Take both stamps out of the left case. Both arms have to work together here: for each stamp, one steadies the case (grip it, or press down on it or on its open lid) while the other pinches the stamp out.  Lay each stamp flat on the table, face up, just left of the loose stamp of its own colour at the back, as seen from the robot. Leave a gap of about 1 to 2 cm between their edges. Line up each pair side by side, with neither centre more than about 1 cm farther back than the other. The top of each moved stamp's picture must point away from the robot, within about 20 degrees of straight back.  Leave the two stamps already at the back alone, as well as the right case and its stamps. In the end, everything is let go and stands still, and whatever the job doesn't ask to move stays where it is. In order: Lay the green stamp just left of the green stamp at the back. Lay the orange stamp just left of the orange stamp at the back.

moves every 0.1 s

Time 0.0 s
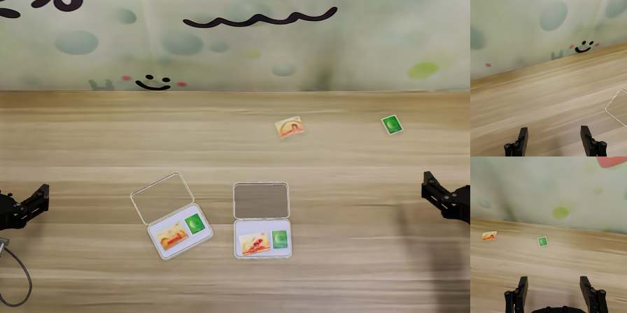C565 R569710344488558581599500515070e584705219 L427716344523560577596499472071e427703217

R490503500499494499463 L504502501499501499460
R480505499499488498463 L507504502499502499460
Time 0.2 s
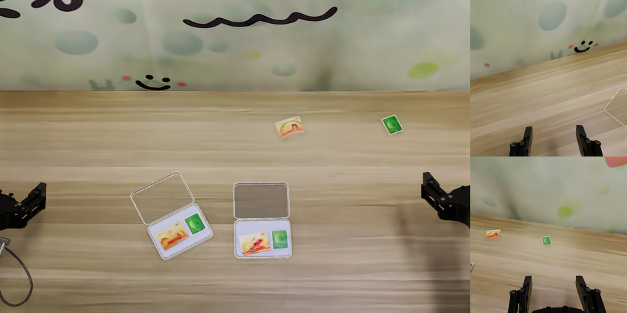C565 R566711344484558580598500520050e586705219 L428716344523560577596499472049e427703218

R474507500499483496474 L511506502498503498460
R471509499498481495493 L513507502498503498461
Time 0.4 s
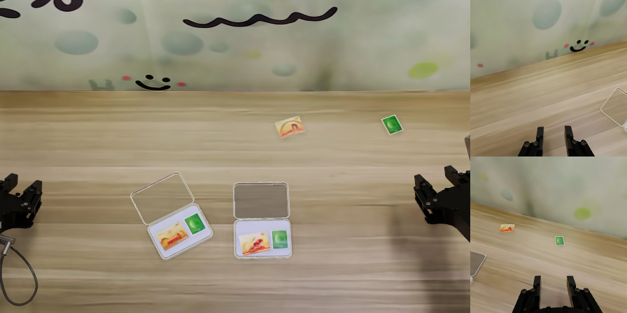C565 R560713344475560576595498532034e592703221 L430717344526560575595497470019e427703218

R471509500498480495500 L514507503498503498473
R470508500499480496500 L515508503497504497490
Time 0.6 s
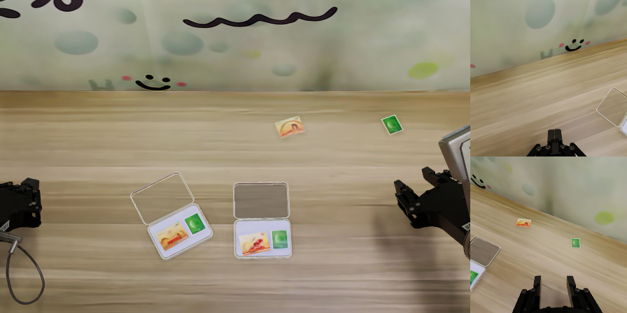C565 R554714344466561571589496546034e598701224 L433719345528561574595495468000e427703220

R472509500499481496500 L516509503497505497500
R471509499498481495500 L516509504497504497500
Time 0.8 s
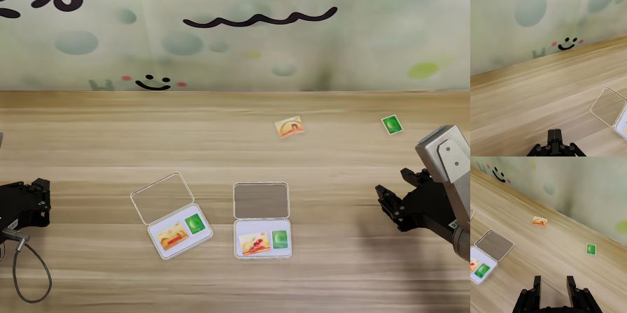C565 R547716343458563565582494558034e603698228 L436720345532562572593493465000e426703221

R471509500498481495500 L517509504497504497500
R471507501499480495500 L517508504497504497500
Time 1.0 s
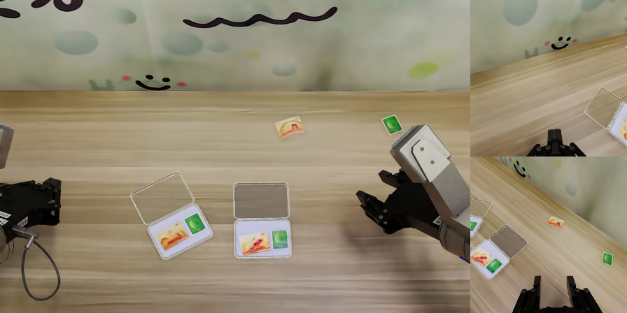C565 R541718343451565558572493569034e606696234 L439722346535563570592490463000e426703223

R471508501499480495500 L517509503497505497500
R472508501499481495500 L517509503497505497500
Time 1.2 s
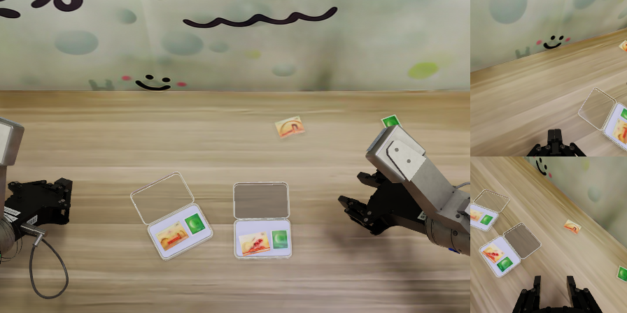C565 R535720342446567550562492578034e608693240 L443724347539563567591487460000e426703224

R471508501499481496500 L516509504497504497500
R471507501499481496500 L517508504497504497500
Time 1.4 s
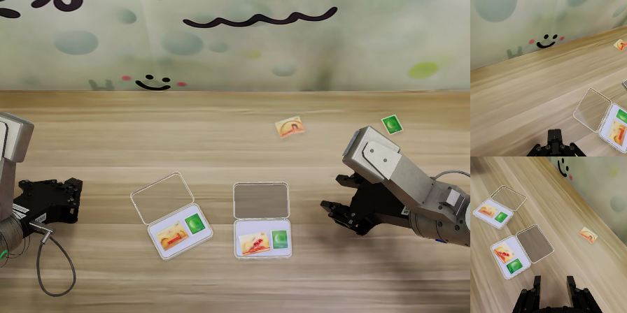C565 R529722342441569541550491586034e609690247 L446725347542564565589485457000e426703226

R472507502498481496500 L517508503497504497500
R470507502499481496500 L517509503497505497500
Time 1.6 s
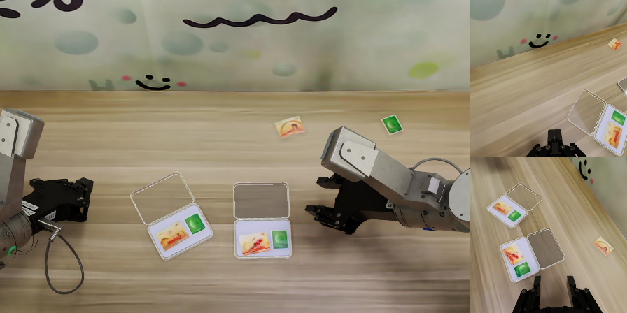C565 R523724341438572532537491592034e607688253 L449727348545564562587482455000e426703228

R470507502499481496500 L517509504497505497500
R469507500499480496500 L516509504497504497500
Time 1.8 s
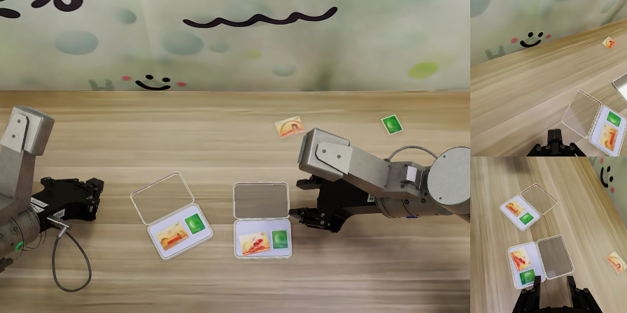C565 R517726341436574522524492597034e605686260 L453729349548565559586479453000e426703230

R469506502499481496500 L517508504497504497500
R469507502499481496500 L517508503497504497500
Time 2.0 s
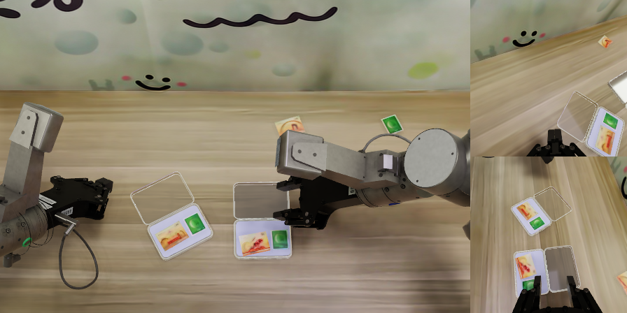C565 R511727341435575512510492599034e600684267 L456730349551565556584477451000e426703232

R469507501499480496500e475480538 L518508504497504497500
R469507501498481496500e472477537 L517509504497504497500
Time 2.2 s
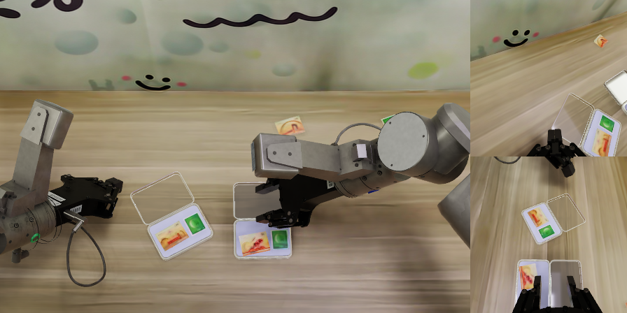C565 R505729340436577502495493600034e595680274 L459732350554565554582474449000e426703234

R470507502499481495500 L517508503498505497500
R471506501499482496500 L515507503498504497500
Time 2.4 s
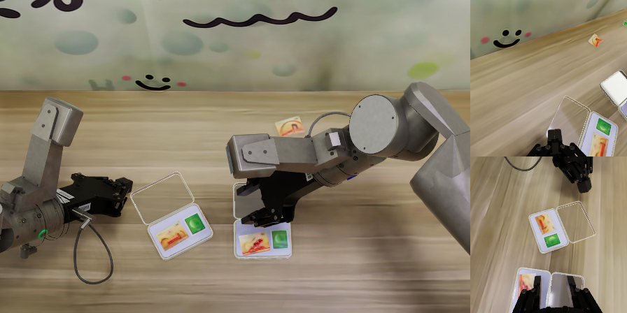C565 R499731340439579493481495598034e588676280 L462734350557565551580472447000e426702236

R481503501499489497500 L509504502498502498500
R484503502499491497500e478481518 L507503501
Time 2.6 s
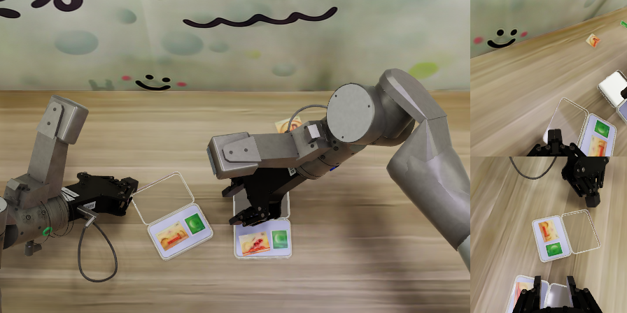C565 R495731340441580487474496597034e582674284 L463734351558565550579471446000e426702237

R484505501499489498500e476479518 L507503501499502499500
R485504501500489497500 L508504501
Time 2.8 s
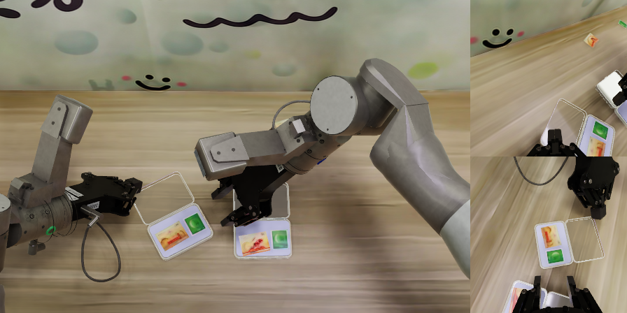C565 R492732340443580482466497594034e577670287 L465735351559565549578470446000e427702238

R488503501500492497500 L505502501499501499500
R493501501500496499500 L503501501
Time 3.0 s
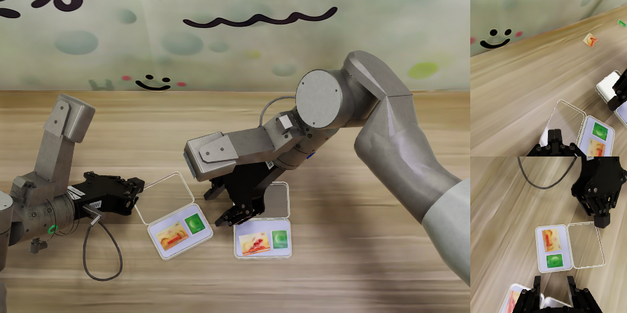C565 R490733340445581480462498592034e573668289 L465735351559565548578469445000e427702239

R494501500500497499500 L503502501
R494502500500496499500e489486507 L504502500499501499500
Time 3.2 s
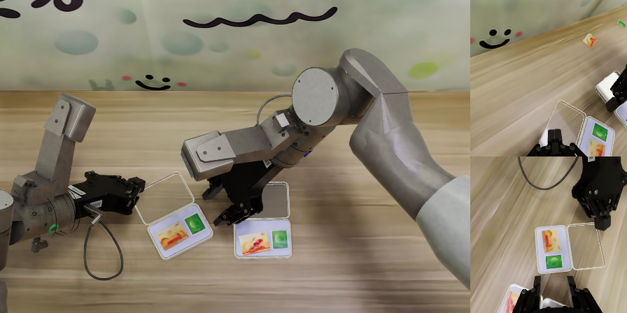C565 R489733340445581478460498592034e571666289 L466736351560565548578469445000e427702239

R491502499500495499500e486484508 L504502500
R497503502501496497500 L504501501
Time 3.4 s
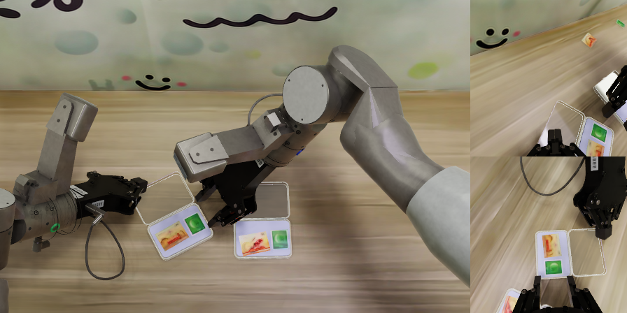C565 R488734340447581476457498590034e568664291 L466736351560565547577468445000e427702239

R495502501500496498500 L503502501500501499500
R493501500500495499500 L504502501
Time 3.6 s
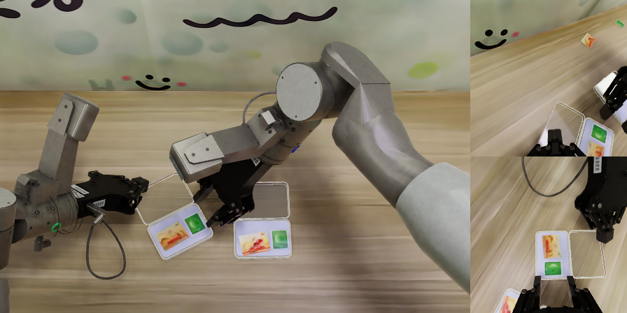C565 R487734340448582475454499589034e564662291 L467736352561564547577468444000e427702240

R494501500500497500500 L503501500
R497501500 L502500500
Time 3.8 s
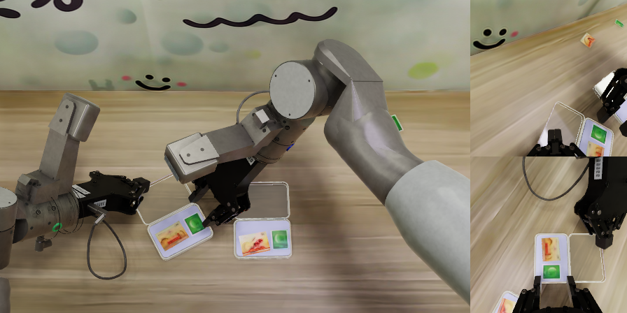C565 R486734340449582474453499588034e562662291 L467736352561564547577468444000e427702240

Re499495502
Re500495502
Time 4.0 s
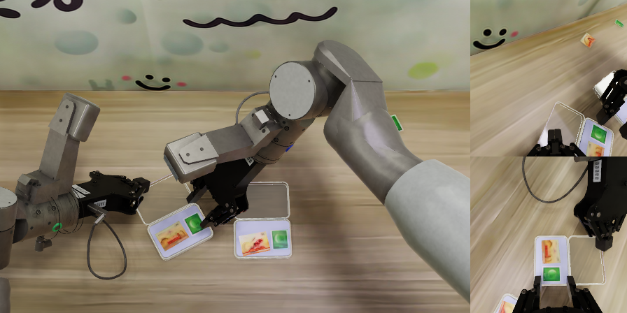C565 R485734340448581473453499588034e562661291 L467736352561564547577468444000e427702240

R503501501
hold
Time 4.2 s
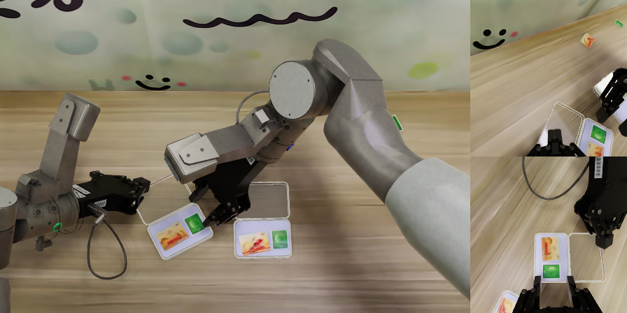C565 R486734340449582474453499588034e562661292 L467736352561564547577468444000e427702240

hold
hold
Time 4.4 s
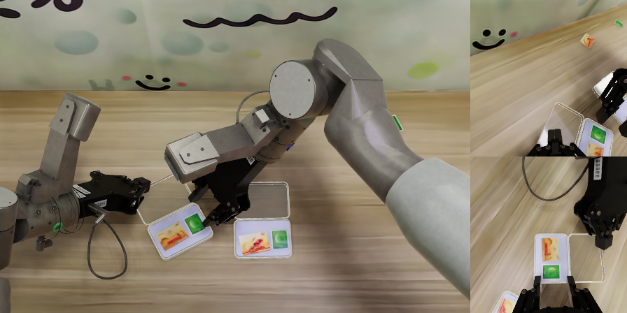C565 R486734340449582474453499588034e562661292 L467736352561564547576468444000e427702240

hold
hold
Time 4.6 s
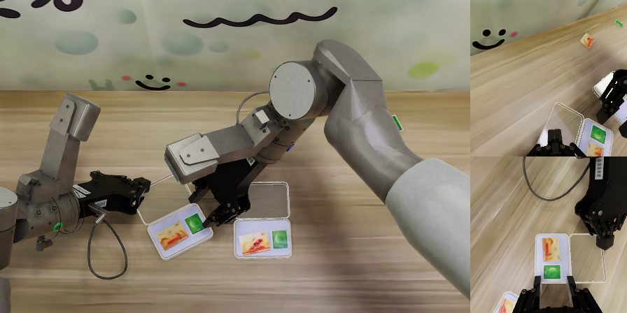C565 R486734340449582474453499588034e562661292 L467736352561564547576468444000e427702240

hold
R498501499 L500502500
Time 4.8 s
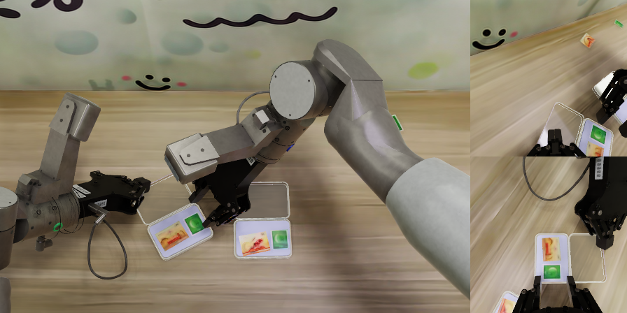C565 R486734340449582474453499588034e562661292 L467736352561564547576468444000e427702240

R497503498 L499504499
R497504497 L499504499
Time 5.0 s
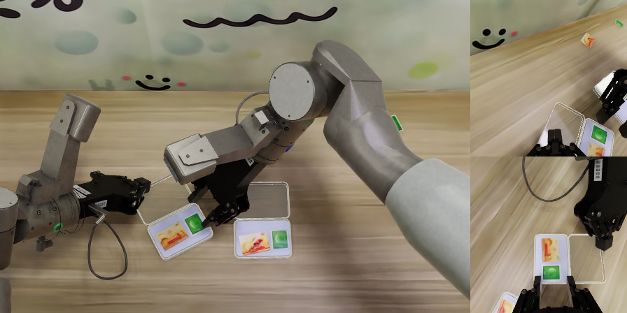C565 R485734340449582474453498588034e562661292 L467737352561564547576468444000e427702240

R496505496 L499505499
R495505496e493496501 L499505499
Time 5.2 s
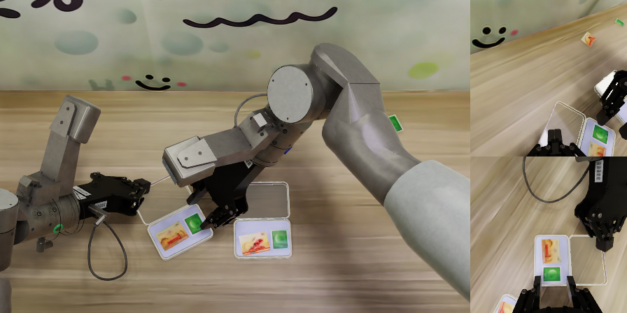C565 R484735339448581474453499588034e561661292 L467738352561564547576468444000e427702239

R496504496499499499500e494495501 L499504499
R499505498 L498504499
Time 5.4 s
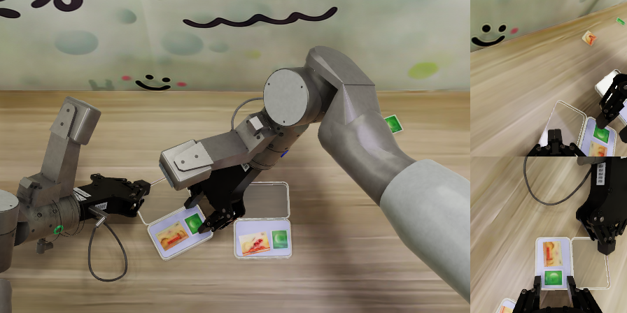C565 R484736339449582473453499588034e560660292 L467738351561564547576468444000e427702239

R496504498 L498505499
R496504497 L498505499
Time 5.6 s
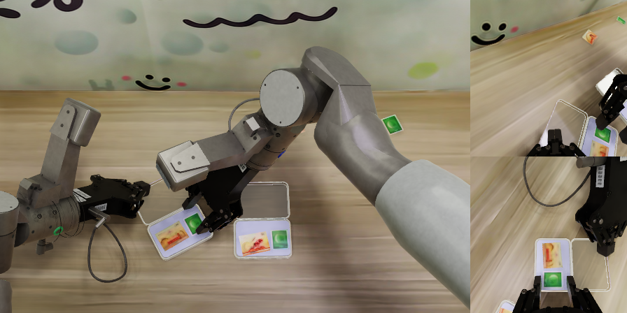C565 R483737338450582473452499588034e559660292 L467739351561564547576468444000e427702239

R497505497 L499504499
R496505496 L499504499499501500500
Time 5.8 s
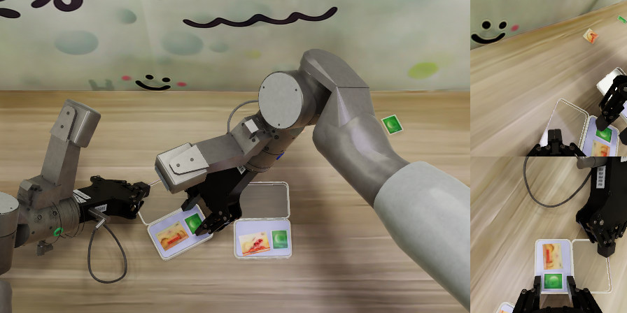C565 R483737338450582473452499588034e559660291 L467740351561564546576467444000e427702239

R496504496 L498504499
R498502497 L498503500
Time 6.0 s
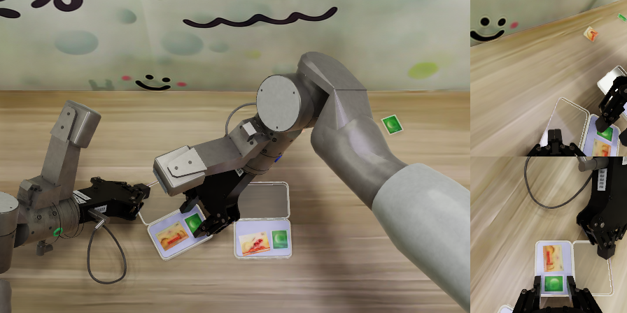C565 R482738338450582473452499588034e559661291 L467741351562564546576467444000e427702239

R499501499e498495502 L499503500
Re497494502 L499503500
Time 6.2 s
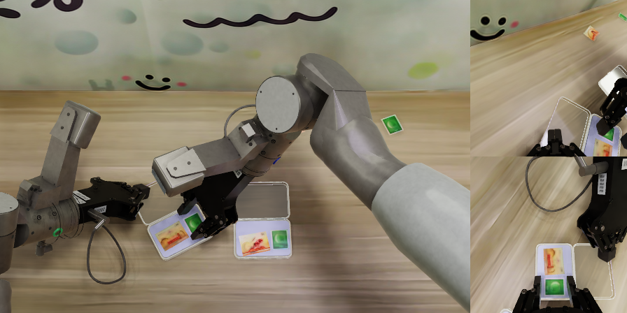C565 R482738337449582473453500588034e559660292 L466741351562564546576467444000e427702239

R502502501 L499504500
L500504499
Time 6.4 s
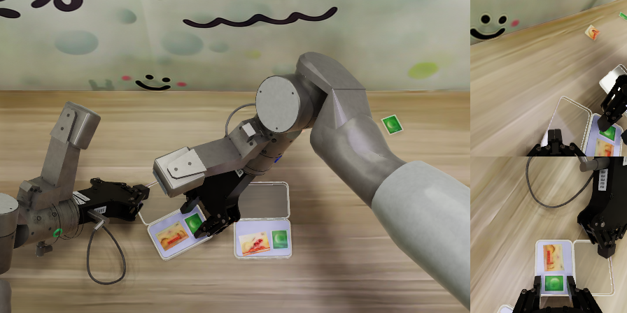C565 R482738338450582473452499588034e559659292 L466742351562564546576467444000e427702239

R498499499 L500504499
L500504499
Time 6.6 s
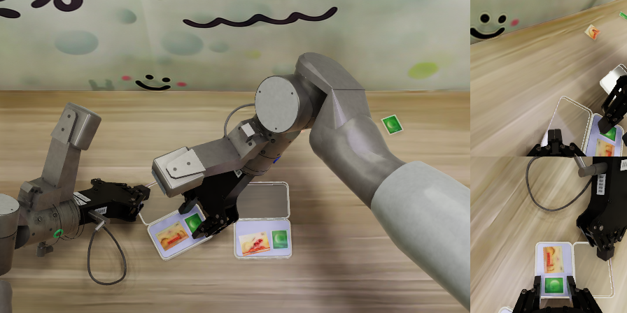C565 R482738337450582473452500588034e558660292 L466742351562564546576467444000e427702239

L499504500
L499505499
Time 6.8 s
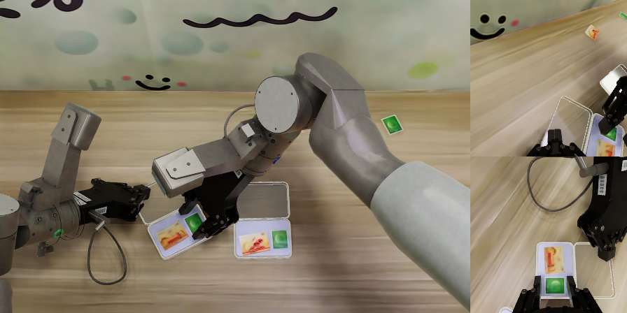C565 R482738337450582473452500588034e558659292 L467742351562564546576467443000e427702239

R500500500 L500500500
hold
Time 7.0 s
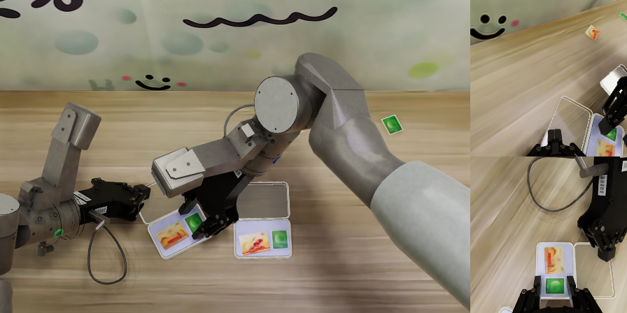C565 R482738337450582473452500588034e558659292 L467742351562564546576467444000e427702239

hold
hold
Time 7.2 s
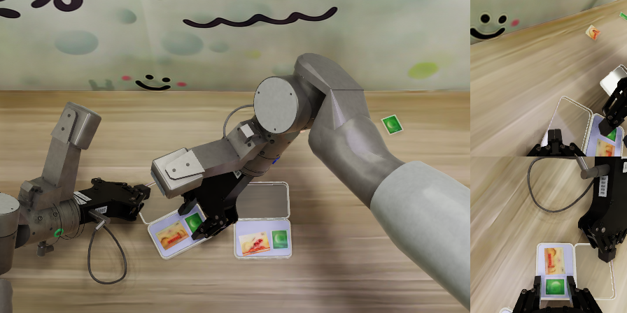C565 R482738337450582473452500588034e558659292 L467742351562564546576467444000e428702240

L500502500
L500503500
L500502500
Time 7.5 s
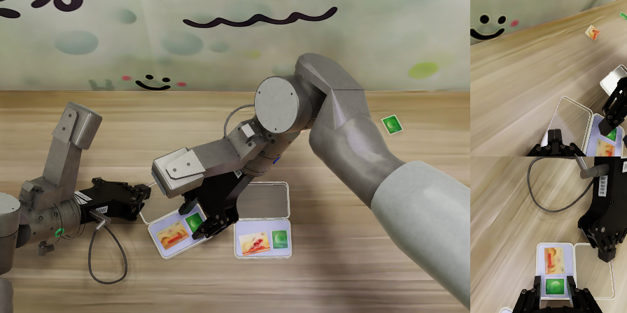C565 R482738337450582473452500588034e559659292 L467742351562564546576467444000e428702240

L499502500
L499502499
L499502499
L499502499
L499502499
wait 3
R501502502
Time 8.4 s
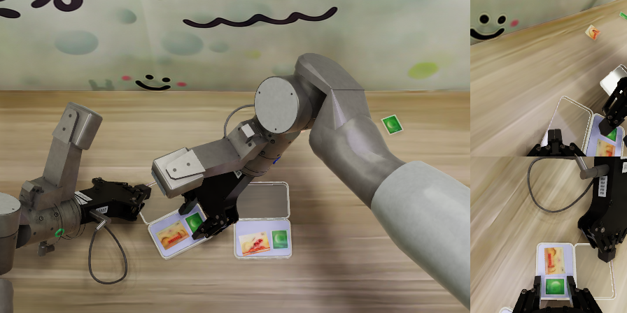C565 R482738337450582473452499588034e558659292 L467742351562564546576467443000e428702240

R502504503500501501500
R500504501
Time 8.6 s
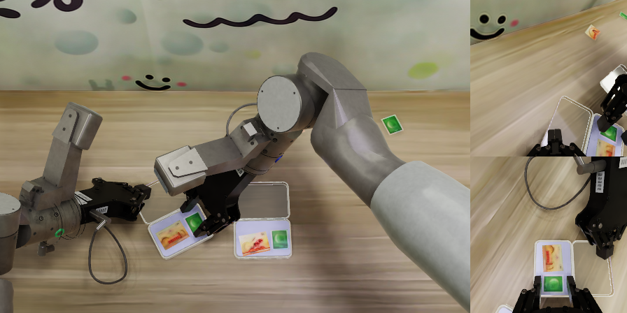C565 R482739338449582474453499588034e558660292 L467742351562564546576467443000e428702240

R499504499
R499503500
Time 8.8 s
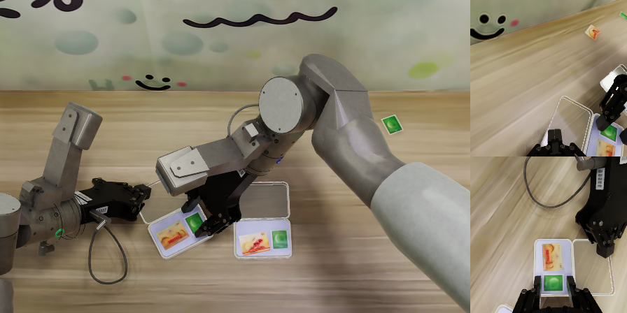C565 R483740338449582474453499588034e558660291 L467742351562564546576467443000e428702240

R499503499
R499503498e500498501
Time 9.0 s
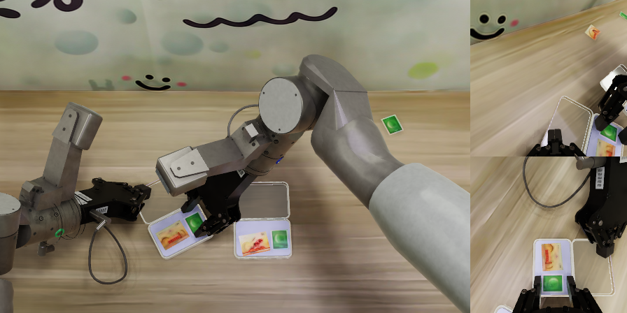C565 R482740338448581474453499588034e557660291 L467742351562564546576467443000e428702240

R499503498
R501503500
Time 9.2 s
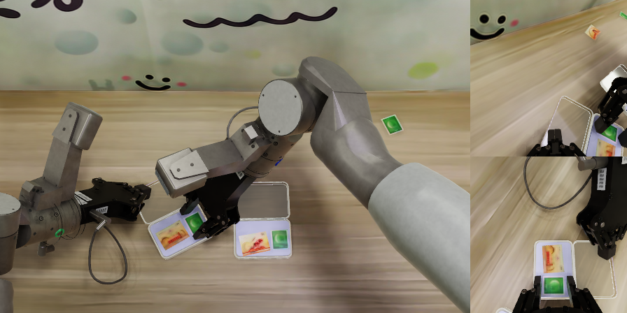C565 R482740338448581473453499588034e557660291 L467742351562564546576467443000e428702240

R501503500
R500500500
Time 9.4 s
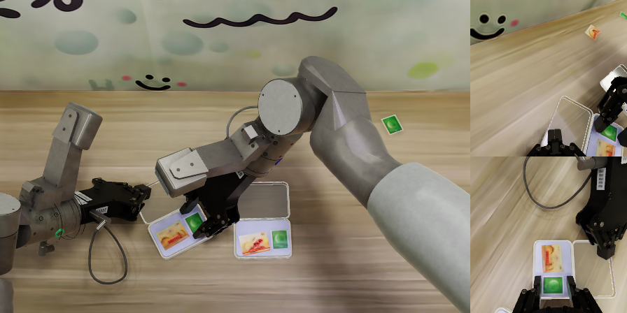C565 R482740338448581474453499588034e557660291 L467742351562564546576467443000e428702240

hold
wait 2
R500502500
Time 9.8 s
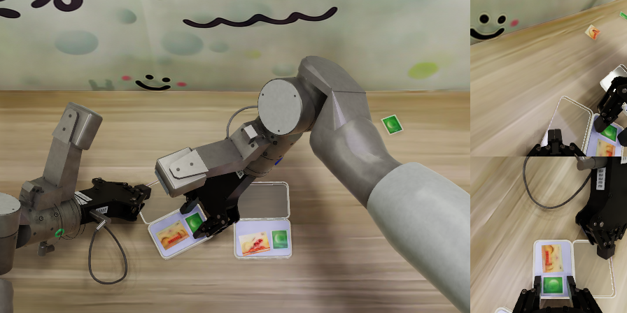C565 R482740338449582474453499588034e556659291 L467742351562564546576467443000e428702240

R500503500
R500502499
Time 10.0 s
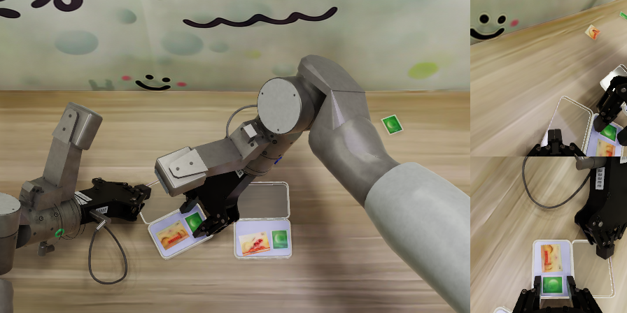C565 R482740338449582474453499588034e556659291 L467742351562564546576467443000e428702240

R500502499
R500502499
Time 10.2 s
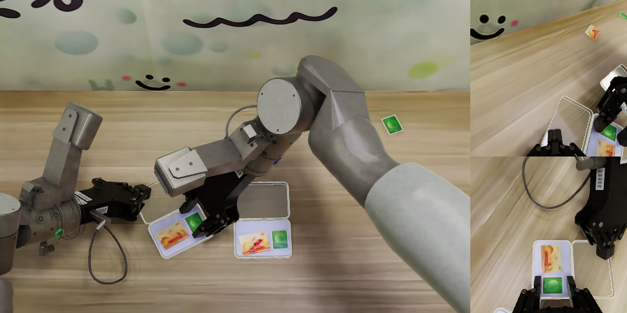C565 R482740338449582474453499588034e556659291 L467742351562564546576467443000e428702240

R501502499
R501502499
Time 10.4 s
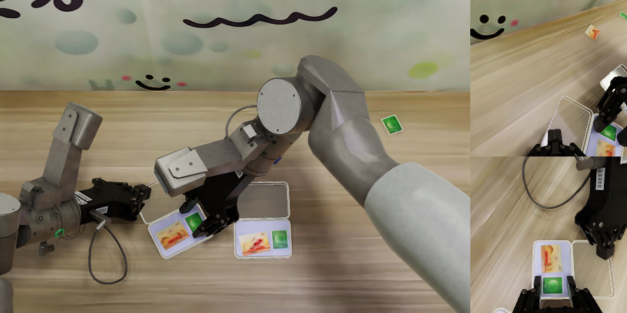C565 R482740338449582474453499588034e556660291 L467742351562564546576467443000e428702240

R501502499
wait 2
R501503499
R501505499
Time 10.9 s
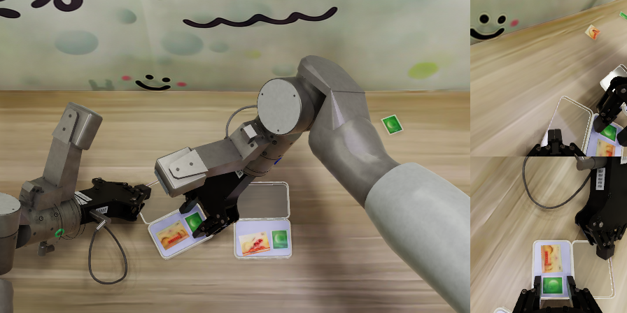C565 R482740338448581474453499588034e556660291 L467742351562564546576467443000e428702240

R501505499500500500491
R501504499500500500491
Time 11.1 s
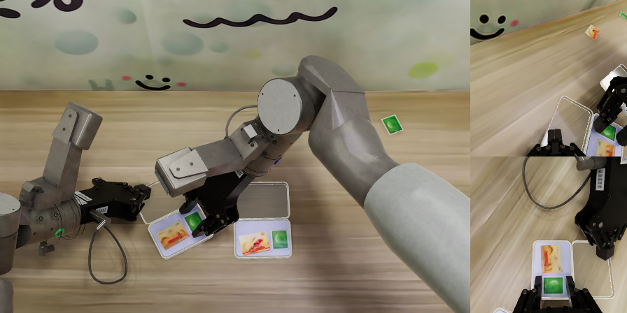C565 R482740338448581474453498588030e555660291 L467742351562564546576467443000e428702240

R501504499500500500493
R502504499
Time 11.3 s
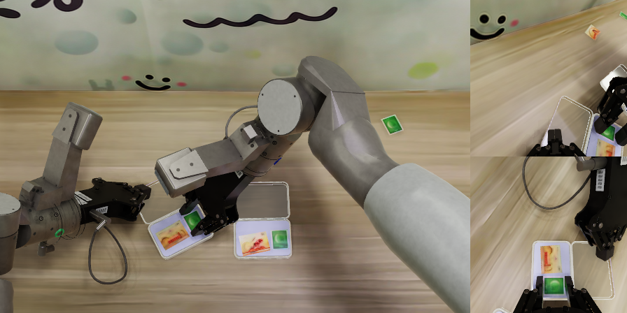C565 R481740338448581474452498588028e555660291 L467742351562564546576467443000e428702240

R502504499
R502504499
R502498499499501499507
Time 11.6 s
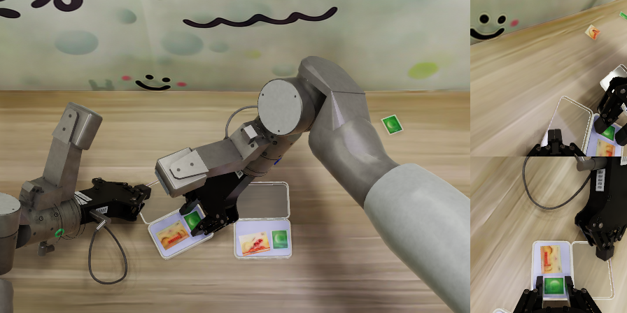C565 R482740338448581474453498588028e556660291 L467742351562564546576467443000e428702240

R502492499
R502482499
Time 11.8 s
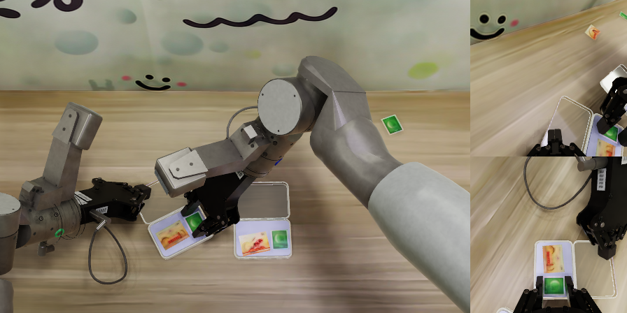C565 R482739338449582473453500588029e558659292 L467742351562564546576467443000e428702240

R500474501
R499481502
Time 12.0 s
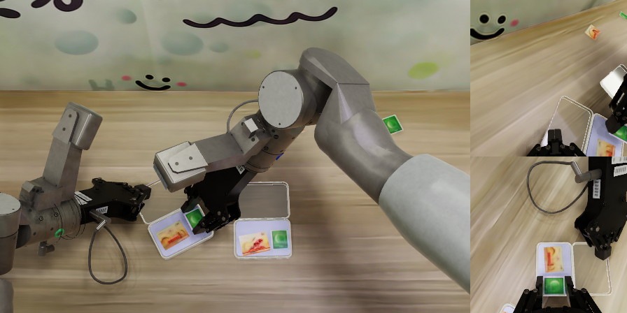C565 R482735338449582473453500588029e561657293 L467742351562564546576467443000e428702240

R499491502
R499497501
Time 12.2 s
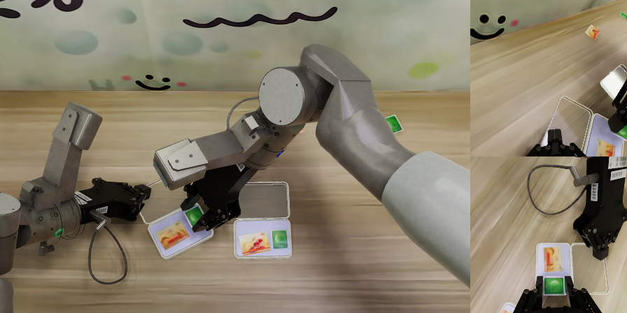C565 R482734338449582473453500588029e561656293 L467742351562564546576467443000e428702240

R499498501
R499498501
R499498501
R499498501
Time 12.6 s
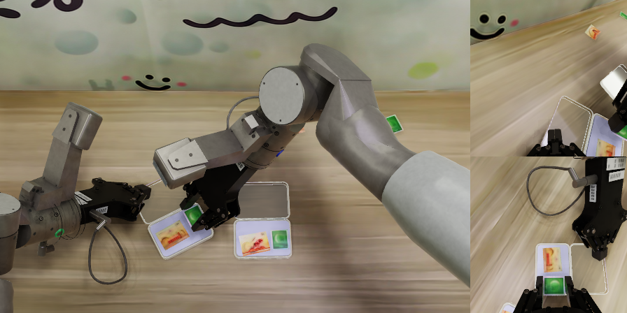C565 R482734338448581473453499588029e561656293 L467742351562564546576467443000e428702240

hold
hold
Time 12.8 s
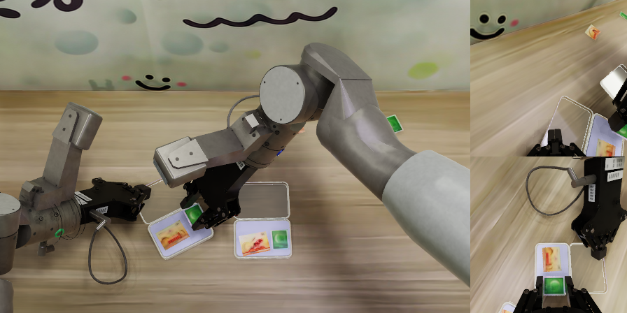C565 R482734338448581473453499588029e562656293 L467742351562564546576467443000e428702240

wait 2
R512495507501502500500
R524489515501503500500
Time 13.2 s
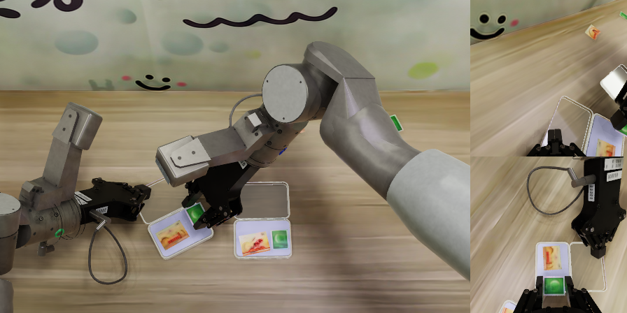C565 R485732339448581474454499589029e564656294 L467742351562564546576467443000e428702240

R526489518501504500500
R525492518501505500500
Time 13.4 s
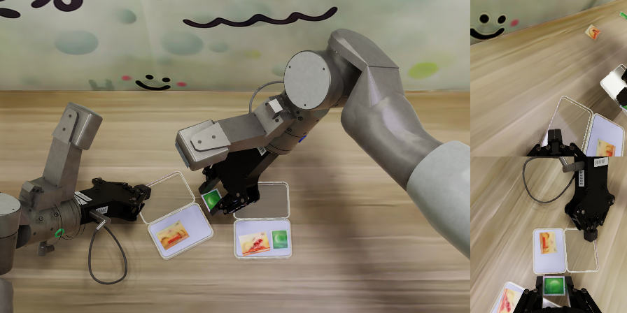C565 R490730343447582476457498590029e567654294 L467742351562564546576467443000e428702240

R528494518501505500500
R532494520502506500500
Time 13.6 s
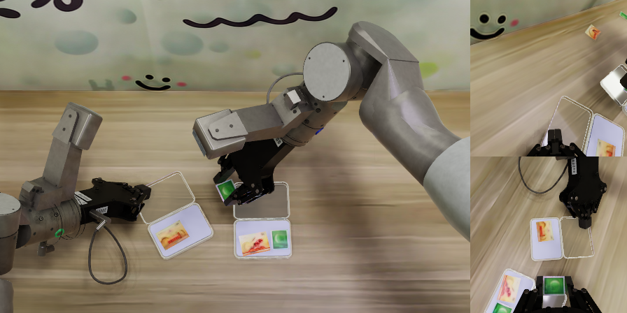C565 R495729347446582479460498592029e571654294 L467742351562564546576467443000e428702240

R532496521503511500500
R532499521503515500500
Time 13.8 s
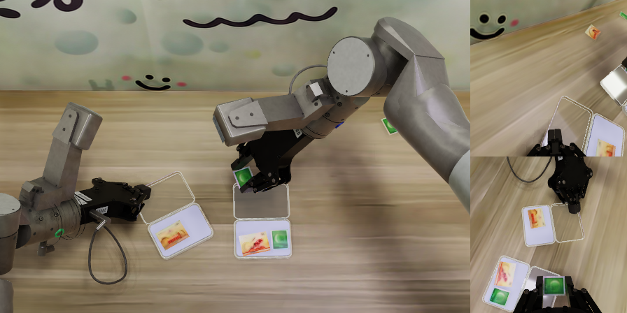C565 R501729351445582486469495595029e577653294 L467742351562564546576467443000e428702240

R524500513502511500500
R523500513502509500500
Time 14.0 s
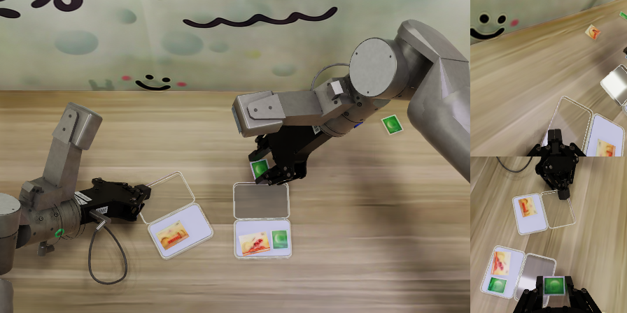C565 R506729354444582491476494597029e583653293 L467742351562564546576467443000e428702240

R526500517502509501500e519494497
R534501521502511501500e520495496
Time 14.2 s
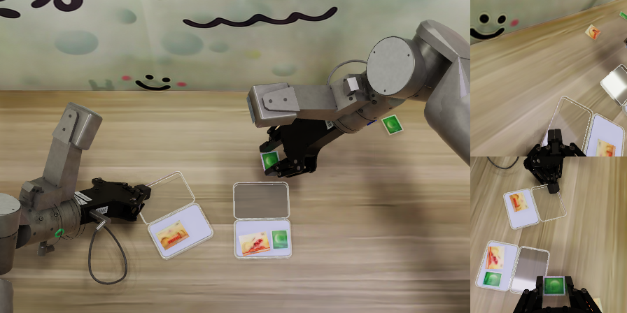C565 R511728358442581496483492598029e586652292 L467742351562564546576467443000e428702240

R527503514502508499500
R525502513501508499500
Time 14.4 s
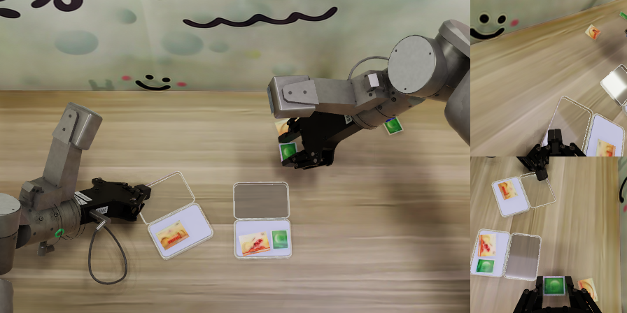C565 R516729361443582500488491599029e589651291 L467742351562564546576467443000e428702240

R527502516502509500500
R534502521502511500500
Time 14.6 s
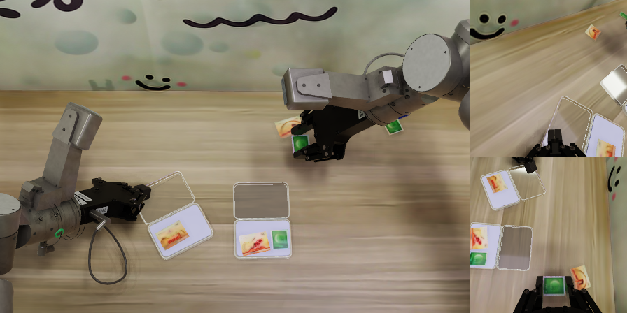C565 R521729365443582506495490599029e592651291 L467742351562564546576467443000e428702240

R524502514501508500500
R523502514502510500500
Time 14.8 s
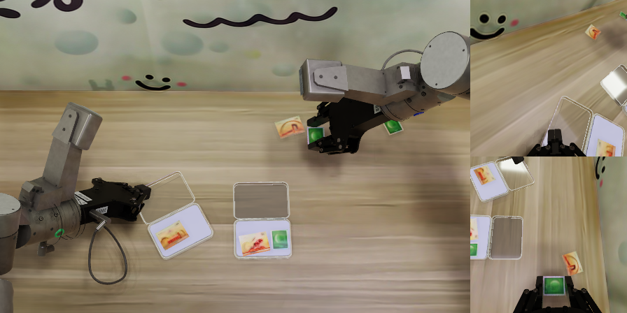C565 R526729368443582510501488599029e594651290 L467742351562564546576467443000e428702240

R528502517503514500500
R525503513502512500500
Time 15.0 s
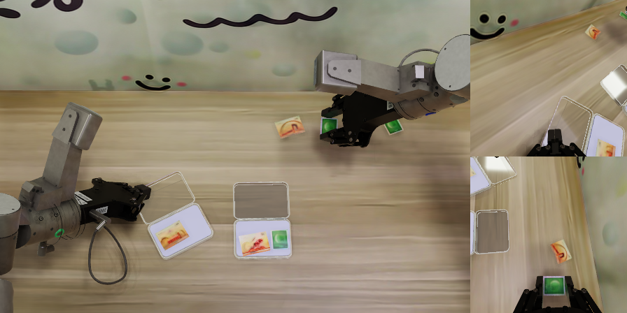C565 R531729372444581518511486598029e597652288 L467742351562564546576467443000e428702240

R523508511501506500500
R522511513500503500500
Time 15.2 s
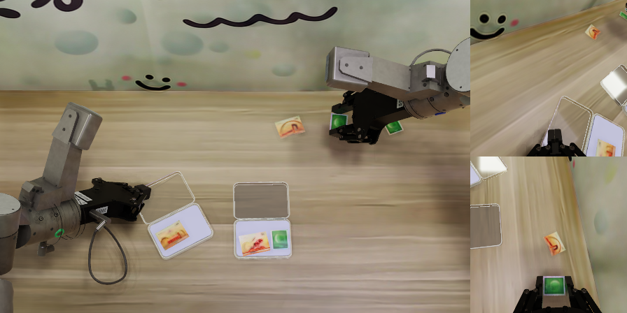C565 R535730374445581520514486598029e598652288 L467742351562564546576467443000e428702240

R525513514500503500500
R516510509
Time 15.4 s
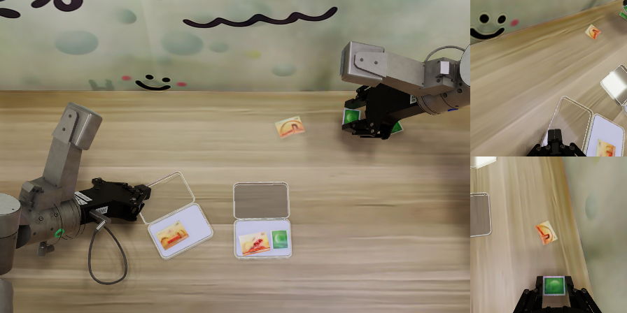C565 R540732377445581521516485598029e596654289 L467742351562564546576467443000e428702240

R512511506
R508511505
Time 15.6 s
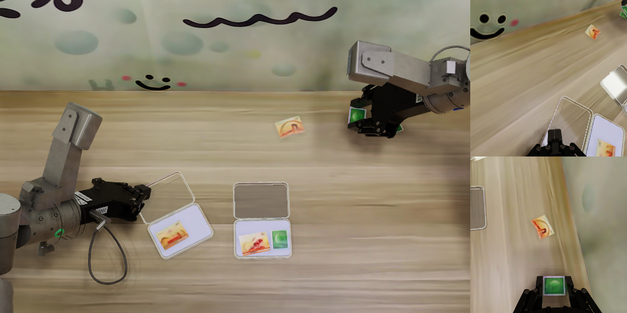C565 R542734378445581521516485598029e594655289 L467742351562564546576467443000e428702240

R507511504
R506510503
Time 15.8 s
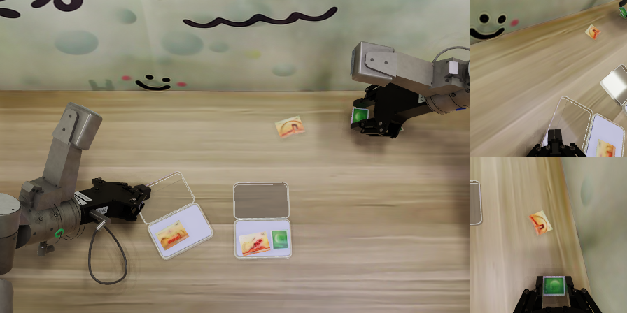C565 R543736379445581521516485598029e592656290 L467742351562564546576467443000e428702240

R505508502
R504508502
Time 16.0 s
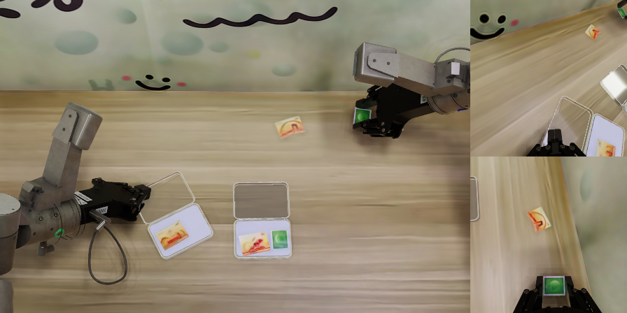C565 R544737379445581521516485598029e590656290 L467742351562564546576467443000e428702240

R504507502
R504507502
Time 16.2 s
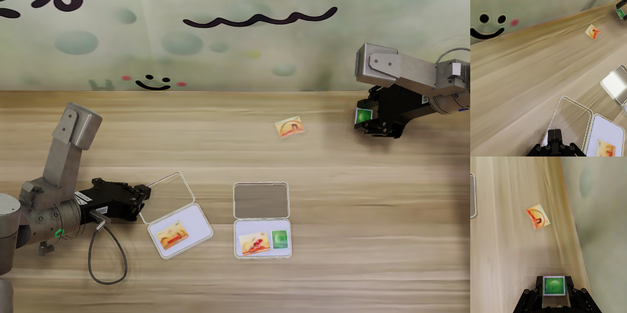C565 R545738380445581521516485598029e587657290 L467742351562564546576467443000e428702240

R503506502
R501504501
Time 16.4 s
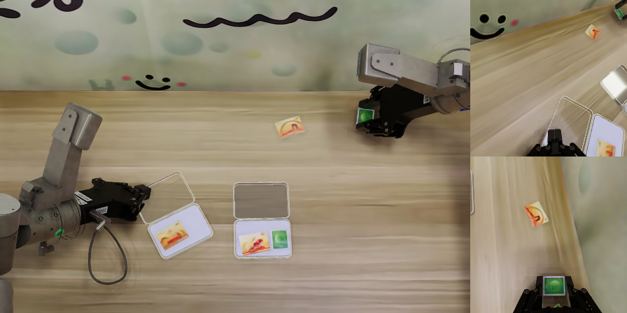C565 R546739380445581521516485598029e585658291 L467742351562564546576467443000e428702240

R500502499e502502499
Re505501498
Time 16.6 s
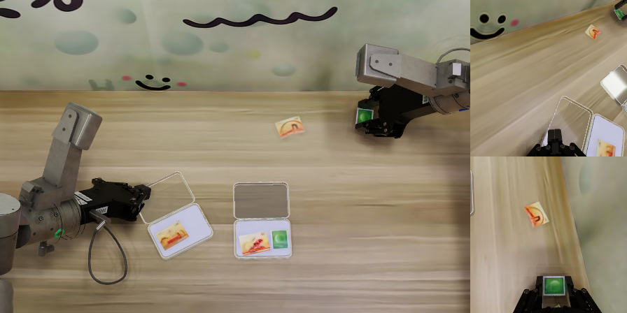C565 R545739380445581521516485598029e585658291 L467742351562564546576467443000e428702240

hold
R501502500
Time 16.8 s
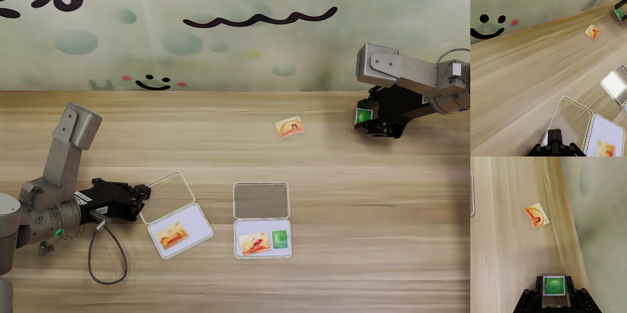C565 R545739380445581521516486598029e585658291 L467742351562564546576467443000e428702240

R502502500
Re504500499
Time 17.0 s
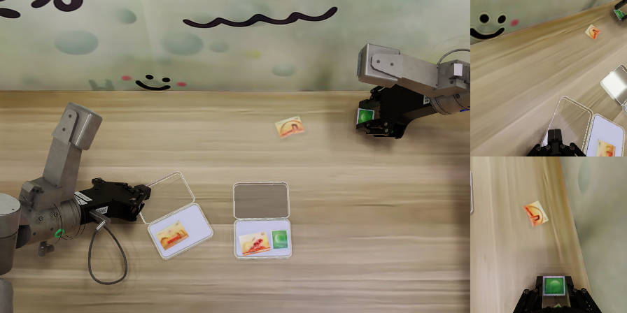C565 R546739380445581521516486598029e585658291 L467742351562564546576467443000e428702240

hold
hold
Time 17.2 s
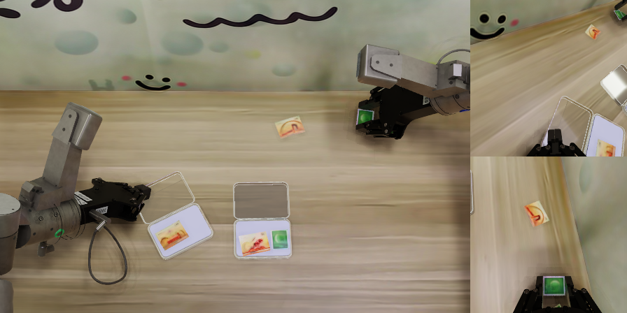C565 R546739380445581521516486598029e585658291 L467742351562564546576467443000e428702240

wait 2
R501502499
R501504499500501499500
R501504499
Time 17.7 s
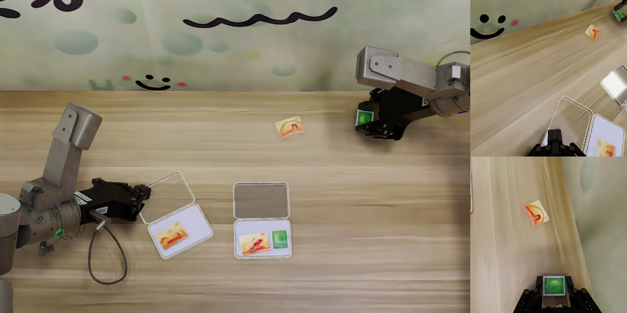C565 R545740380445581521516486598029e586659290 L467743351562564546576467443000e428702240

R501503499
R501504500
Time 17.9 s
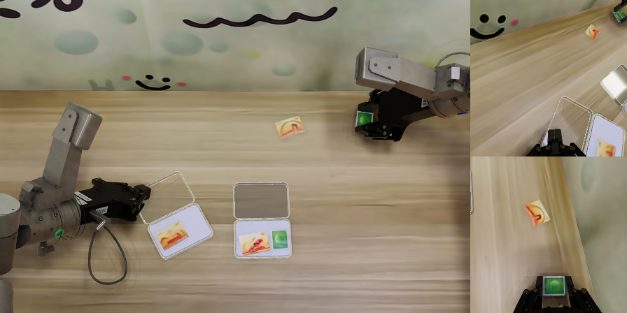C565 R546740380446581521517485598029e586659290 L467743351562564546576467443000e428702240

R501504500
R500503499
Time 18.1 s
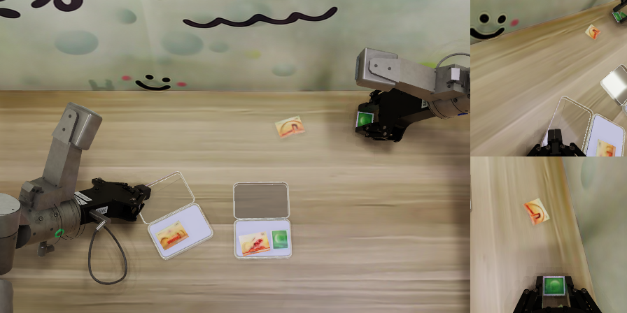C565 R546741380446581521517486598029e585659290 L467743351562564546576467443000e428702240

R501503499
R501503500
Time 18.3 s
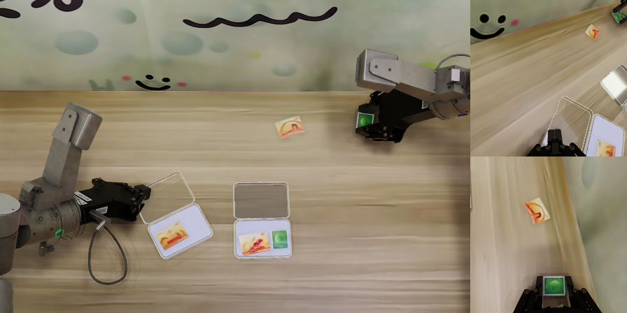C565 R546741380446581521517486598029e585659290 L467743351562564546576467443000e428702240

R500504500
R499504500
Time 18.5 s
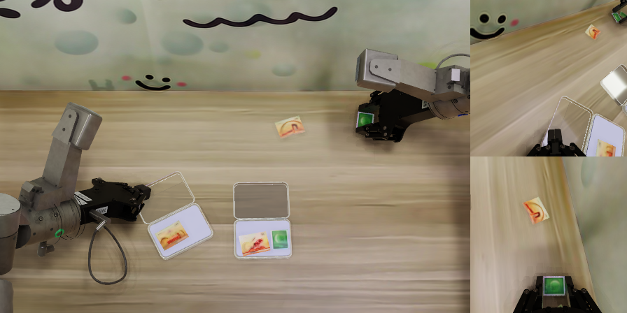C565 R546742380446581522517485597029e584659291 L467743351562564546576467443000e428702240

R500500500
R500500500
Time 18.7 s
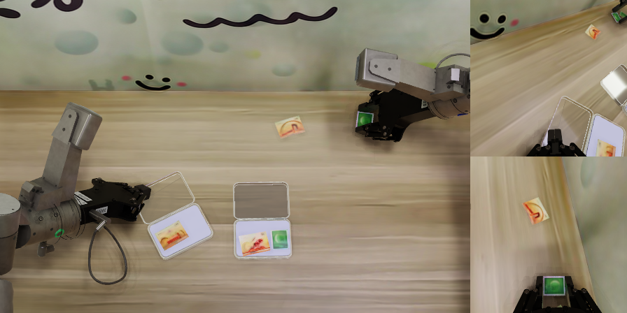C565 R546742380446581522517485597028e583660291 L467743351562564546576467443000e428702240

R500499500
hold
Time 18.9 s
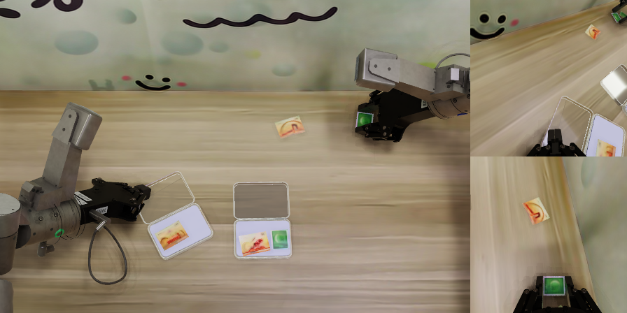C565 R546742380446581521517486598028e583659291 L467743351562564546576467443000e428702240

R500499500501500500514
R501499501501500500506
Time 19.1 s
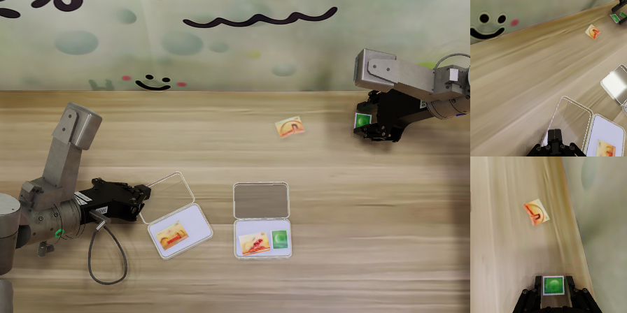C565 R545741380445581522517485597034e584659291 L467743351562564546576467443000e428702240

R502498500e503498500
R501496500
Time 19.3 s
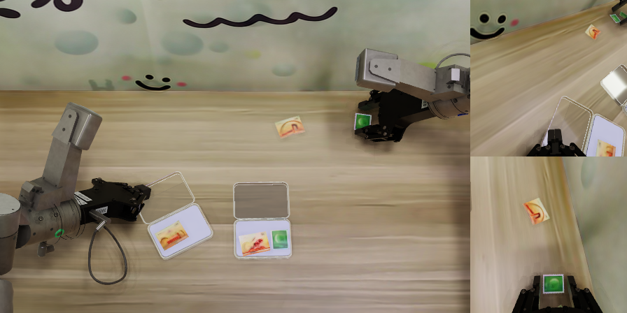C565 R546741380446581521516485598035e585659290 L467743351562564546576467443000e428702240

R496482497
R491470495
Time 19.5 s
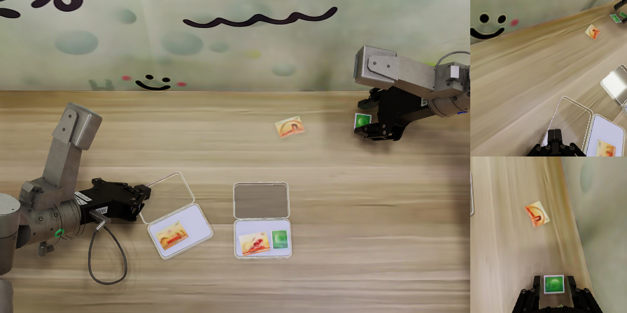C565 R545738379446581522517486597035e590657290 L467743351562564546576467443000e428702240

R481470488500498500500
R474478483500496500500
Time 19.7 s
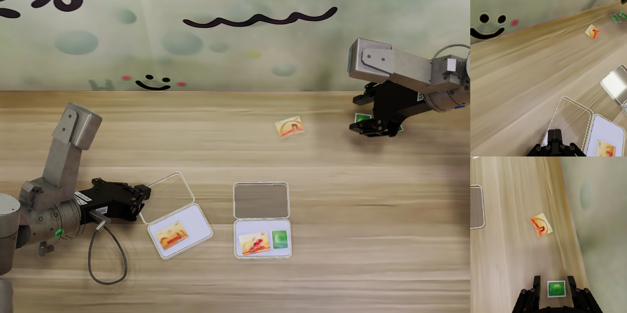C565 R541732377446582520516486598035e595654289 L467743351562564546576467443000e428702240

R478486485500496501500
R479493485499491500500
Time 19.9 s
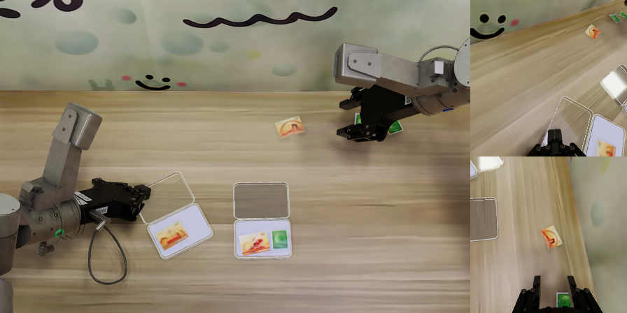C565 R536730374445582518512487598035e596652289 L467743351562564546576467443000e428702240

R475497482498486499500
R467498479498485500500
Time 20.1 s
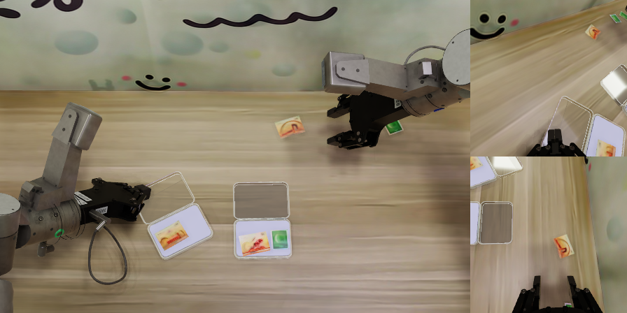C565 R531730370444582510501489599035e594652290 L467743351562564546576467443000e428702240

R467499480499488500500e488504504
R469500480499489500500
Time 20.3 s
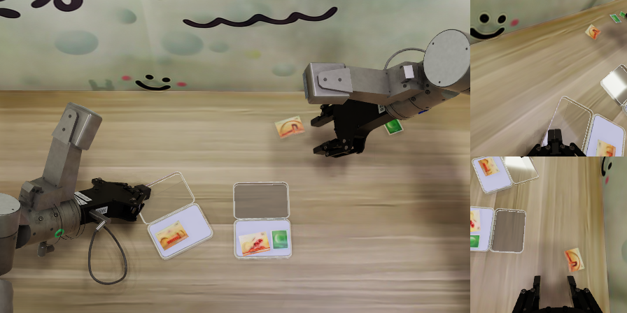C565 R525730366444583505493489599035e591653291 L467743351562564546576467443000e428702240

R466499478498489501500
R467499478498489500500
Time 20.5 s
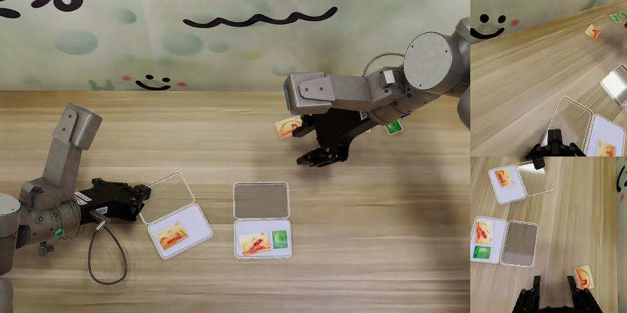C565 R519730361443582499486491599035e589653291 L467743351562564546576467443000e428702240

R467500478498489500500
R467499478498489500500
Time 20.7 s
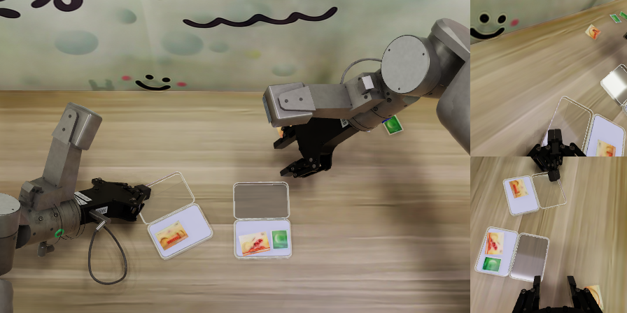C565 R513730357444582493478493597035e585653292 L467743351562564546576467443000e428702240

R468500478499489499500
R468500478499489499500
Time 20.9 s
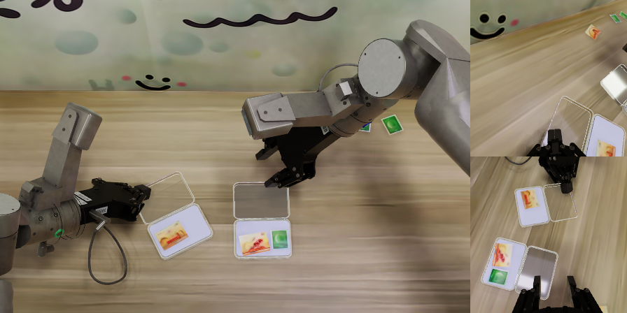C565 R507730353445583488471494595035e581653293 L467743351562564546576467443000e428702240

R468499478498488500500
R468499479498488500500
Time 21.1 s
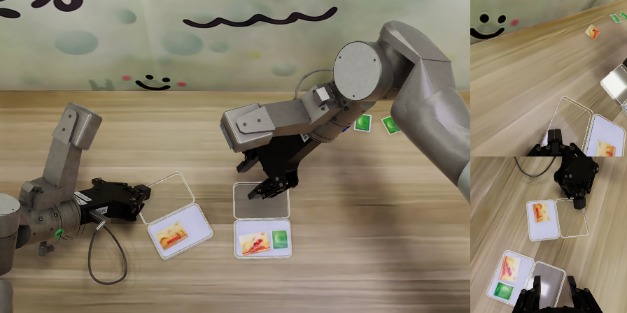C565 R500729348446583482463496593035e577653294 L467743351562564546576467443000e428702240

R469500480499489500500
R471502480498488500500
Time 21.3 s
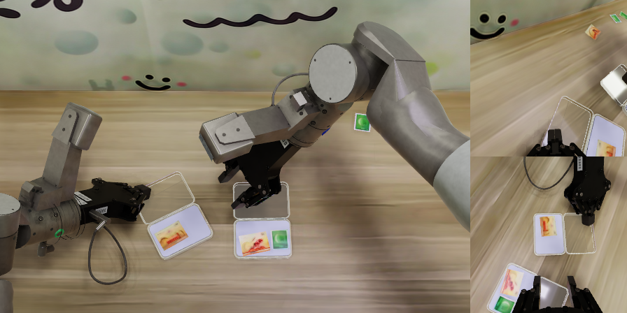C565 R495729344448582477455497589035e571653294 L467743351562564546576467443000e428702240

R473503481498487500500
R470508483499493500500
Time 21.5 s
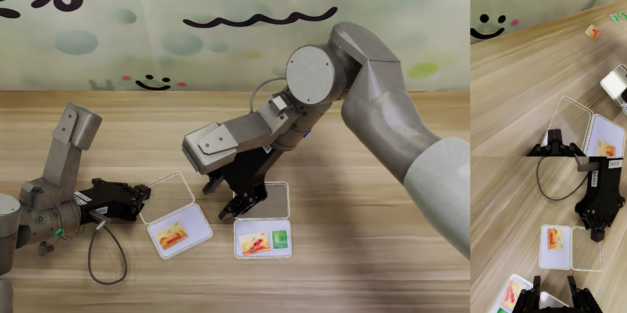C565 R489730341450582472448498586035e564654294 L467743351562564546576467443000e428702240

R470511485
R476512486
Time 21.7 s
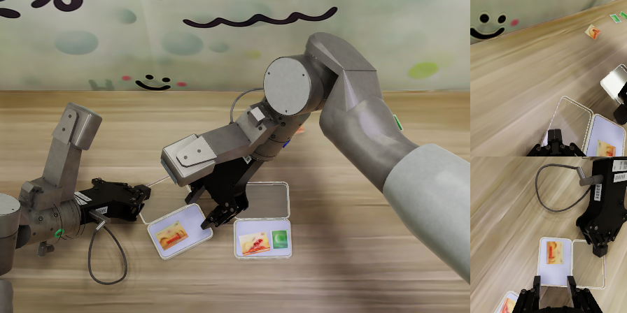C565 R484732338451582471448498585035e560655293 L467743351562564546576467443000e428702240

R481509488
R489505493e494498500
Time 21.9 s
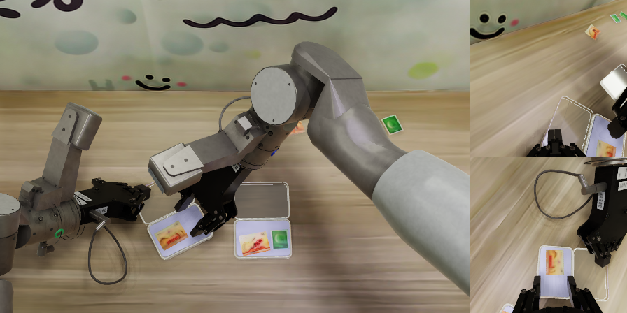C565 R480734336450582471448499585035e559656293 L467743351562564546576467443000e428702240

R490505494e492498500
R493507497
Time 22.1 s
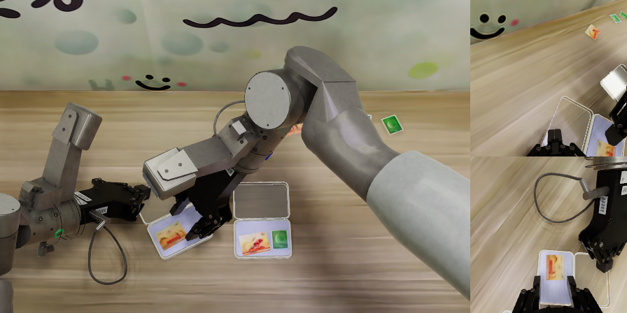C565 R479735335451582471448499585035e557655293 L467743351562564546576467443000e428702240

R491507496
R492506496
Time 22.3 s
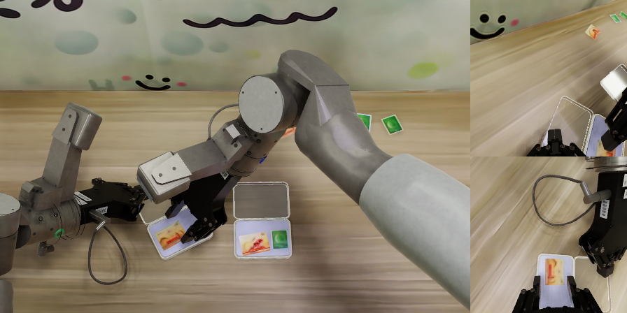C565 R477736335451582471448499585035e555656292 L467743351562564546576467443000e428702240

R493505496
R493505496
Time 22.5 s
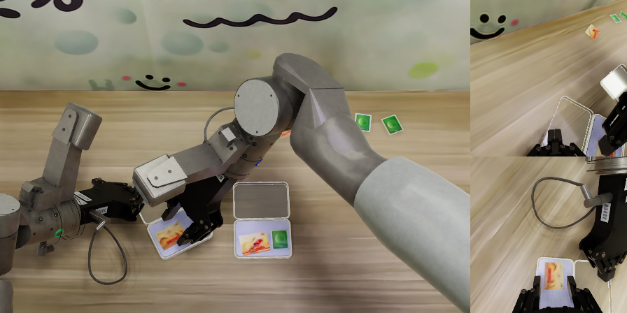C565 R476737334451582471448499585035e554656292 L467743351562564546576467443000e428702240

R493505496
R493505496
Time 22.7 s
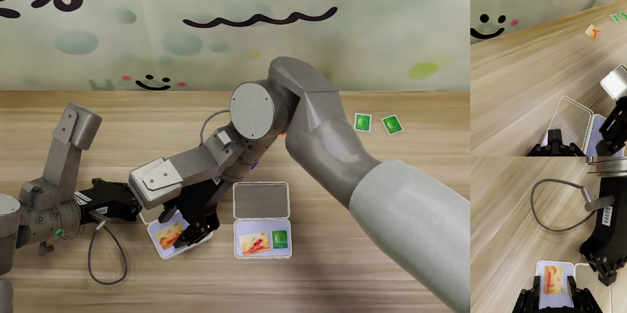C565 R475737334451582471448499585035e553657292 L467743351562564546576467443000e428702240

R496504497
R498502498
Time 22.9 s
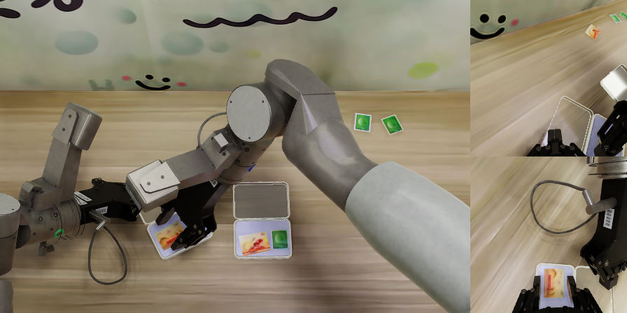C565 R474738333451582471448499585035e552657291 L467743351562564546576467443000e428702240

hold
hold
hold
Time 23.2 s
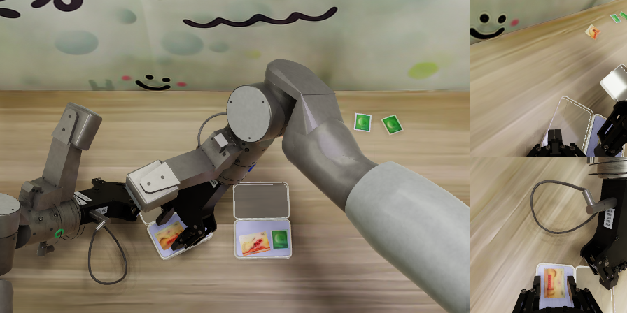C565 R474738333451582471448499585035e552657291 L467743351562564546576467443000e428702240

R498503500
R498505500500501500500
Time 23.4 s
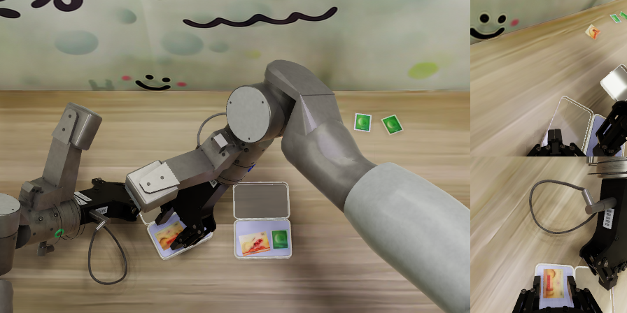C565 R474738333451582471448498585035e552658291 L467743351562564546576467443000e428702240

R498505499
R500504499
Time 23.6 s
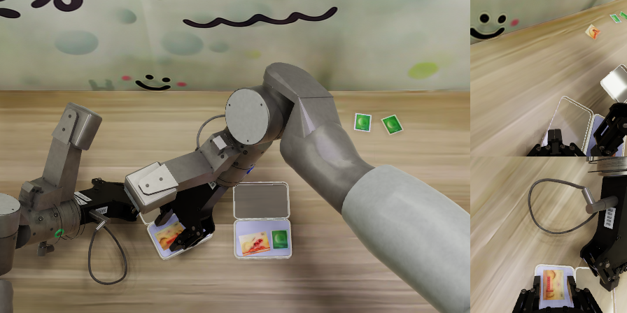C565 R474739333450582471448499586035e551658291 L467743351562564546576467443000e428702240

R500503500
R500503500
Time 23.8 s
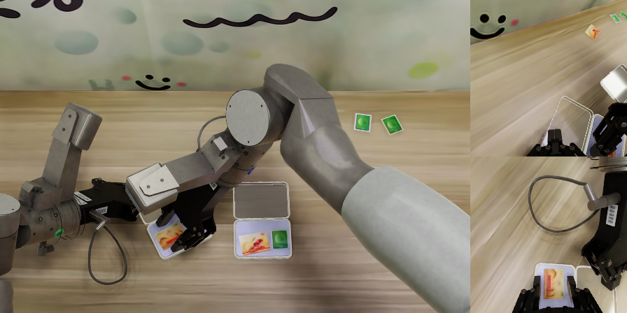C565 R474740333451582472448499586035e551658291 L467743351562564546576467443000e428702240

R498502499
R498502499
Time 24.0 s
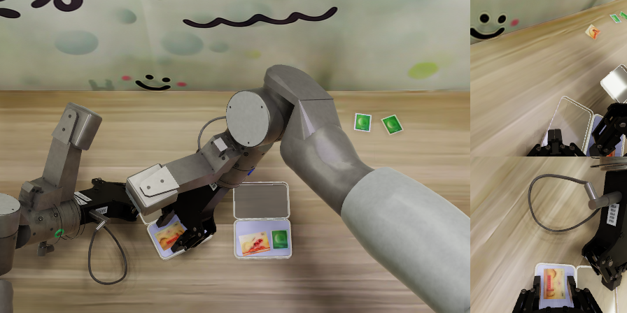C565 R474740333451582472448498586035e551659291 L467743351562564546576467443000e428702240

R498503499
R500500500
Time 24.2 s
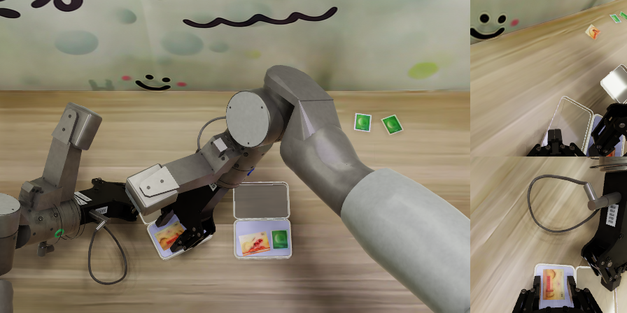C565 R474740333450582472448498586035e551659290 L467743351562564546576467443000e428702240

hold
hold
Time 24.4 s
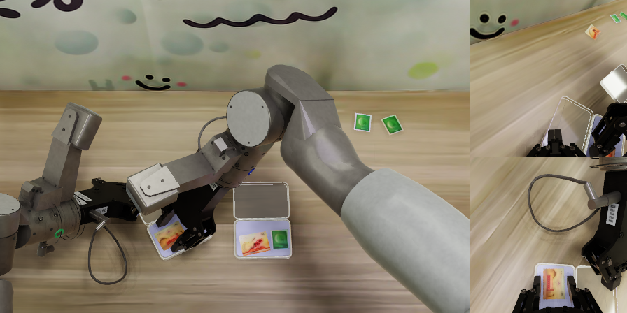C565 R474740333450582472448498586035e551659290 L467743351562564546576467443000e428702240

hold
R499502500
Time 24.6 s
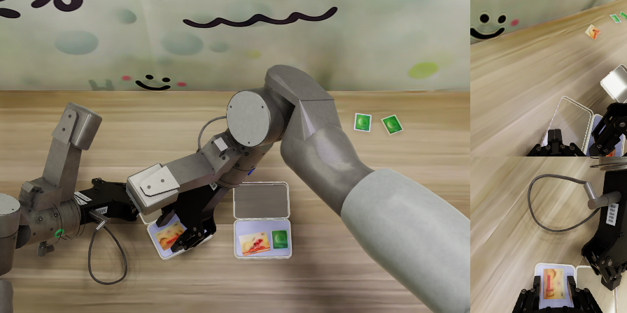C565 R474740333450582472448498586035e551659290 L467743351562564546576467443000e428702240

R499503500
R499502500
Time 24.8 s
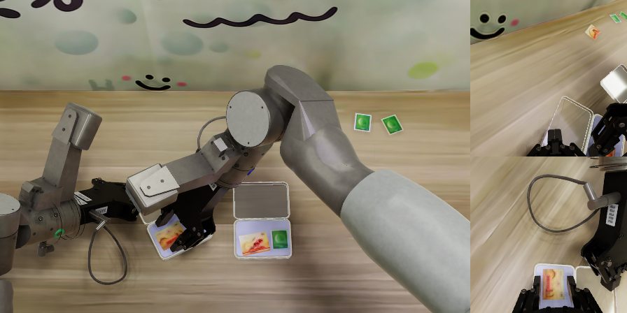C565 R474740333450582472448498586035e551660290 L467742351562564546576467443000e428702240

R500502500
R500502500
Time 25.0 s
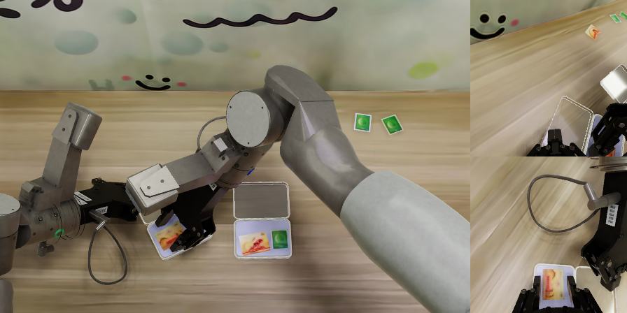C565 R474740333450582472448498586035e551660290 L467742351562564546576467443000e428702240

R500502500
R500502500
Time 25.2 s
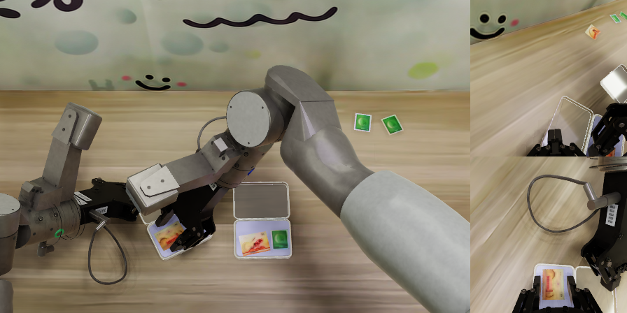C565 R474740333450582472448498586035e551660290 L467742351562564546576467443000e428702240

R500502500
R500502500
R500502500
R500504499
R500505499
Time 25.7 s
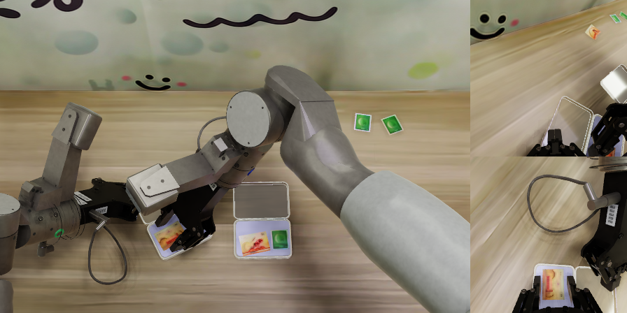C565 R474740333450582472448498586035e551660290 L467742351562564546576467443000e428702240

R500505500500500500490
R501505500500500499490
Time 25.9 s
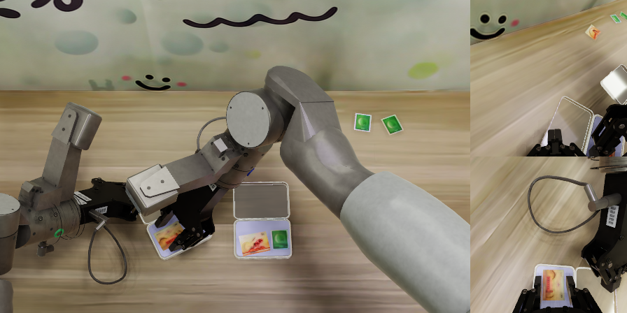C565 R473740333450582472448498585031e551660290 L467742351562564546576467444000e428702240

R501505500500500499492
R501504501
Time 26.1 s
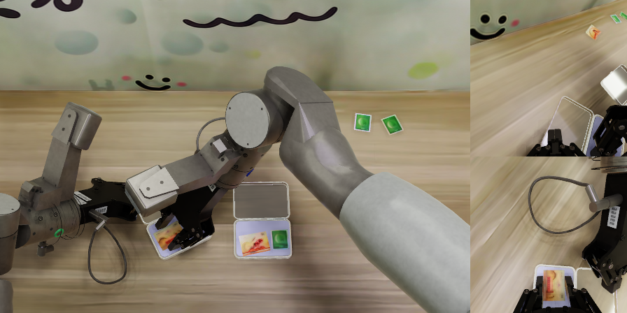C565 R473740333450582472448497585029e551661290 L467742352562564546576467444000e428702240

R502504500
R502504500
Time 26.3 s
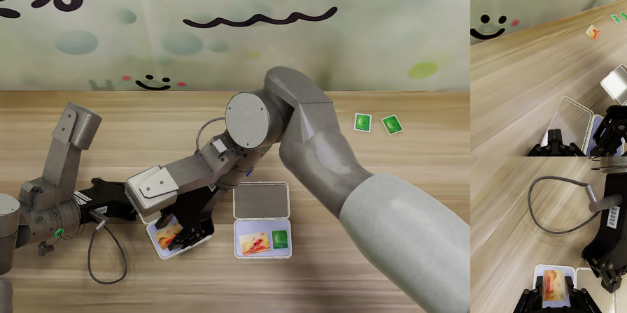C565 R473740333450582472448497585029e551661290 L467742352562564546576467444000e428702240

R502498500500501499507
R502492500
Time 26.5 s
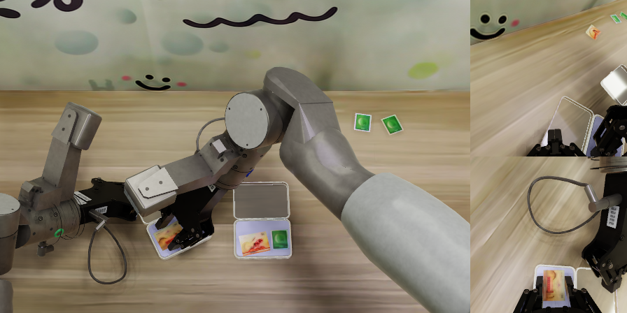C565 R474740333450582472449498586029e552660290 L467742352562564546576467444000e428702240

R502482501e512489507
R500475502e512485508
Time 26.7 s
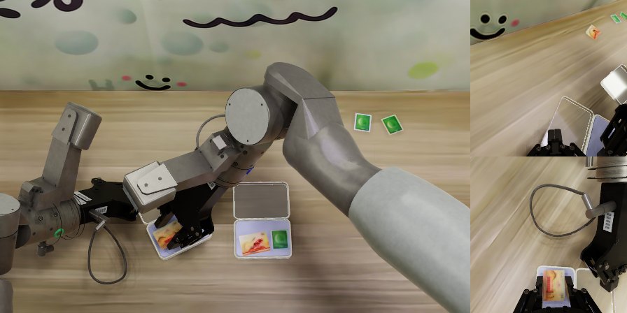C565 R473736333450582472449498586029e555659291 L467742352562564546576467444000e428702240

R502484503
R501494502
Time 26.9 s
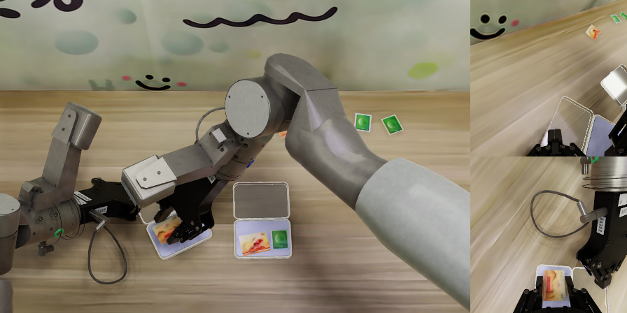C565 R474734333450582472449498586029e556657292 L467742352562564546576467444000e428702240

hold
hold
hold
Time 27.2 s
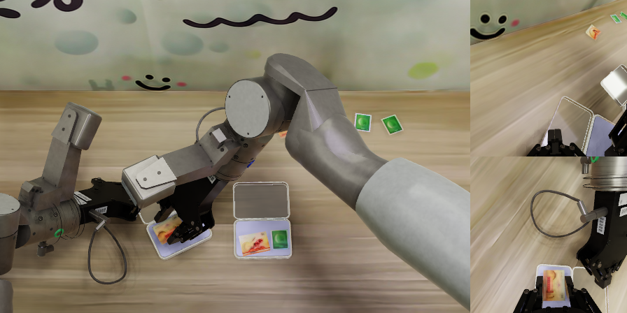C565 R474734333450582472449498586029e557657292 L467742352562564546576467444000e427702239

R508494512500502500500 L492490495
R516488524501504500500 L484478491
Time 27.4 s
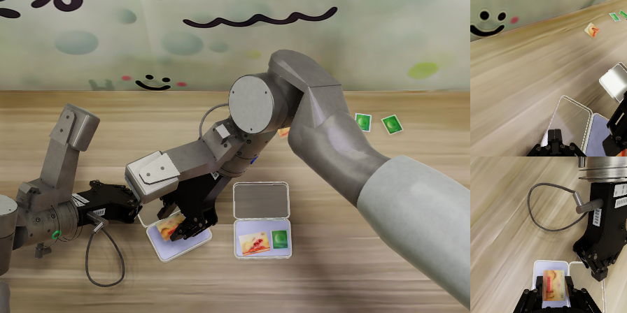C565 R476733336450582473450498586029e557656293 L465741350562565545576466444000e426702239

R515489523502504500500 L483477494
R515491523502505501500 L481477494503500499540
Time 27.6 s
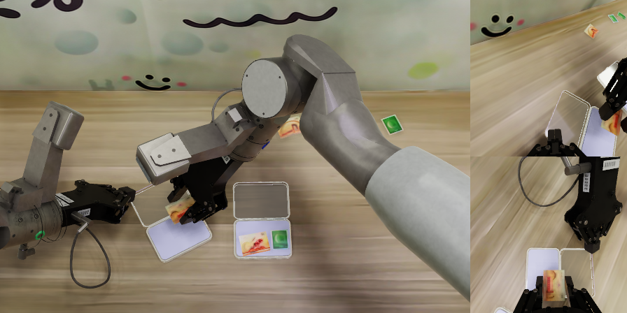C565 R479731340450583476452497588029e557655293 L461737348562565545576467444005e423701237

R518492527502507501500 L477479489502501499540
R519493528502507501500 L475481490501500500540
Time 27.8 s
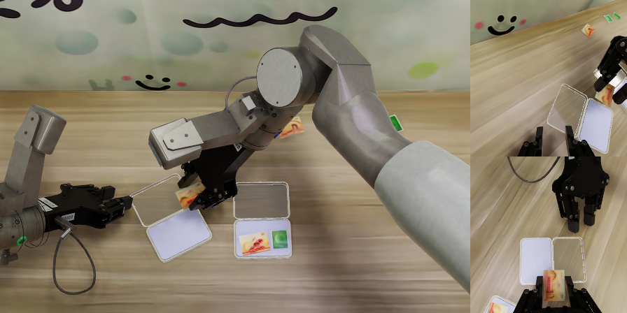C565 R482729346448583479457495590029e559654293 L457734345562564545576467444036e420700235

R513495522503510501500 L475481489501500500540
R509498517503514501500 L473481487501500500528
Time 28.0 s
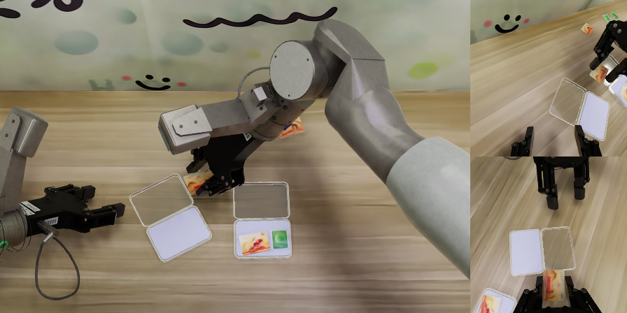C565 R485729350446583486465493593029e562654294 L452731343562564545575466444061e417699233

R508498511503511501500 L475484489502500500515
R512498516503512501500 L478485490e478487488
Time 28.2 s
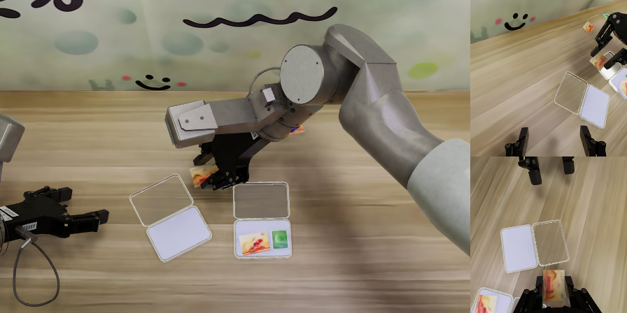C565 R486729353445583492473491596029e568654294 L447729340562564545575466444069e413697230

R515499524504516502500 L479484489e476485488
R519500529505518502500 L483489494
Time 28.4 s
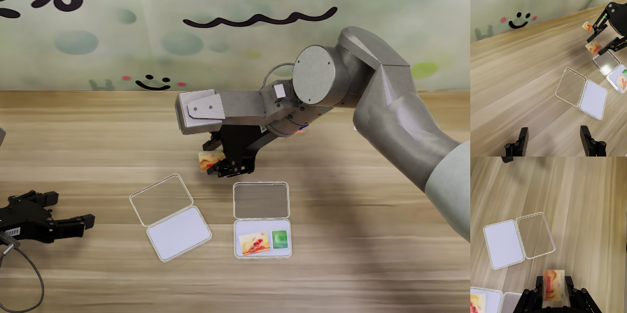C565 R490729359444583502485487598029e573654294 L443727338562564546576467444070e409694228

R519501527505518501500 L496494499
R514501521505518501500 L502495501
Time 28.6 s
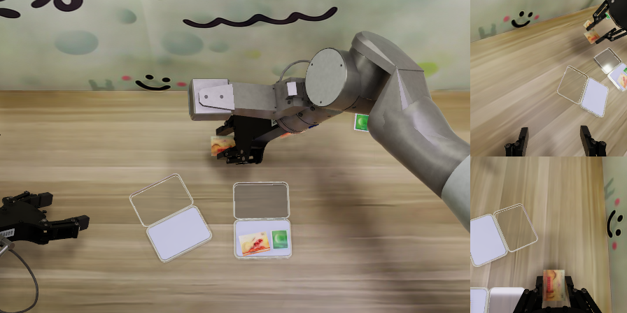C565 R493729365444582514499483599029e578655293 L442727338562564546576467444070e409694227

R511502516505518502500 L502495501
R512507516503511502500 L502495501e492494500
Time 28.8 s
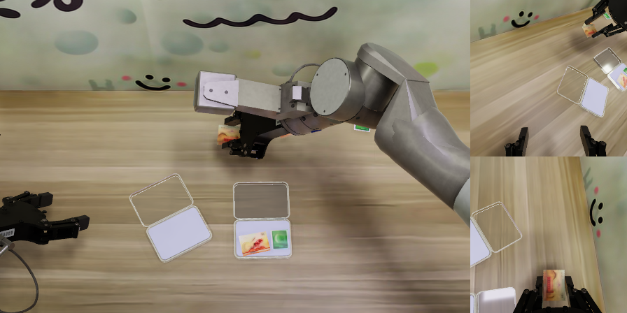C565 R496730368445581522510480597029e581657292 L442726338562564546576467444070e408693227

R513511518501505501500 L502495501e491493499
R513511520500504500500
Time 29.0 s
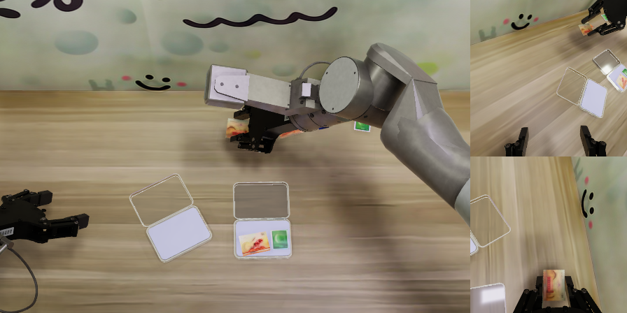C565 R499732372446580525513479597029e580658292 L442726338562564546576467443070e407692227

R507507512 L502499500
R505508509 L502499501
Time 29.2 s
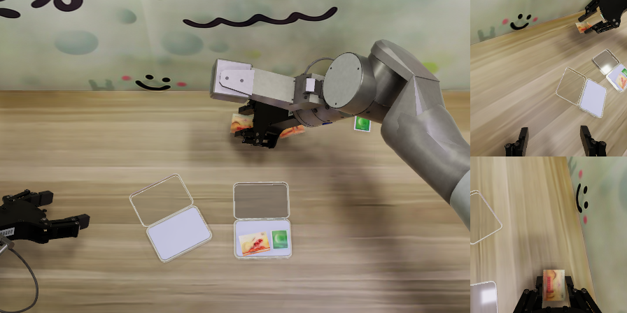C565 R500733375446580525515479597029e578658292 L442726338562564546575467443070e407692227

R504510507
R504510506
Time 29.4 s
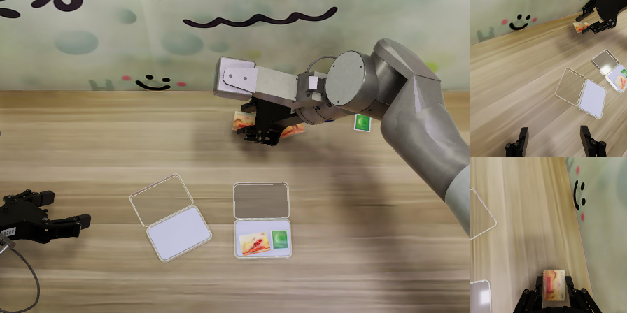C565 R501735376446580525515479597029e576659292 L442726338562563546575467443070e407692227

R503509504
R502507504 Le494495499
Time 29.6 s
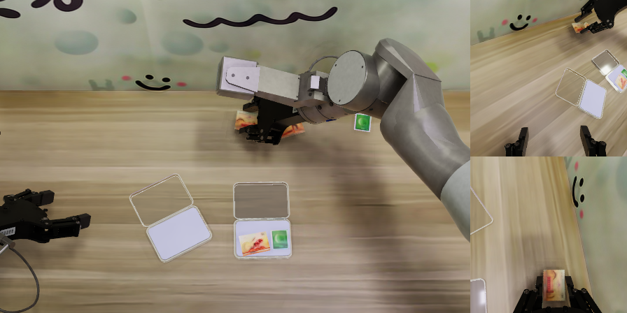C565 R502736378446580525515479597029e574659292 L443725338562563546575467443070e406692227

R502506503 Le494495499
R502506503 L499501499
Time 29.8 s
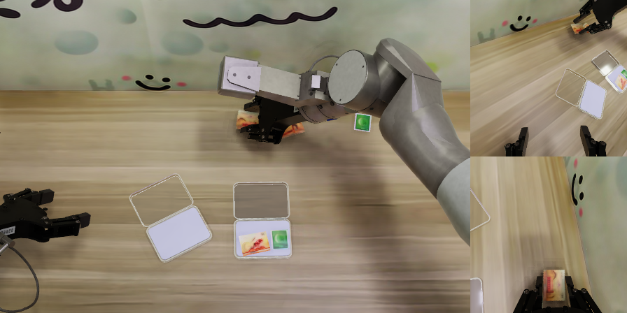C565 R502737378446580525515479597029e572659292 L442725338562563546575467443070e405691227

R502506503
R502506502
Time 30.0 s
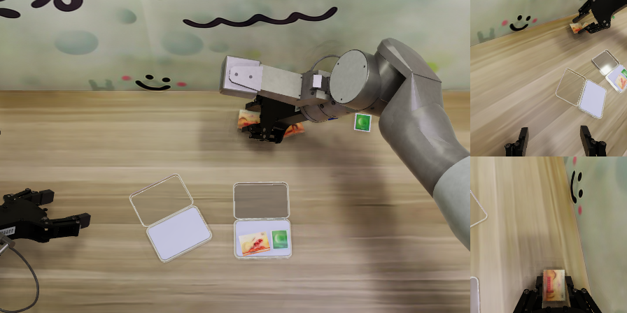C565 R503738379446580525515479597029e571660292 L442725338562563546575467443070e405691227

R501504501
R500502500
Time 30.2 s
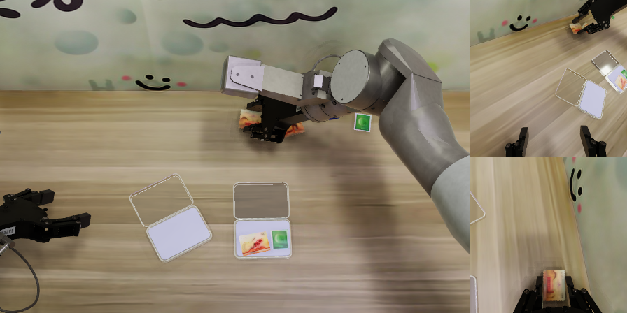C565 R503739379446580525515479597029e570660292 L442725338562563546575467443070e405691227

hold
hold
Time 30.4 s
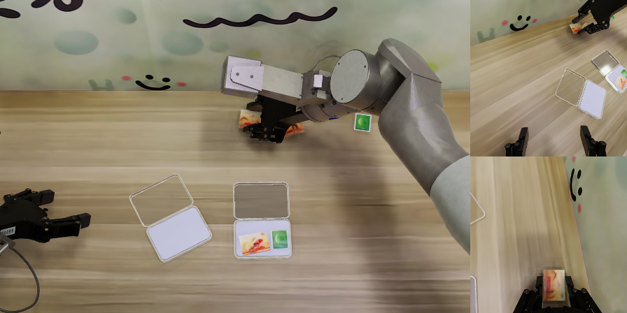C565 R503739379446580525515479597029e570660292 L442725338562563546575467443070e405691227

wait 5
R500502498
R501504496
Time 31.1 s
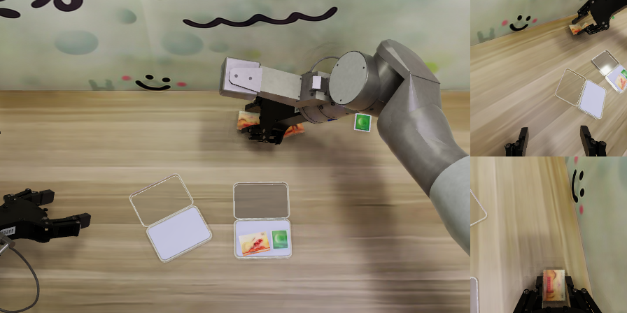C565 R502739379446580525514479597029e570660292 L442725338562563546575467443070e405691227

R502504497
R503504499
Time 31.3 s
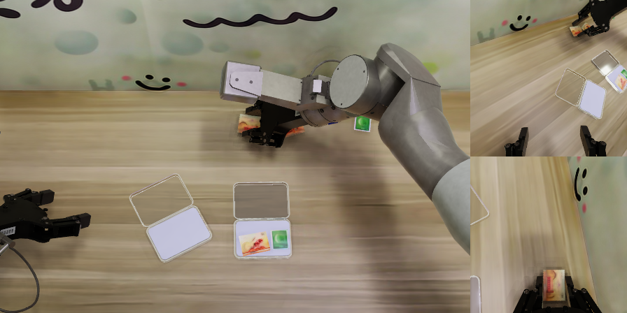C565 R503740378446580525514480597029e571661292 L442725338562563546575467443070e405691227

R501503500
R501503501
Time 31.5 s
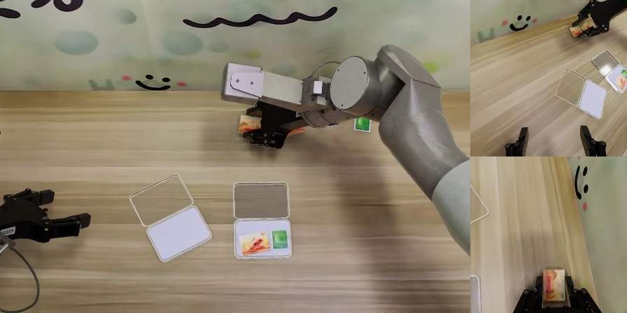C565 R503740378446580525514480597029e571661292 L442725338562563546575467443070e405691227

R500502501
R500502500
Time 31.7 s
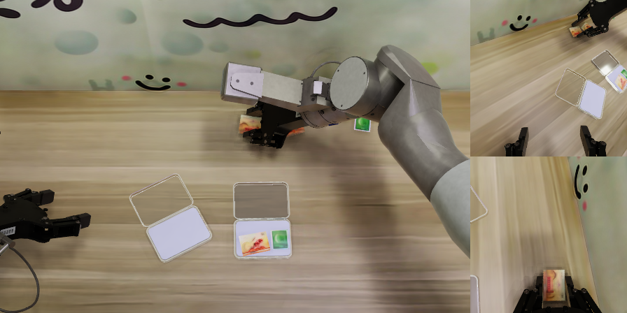C565 R503741378446580525515479597029e570661292 L442725338562563546575467443070e405691227

R500503500
R500503500
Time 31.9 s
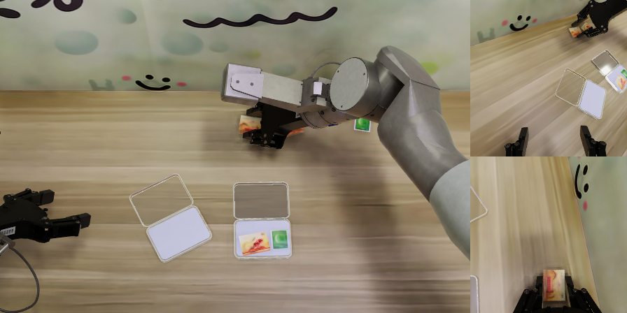C565 R503741378446580525514479597029e570661292 L442725338562563546575467443070e405691227

R500503500
R500500500
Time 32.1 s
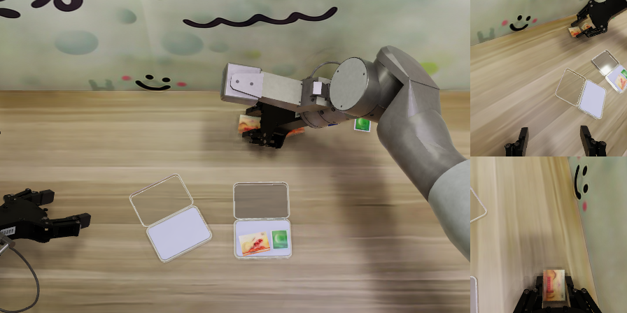C565 R503741379446580525514479597029e569661292 L442725338562563546575467443070e405691227

hold
hold
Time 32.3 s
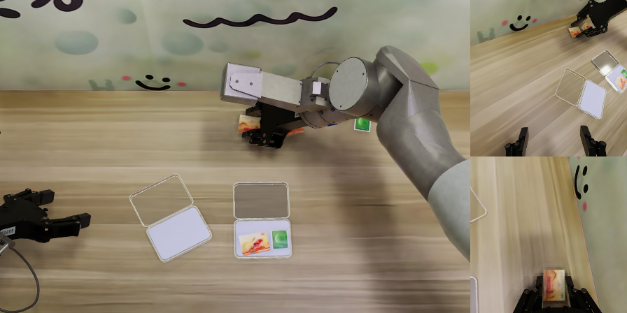C565 R503741378446580525514479597029e569661292 L442725338562563546575467443070e405691227

hold
hold
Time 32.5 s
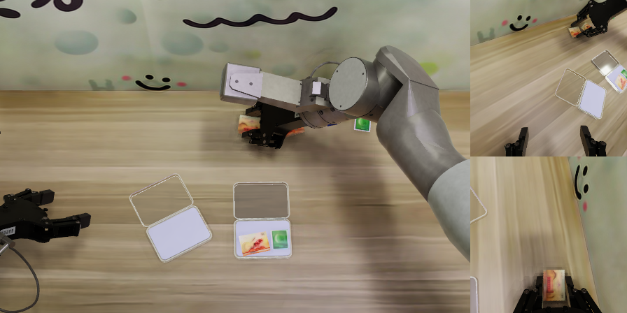C565 R503741378446580525514479597029e569661292 L442725338562563546575467443070e405691227

R500500500500500500514
R500500500500500500506
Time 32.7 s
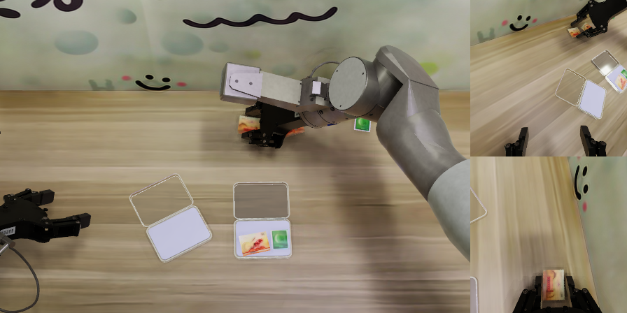C565 R503741379446580525514479597034e569661292 L442725338562563546575467443070e405691227

R500498500
R501496499
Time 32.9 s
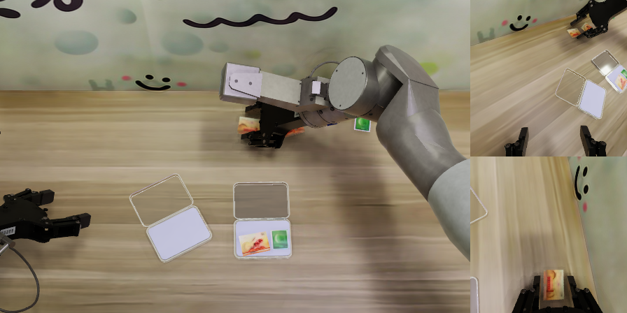C565 R502741378446580525514480597035e570661292 L442725338562563546575467443070e405691227

R501486500
R501477502
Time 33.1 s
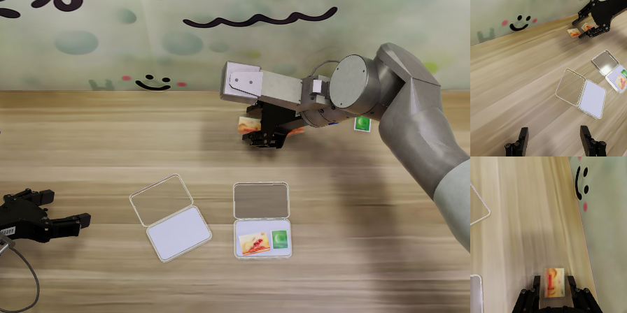C565 R503738378447581525514480597035e572660292 L442725338562563546575467443070e405691227

R500463503501500501535
R501454503501500501535
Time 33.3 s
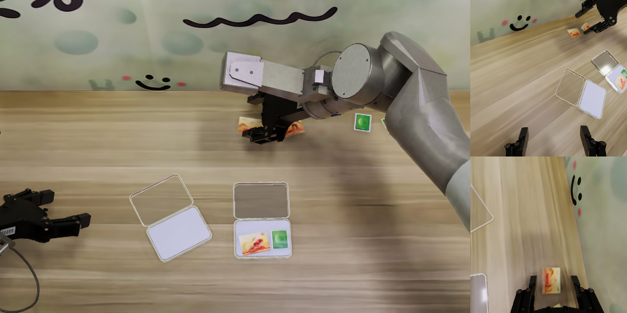C565 R503732378447581524514480597054e576657293 L442725338562563546575467443070e405691227

R504451503501500501525
R506452503501500501507
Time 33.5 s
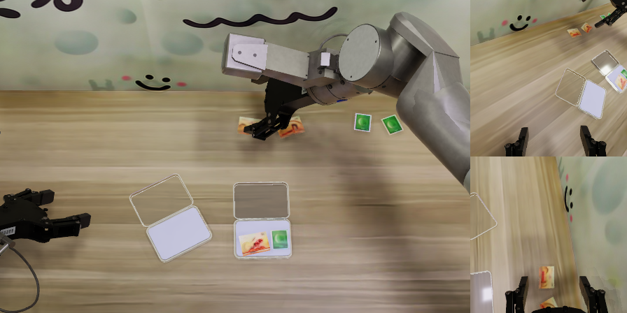C565 R504723378446581524514480597069e580653293 L442725338562563546575467443070e405691227

R504470503
R500487503
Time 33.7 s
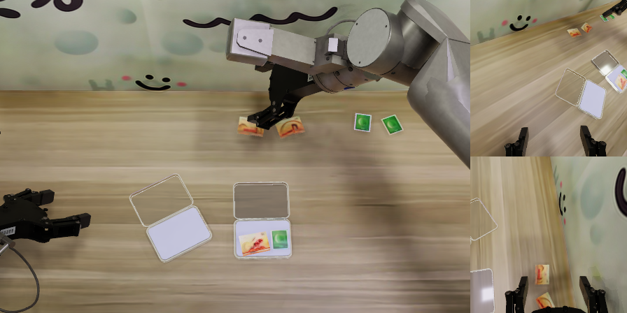C565 R505718378446580525514480597069e582651294 L442725338562563546575467443070e405691227

R499498501
R499498501
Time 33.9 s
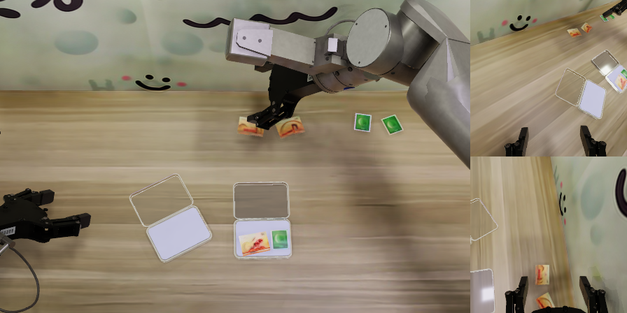C565 R505718378446580525514480597069e582651294 L442725338562563546575467443070e405691227

hold
hold
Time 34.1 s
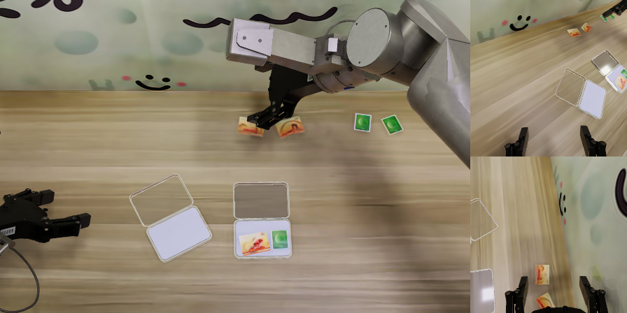C565 R505718378446580525514480597069e582651294 L442725338562563546575467443070e405691227

hold
hold
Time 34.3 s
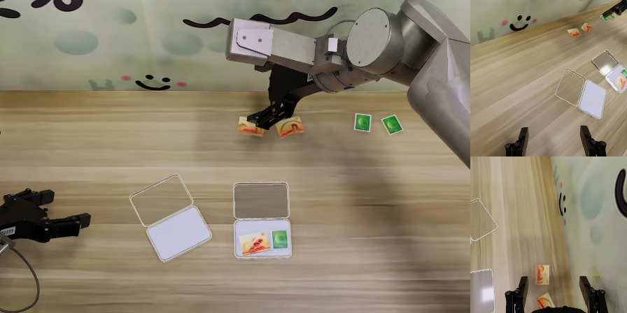C565 R505718378446580525514480597069e582651294 L442725338562563546575467443070e405691227

hold
hold
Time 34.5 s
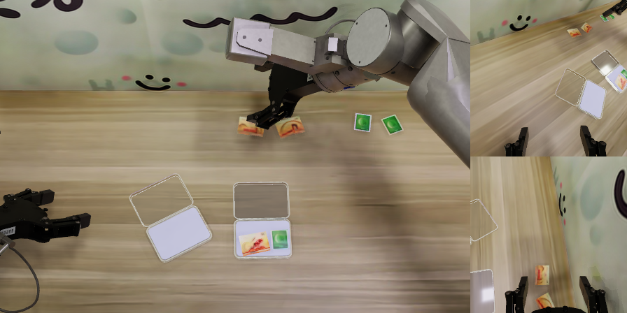C565 R505718378446580525514480597069e582651294 L442725338562563546575467443070e405691227

hold
hold
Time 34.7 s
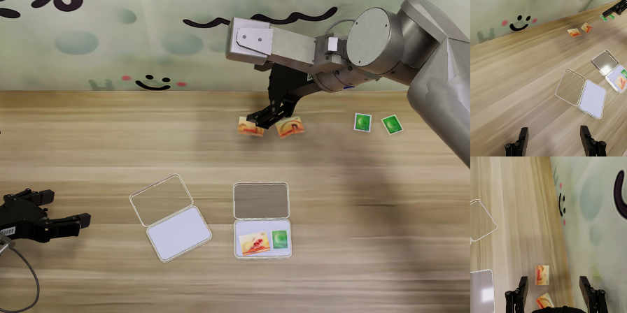C565 R505718378446580525515480597069e582651294 L442725338562563546575467443070e405691227

hold
hold
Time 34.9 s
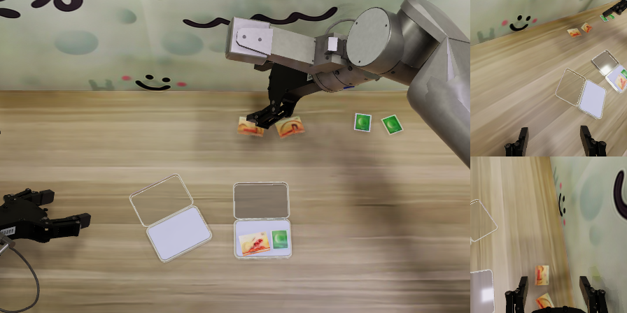C565 R505717378446580525515480597069e582651294 L442725338562563546575467443070e405691227

done
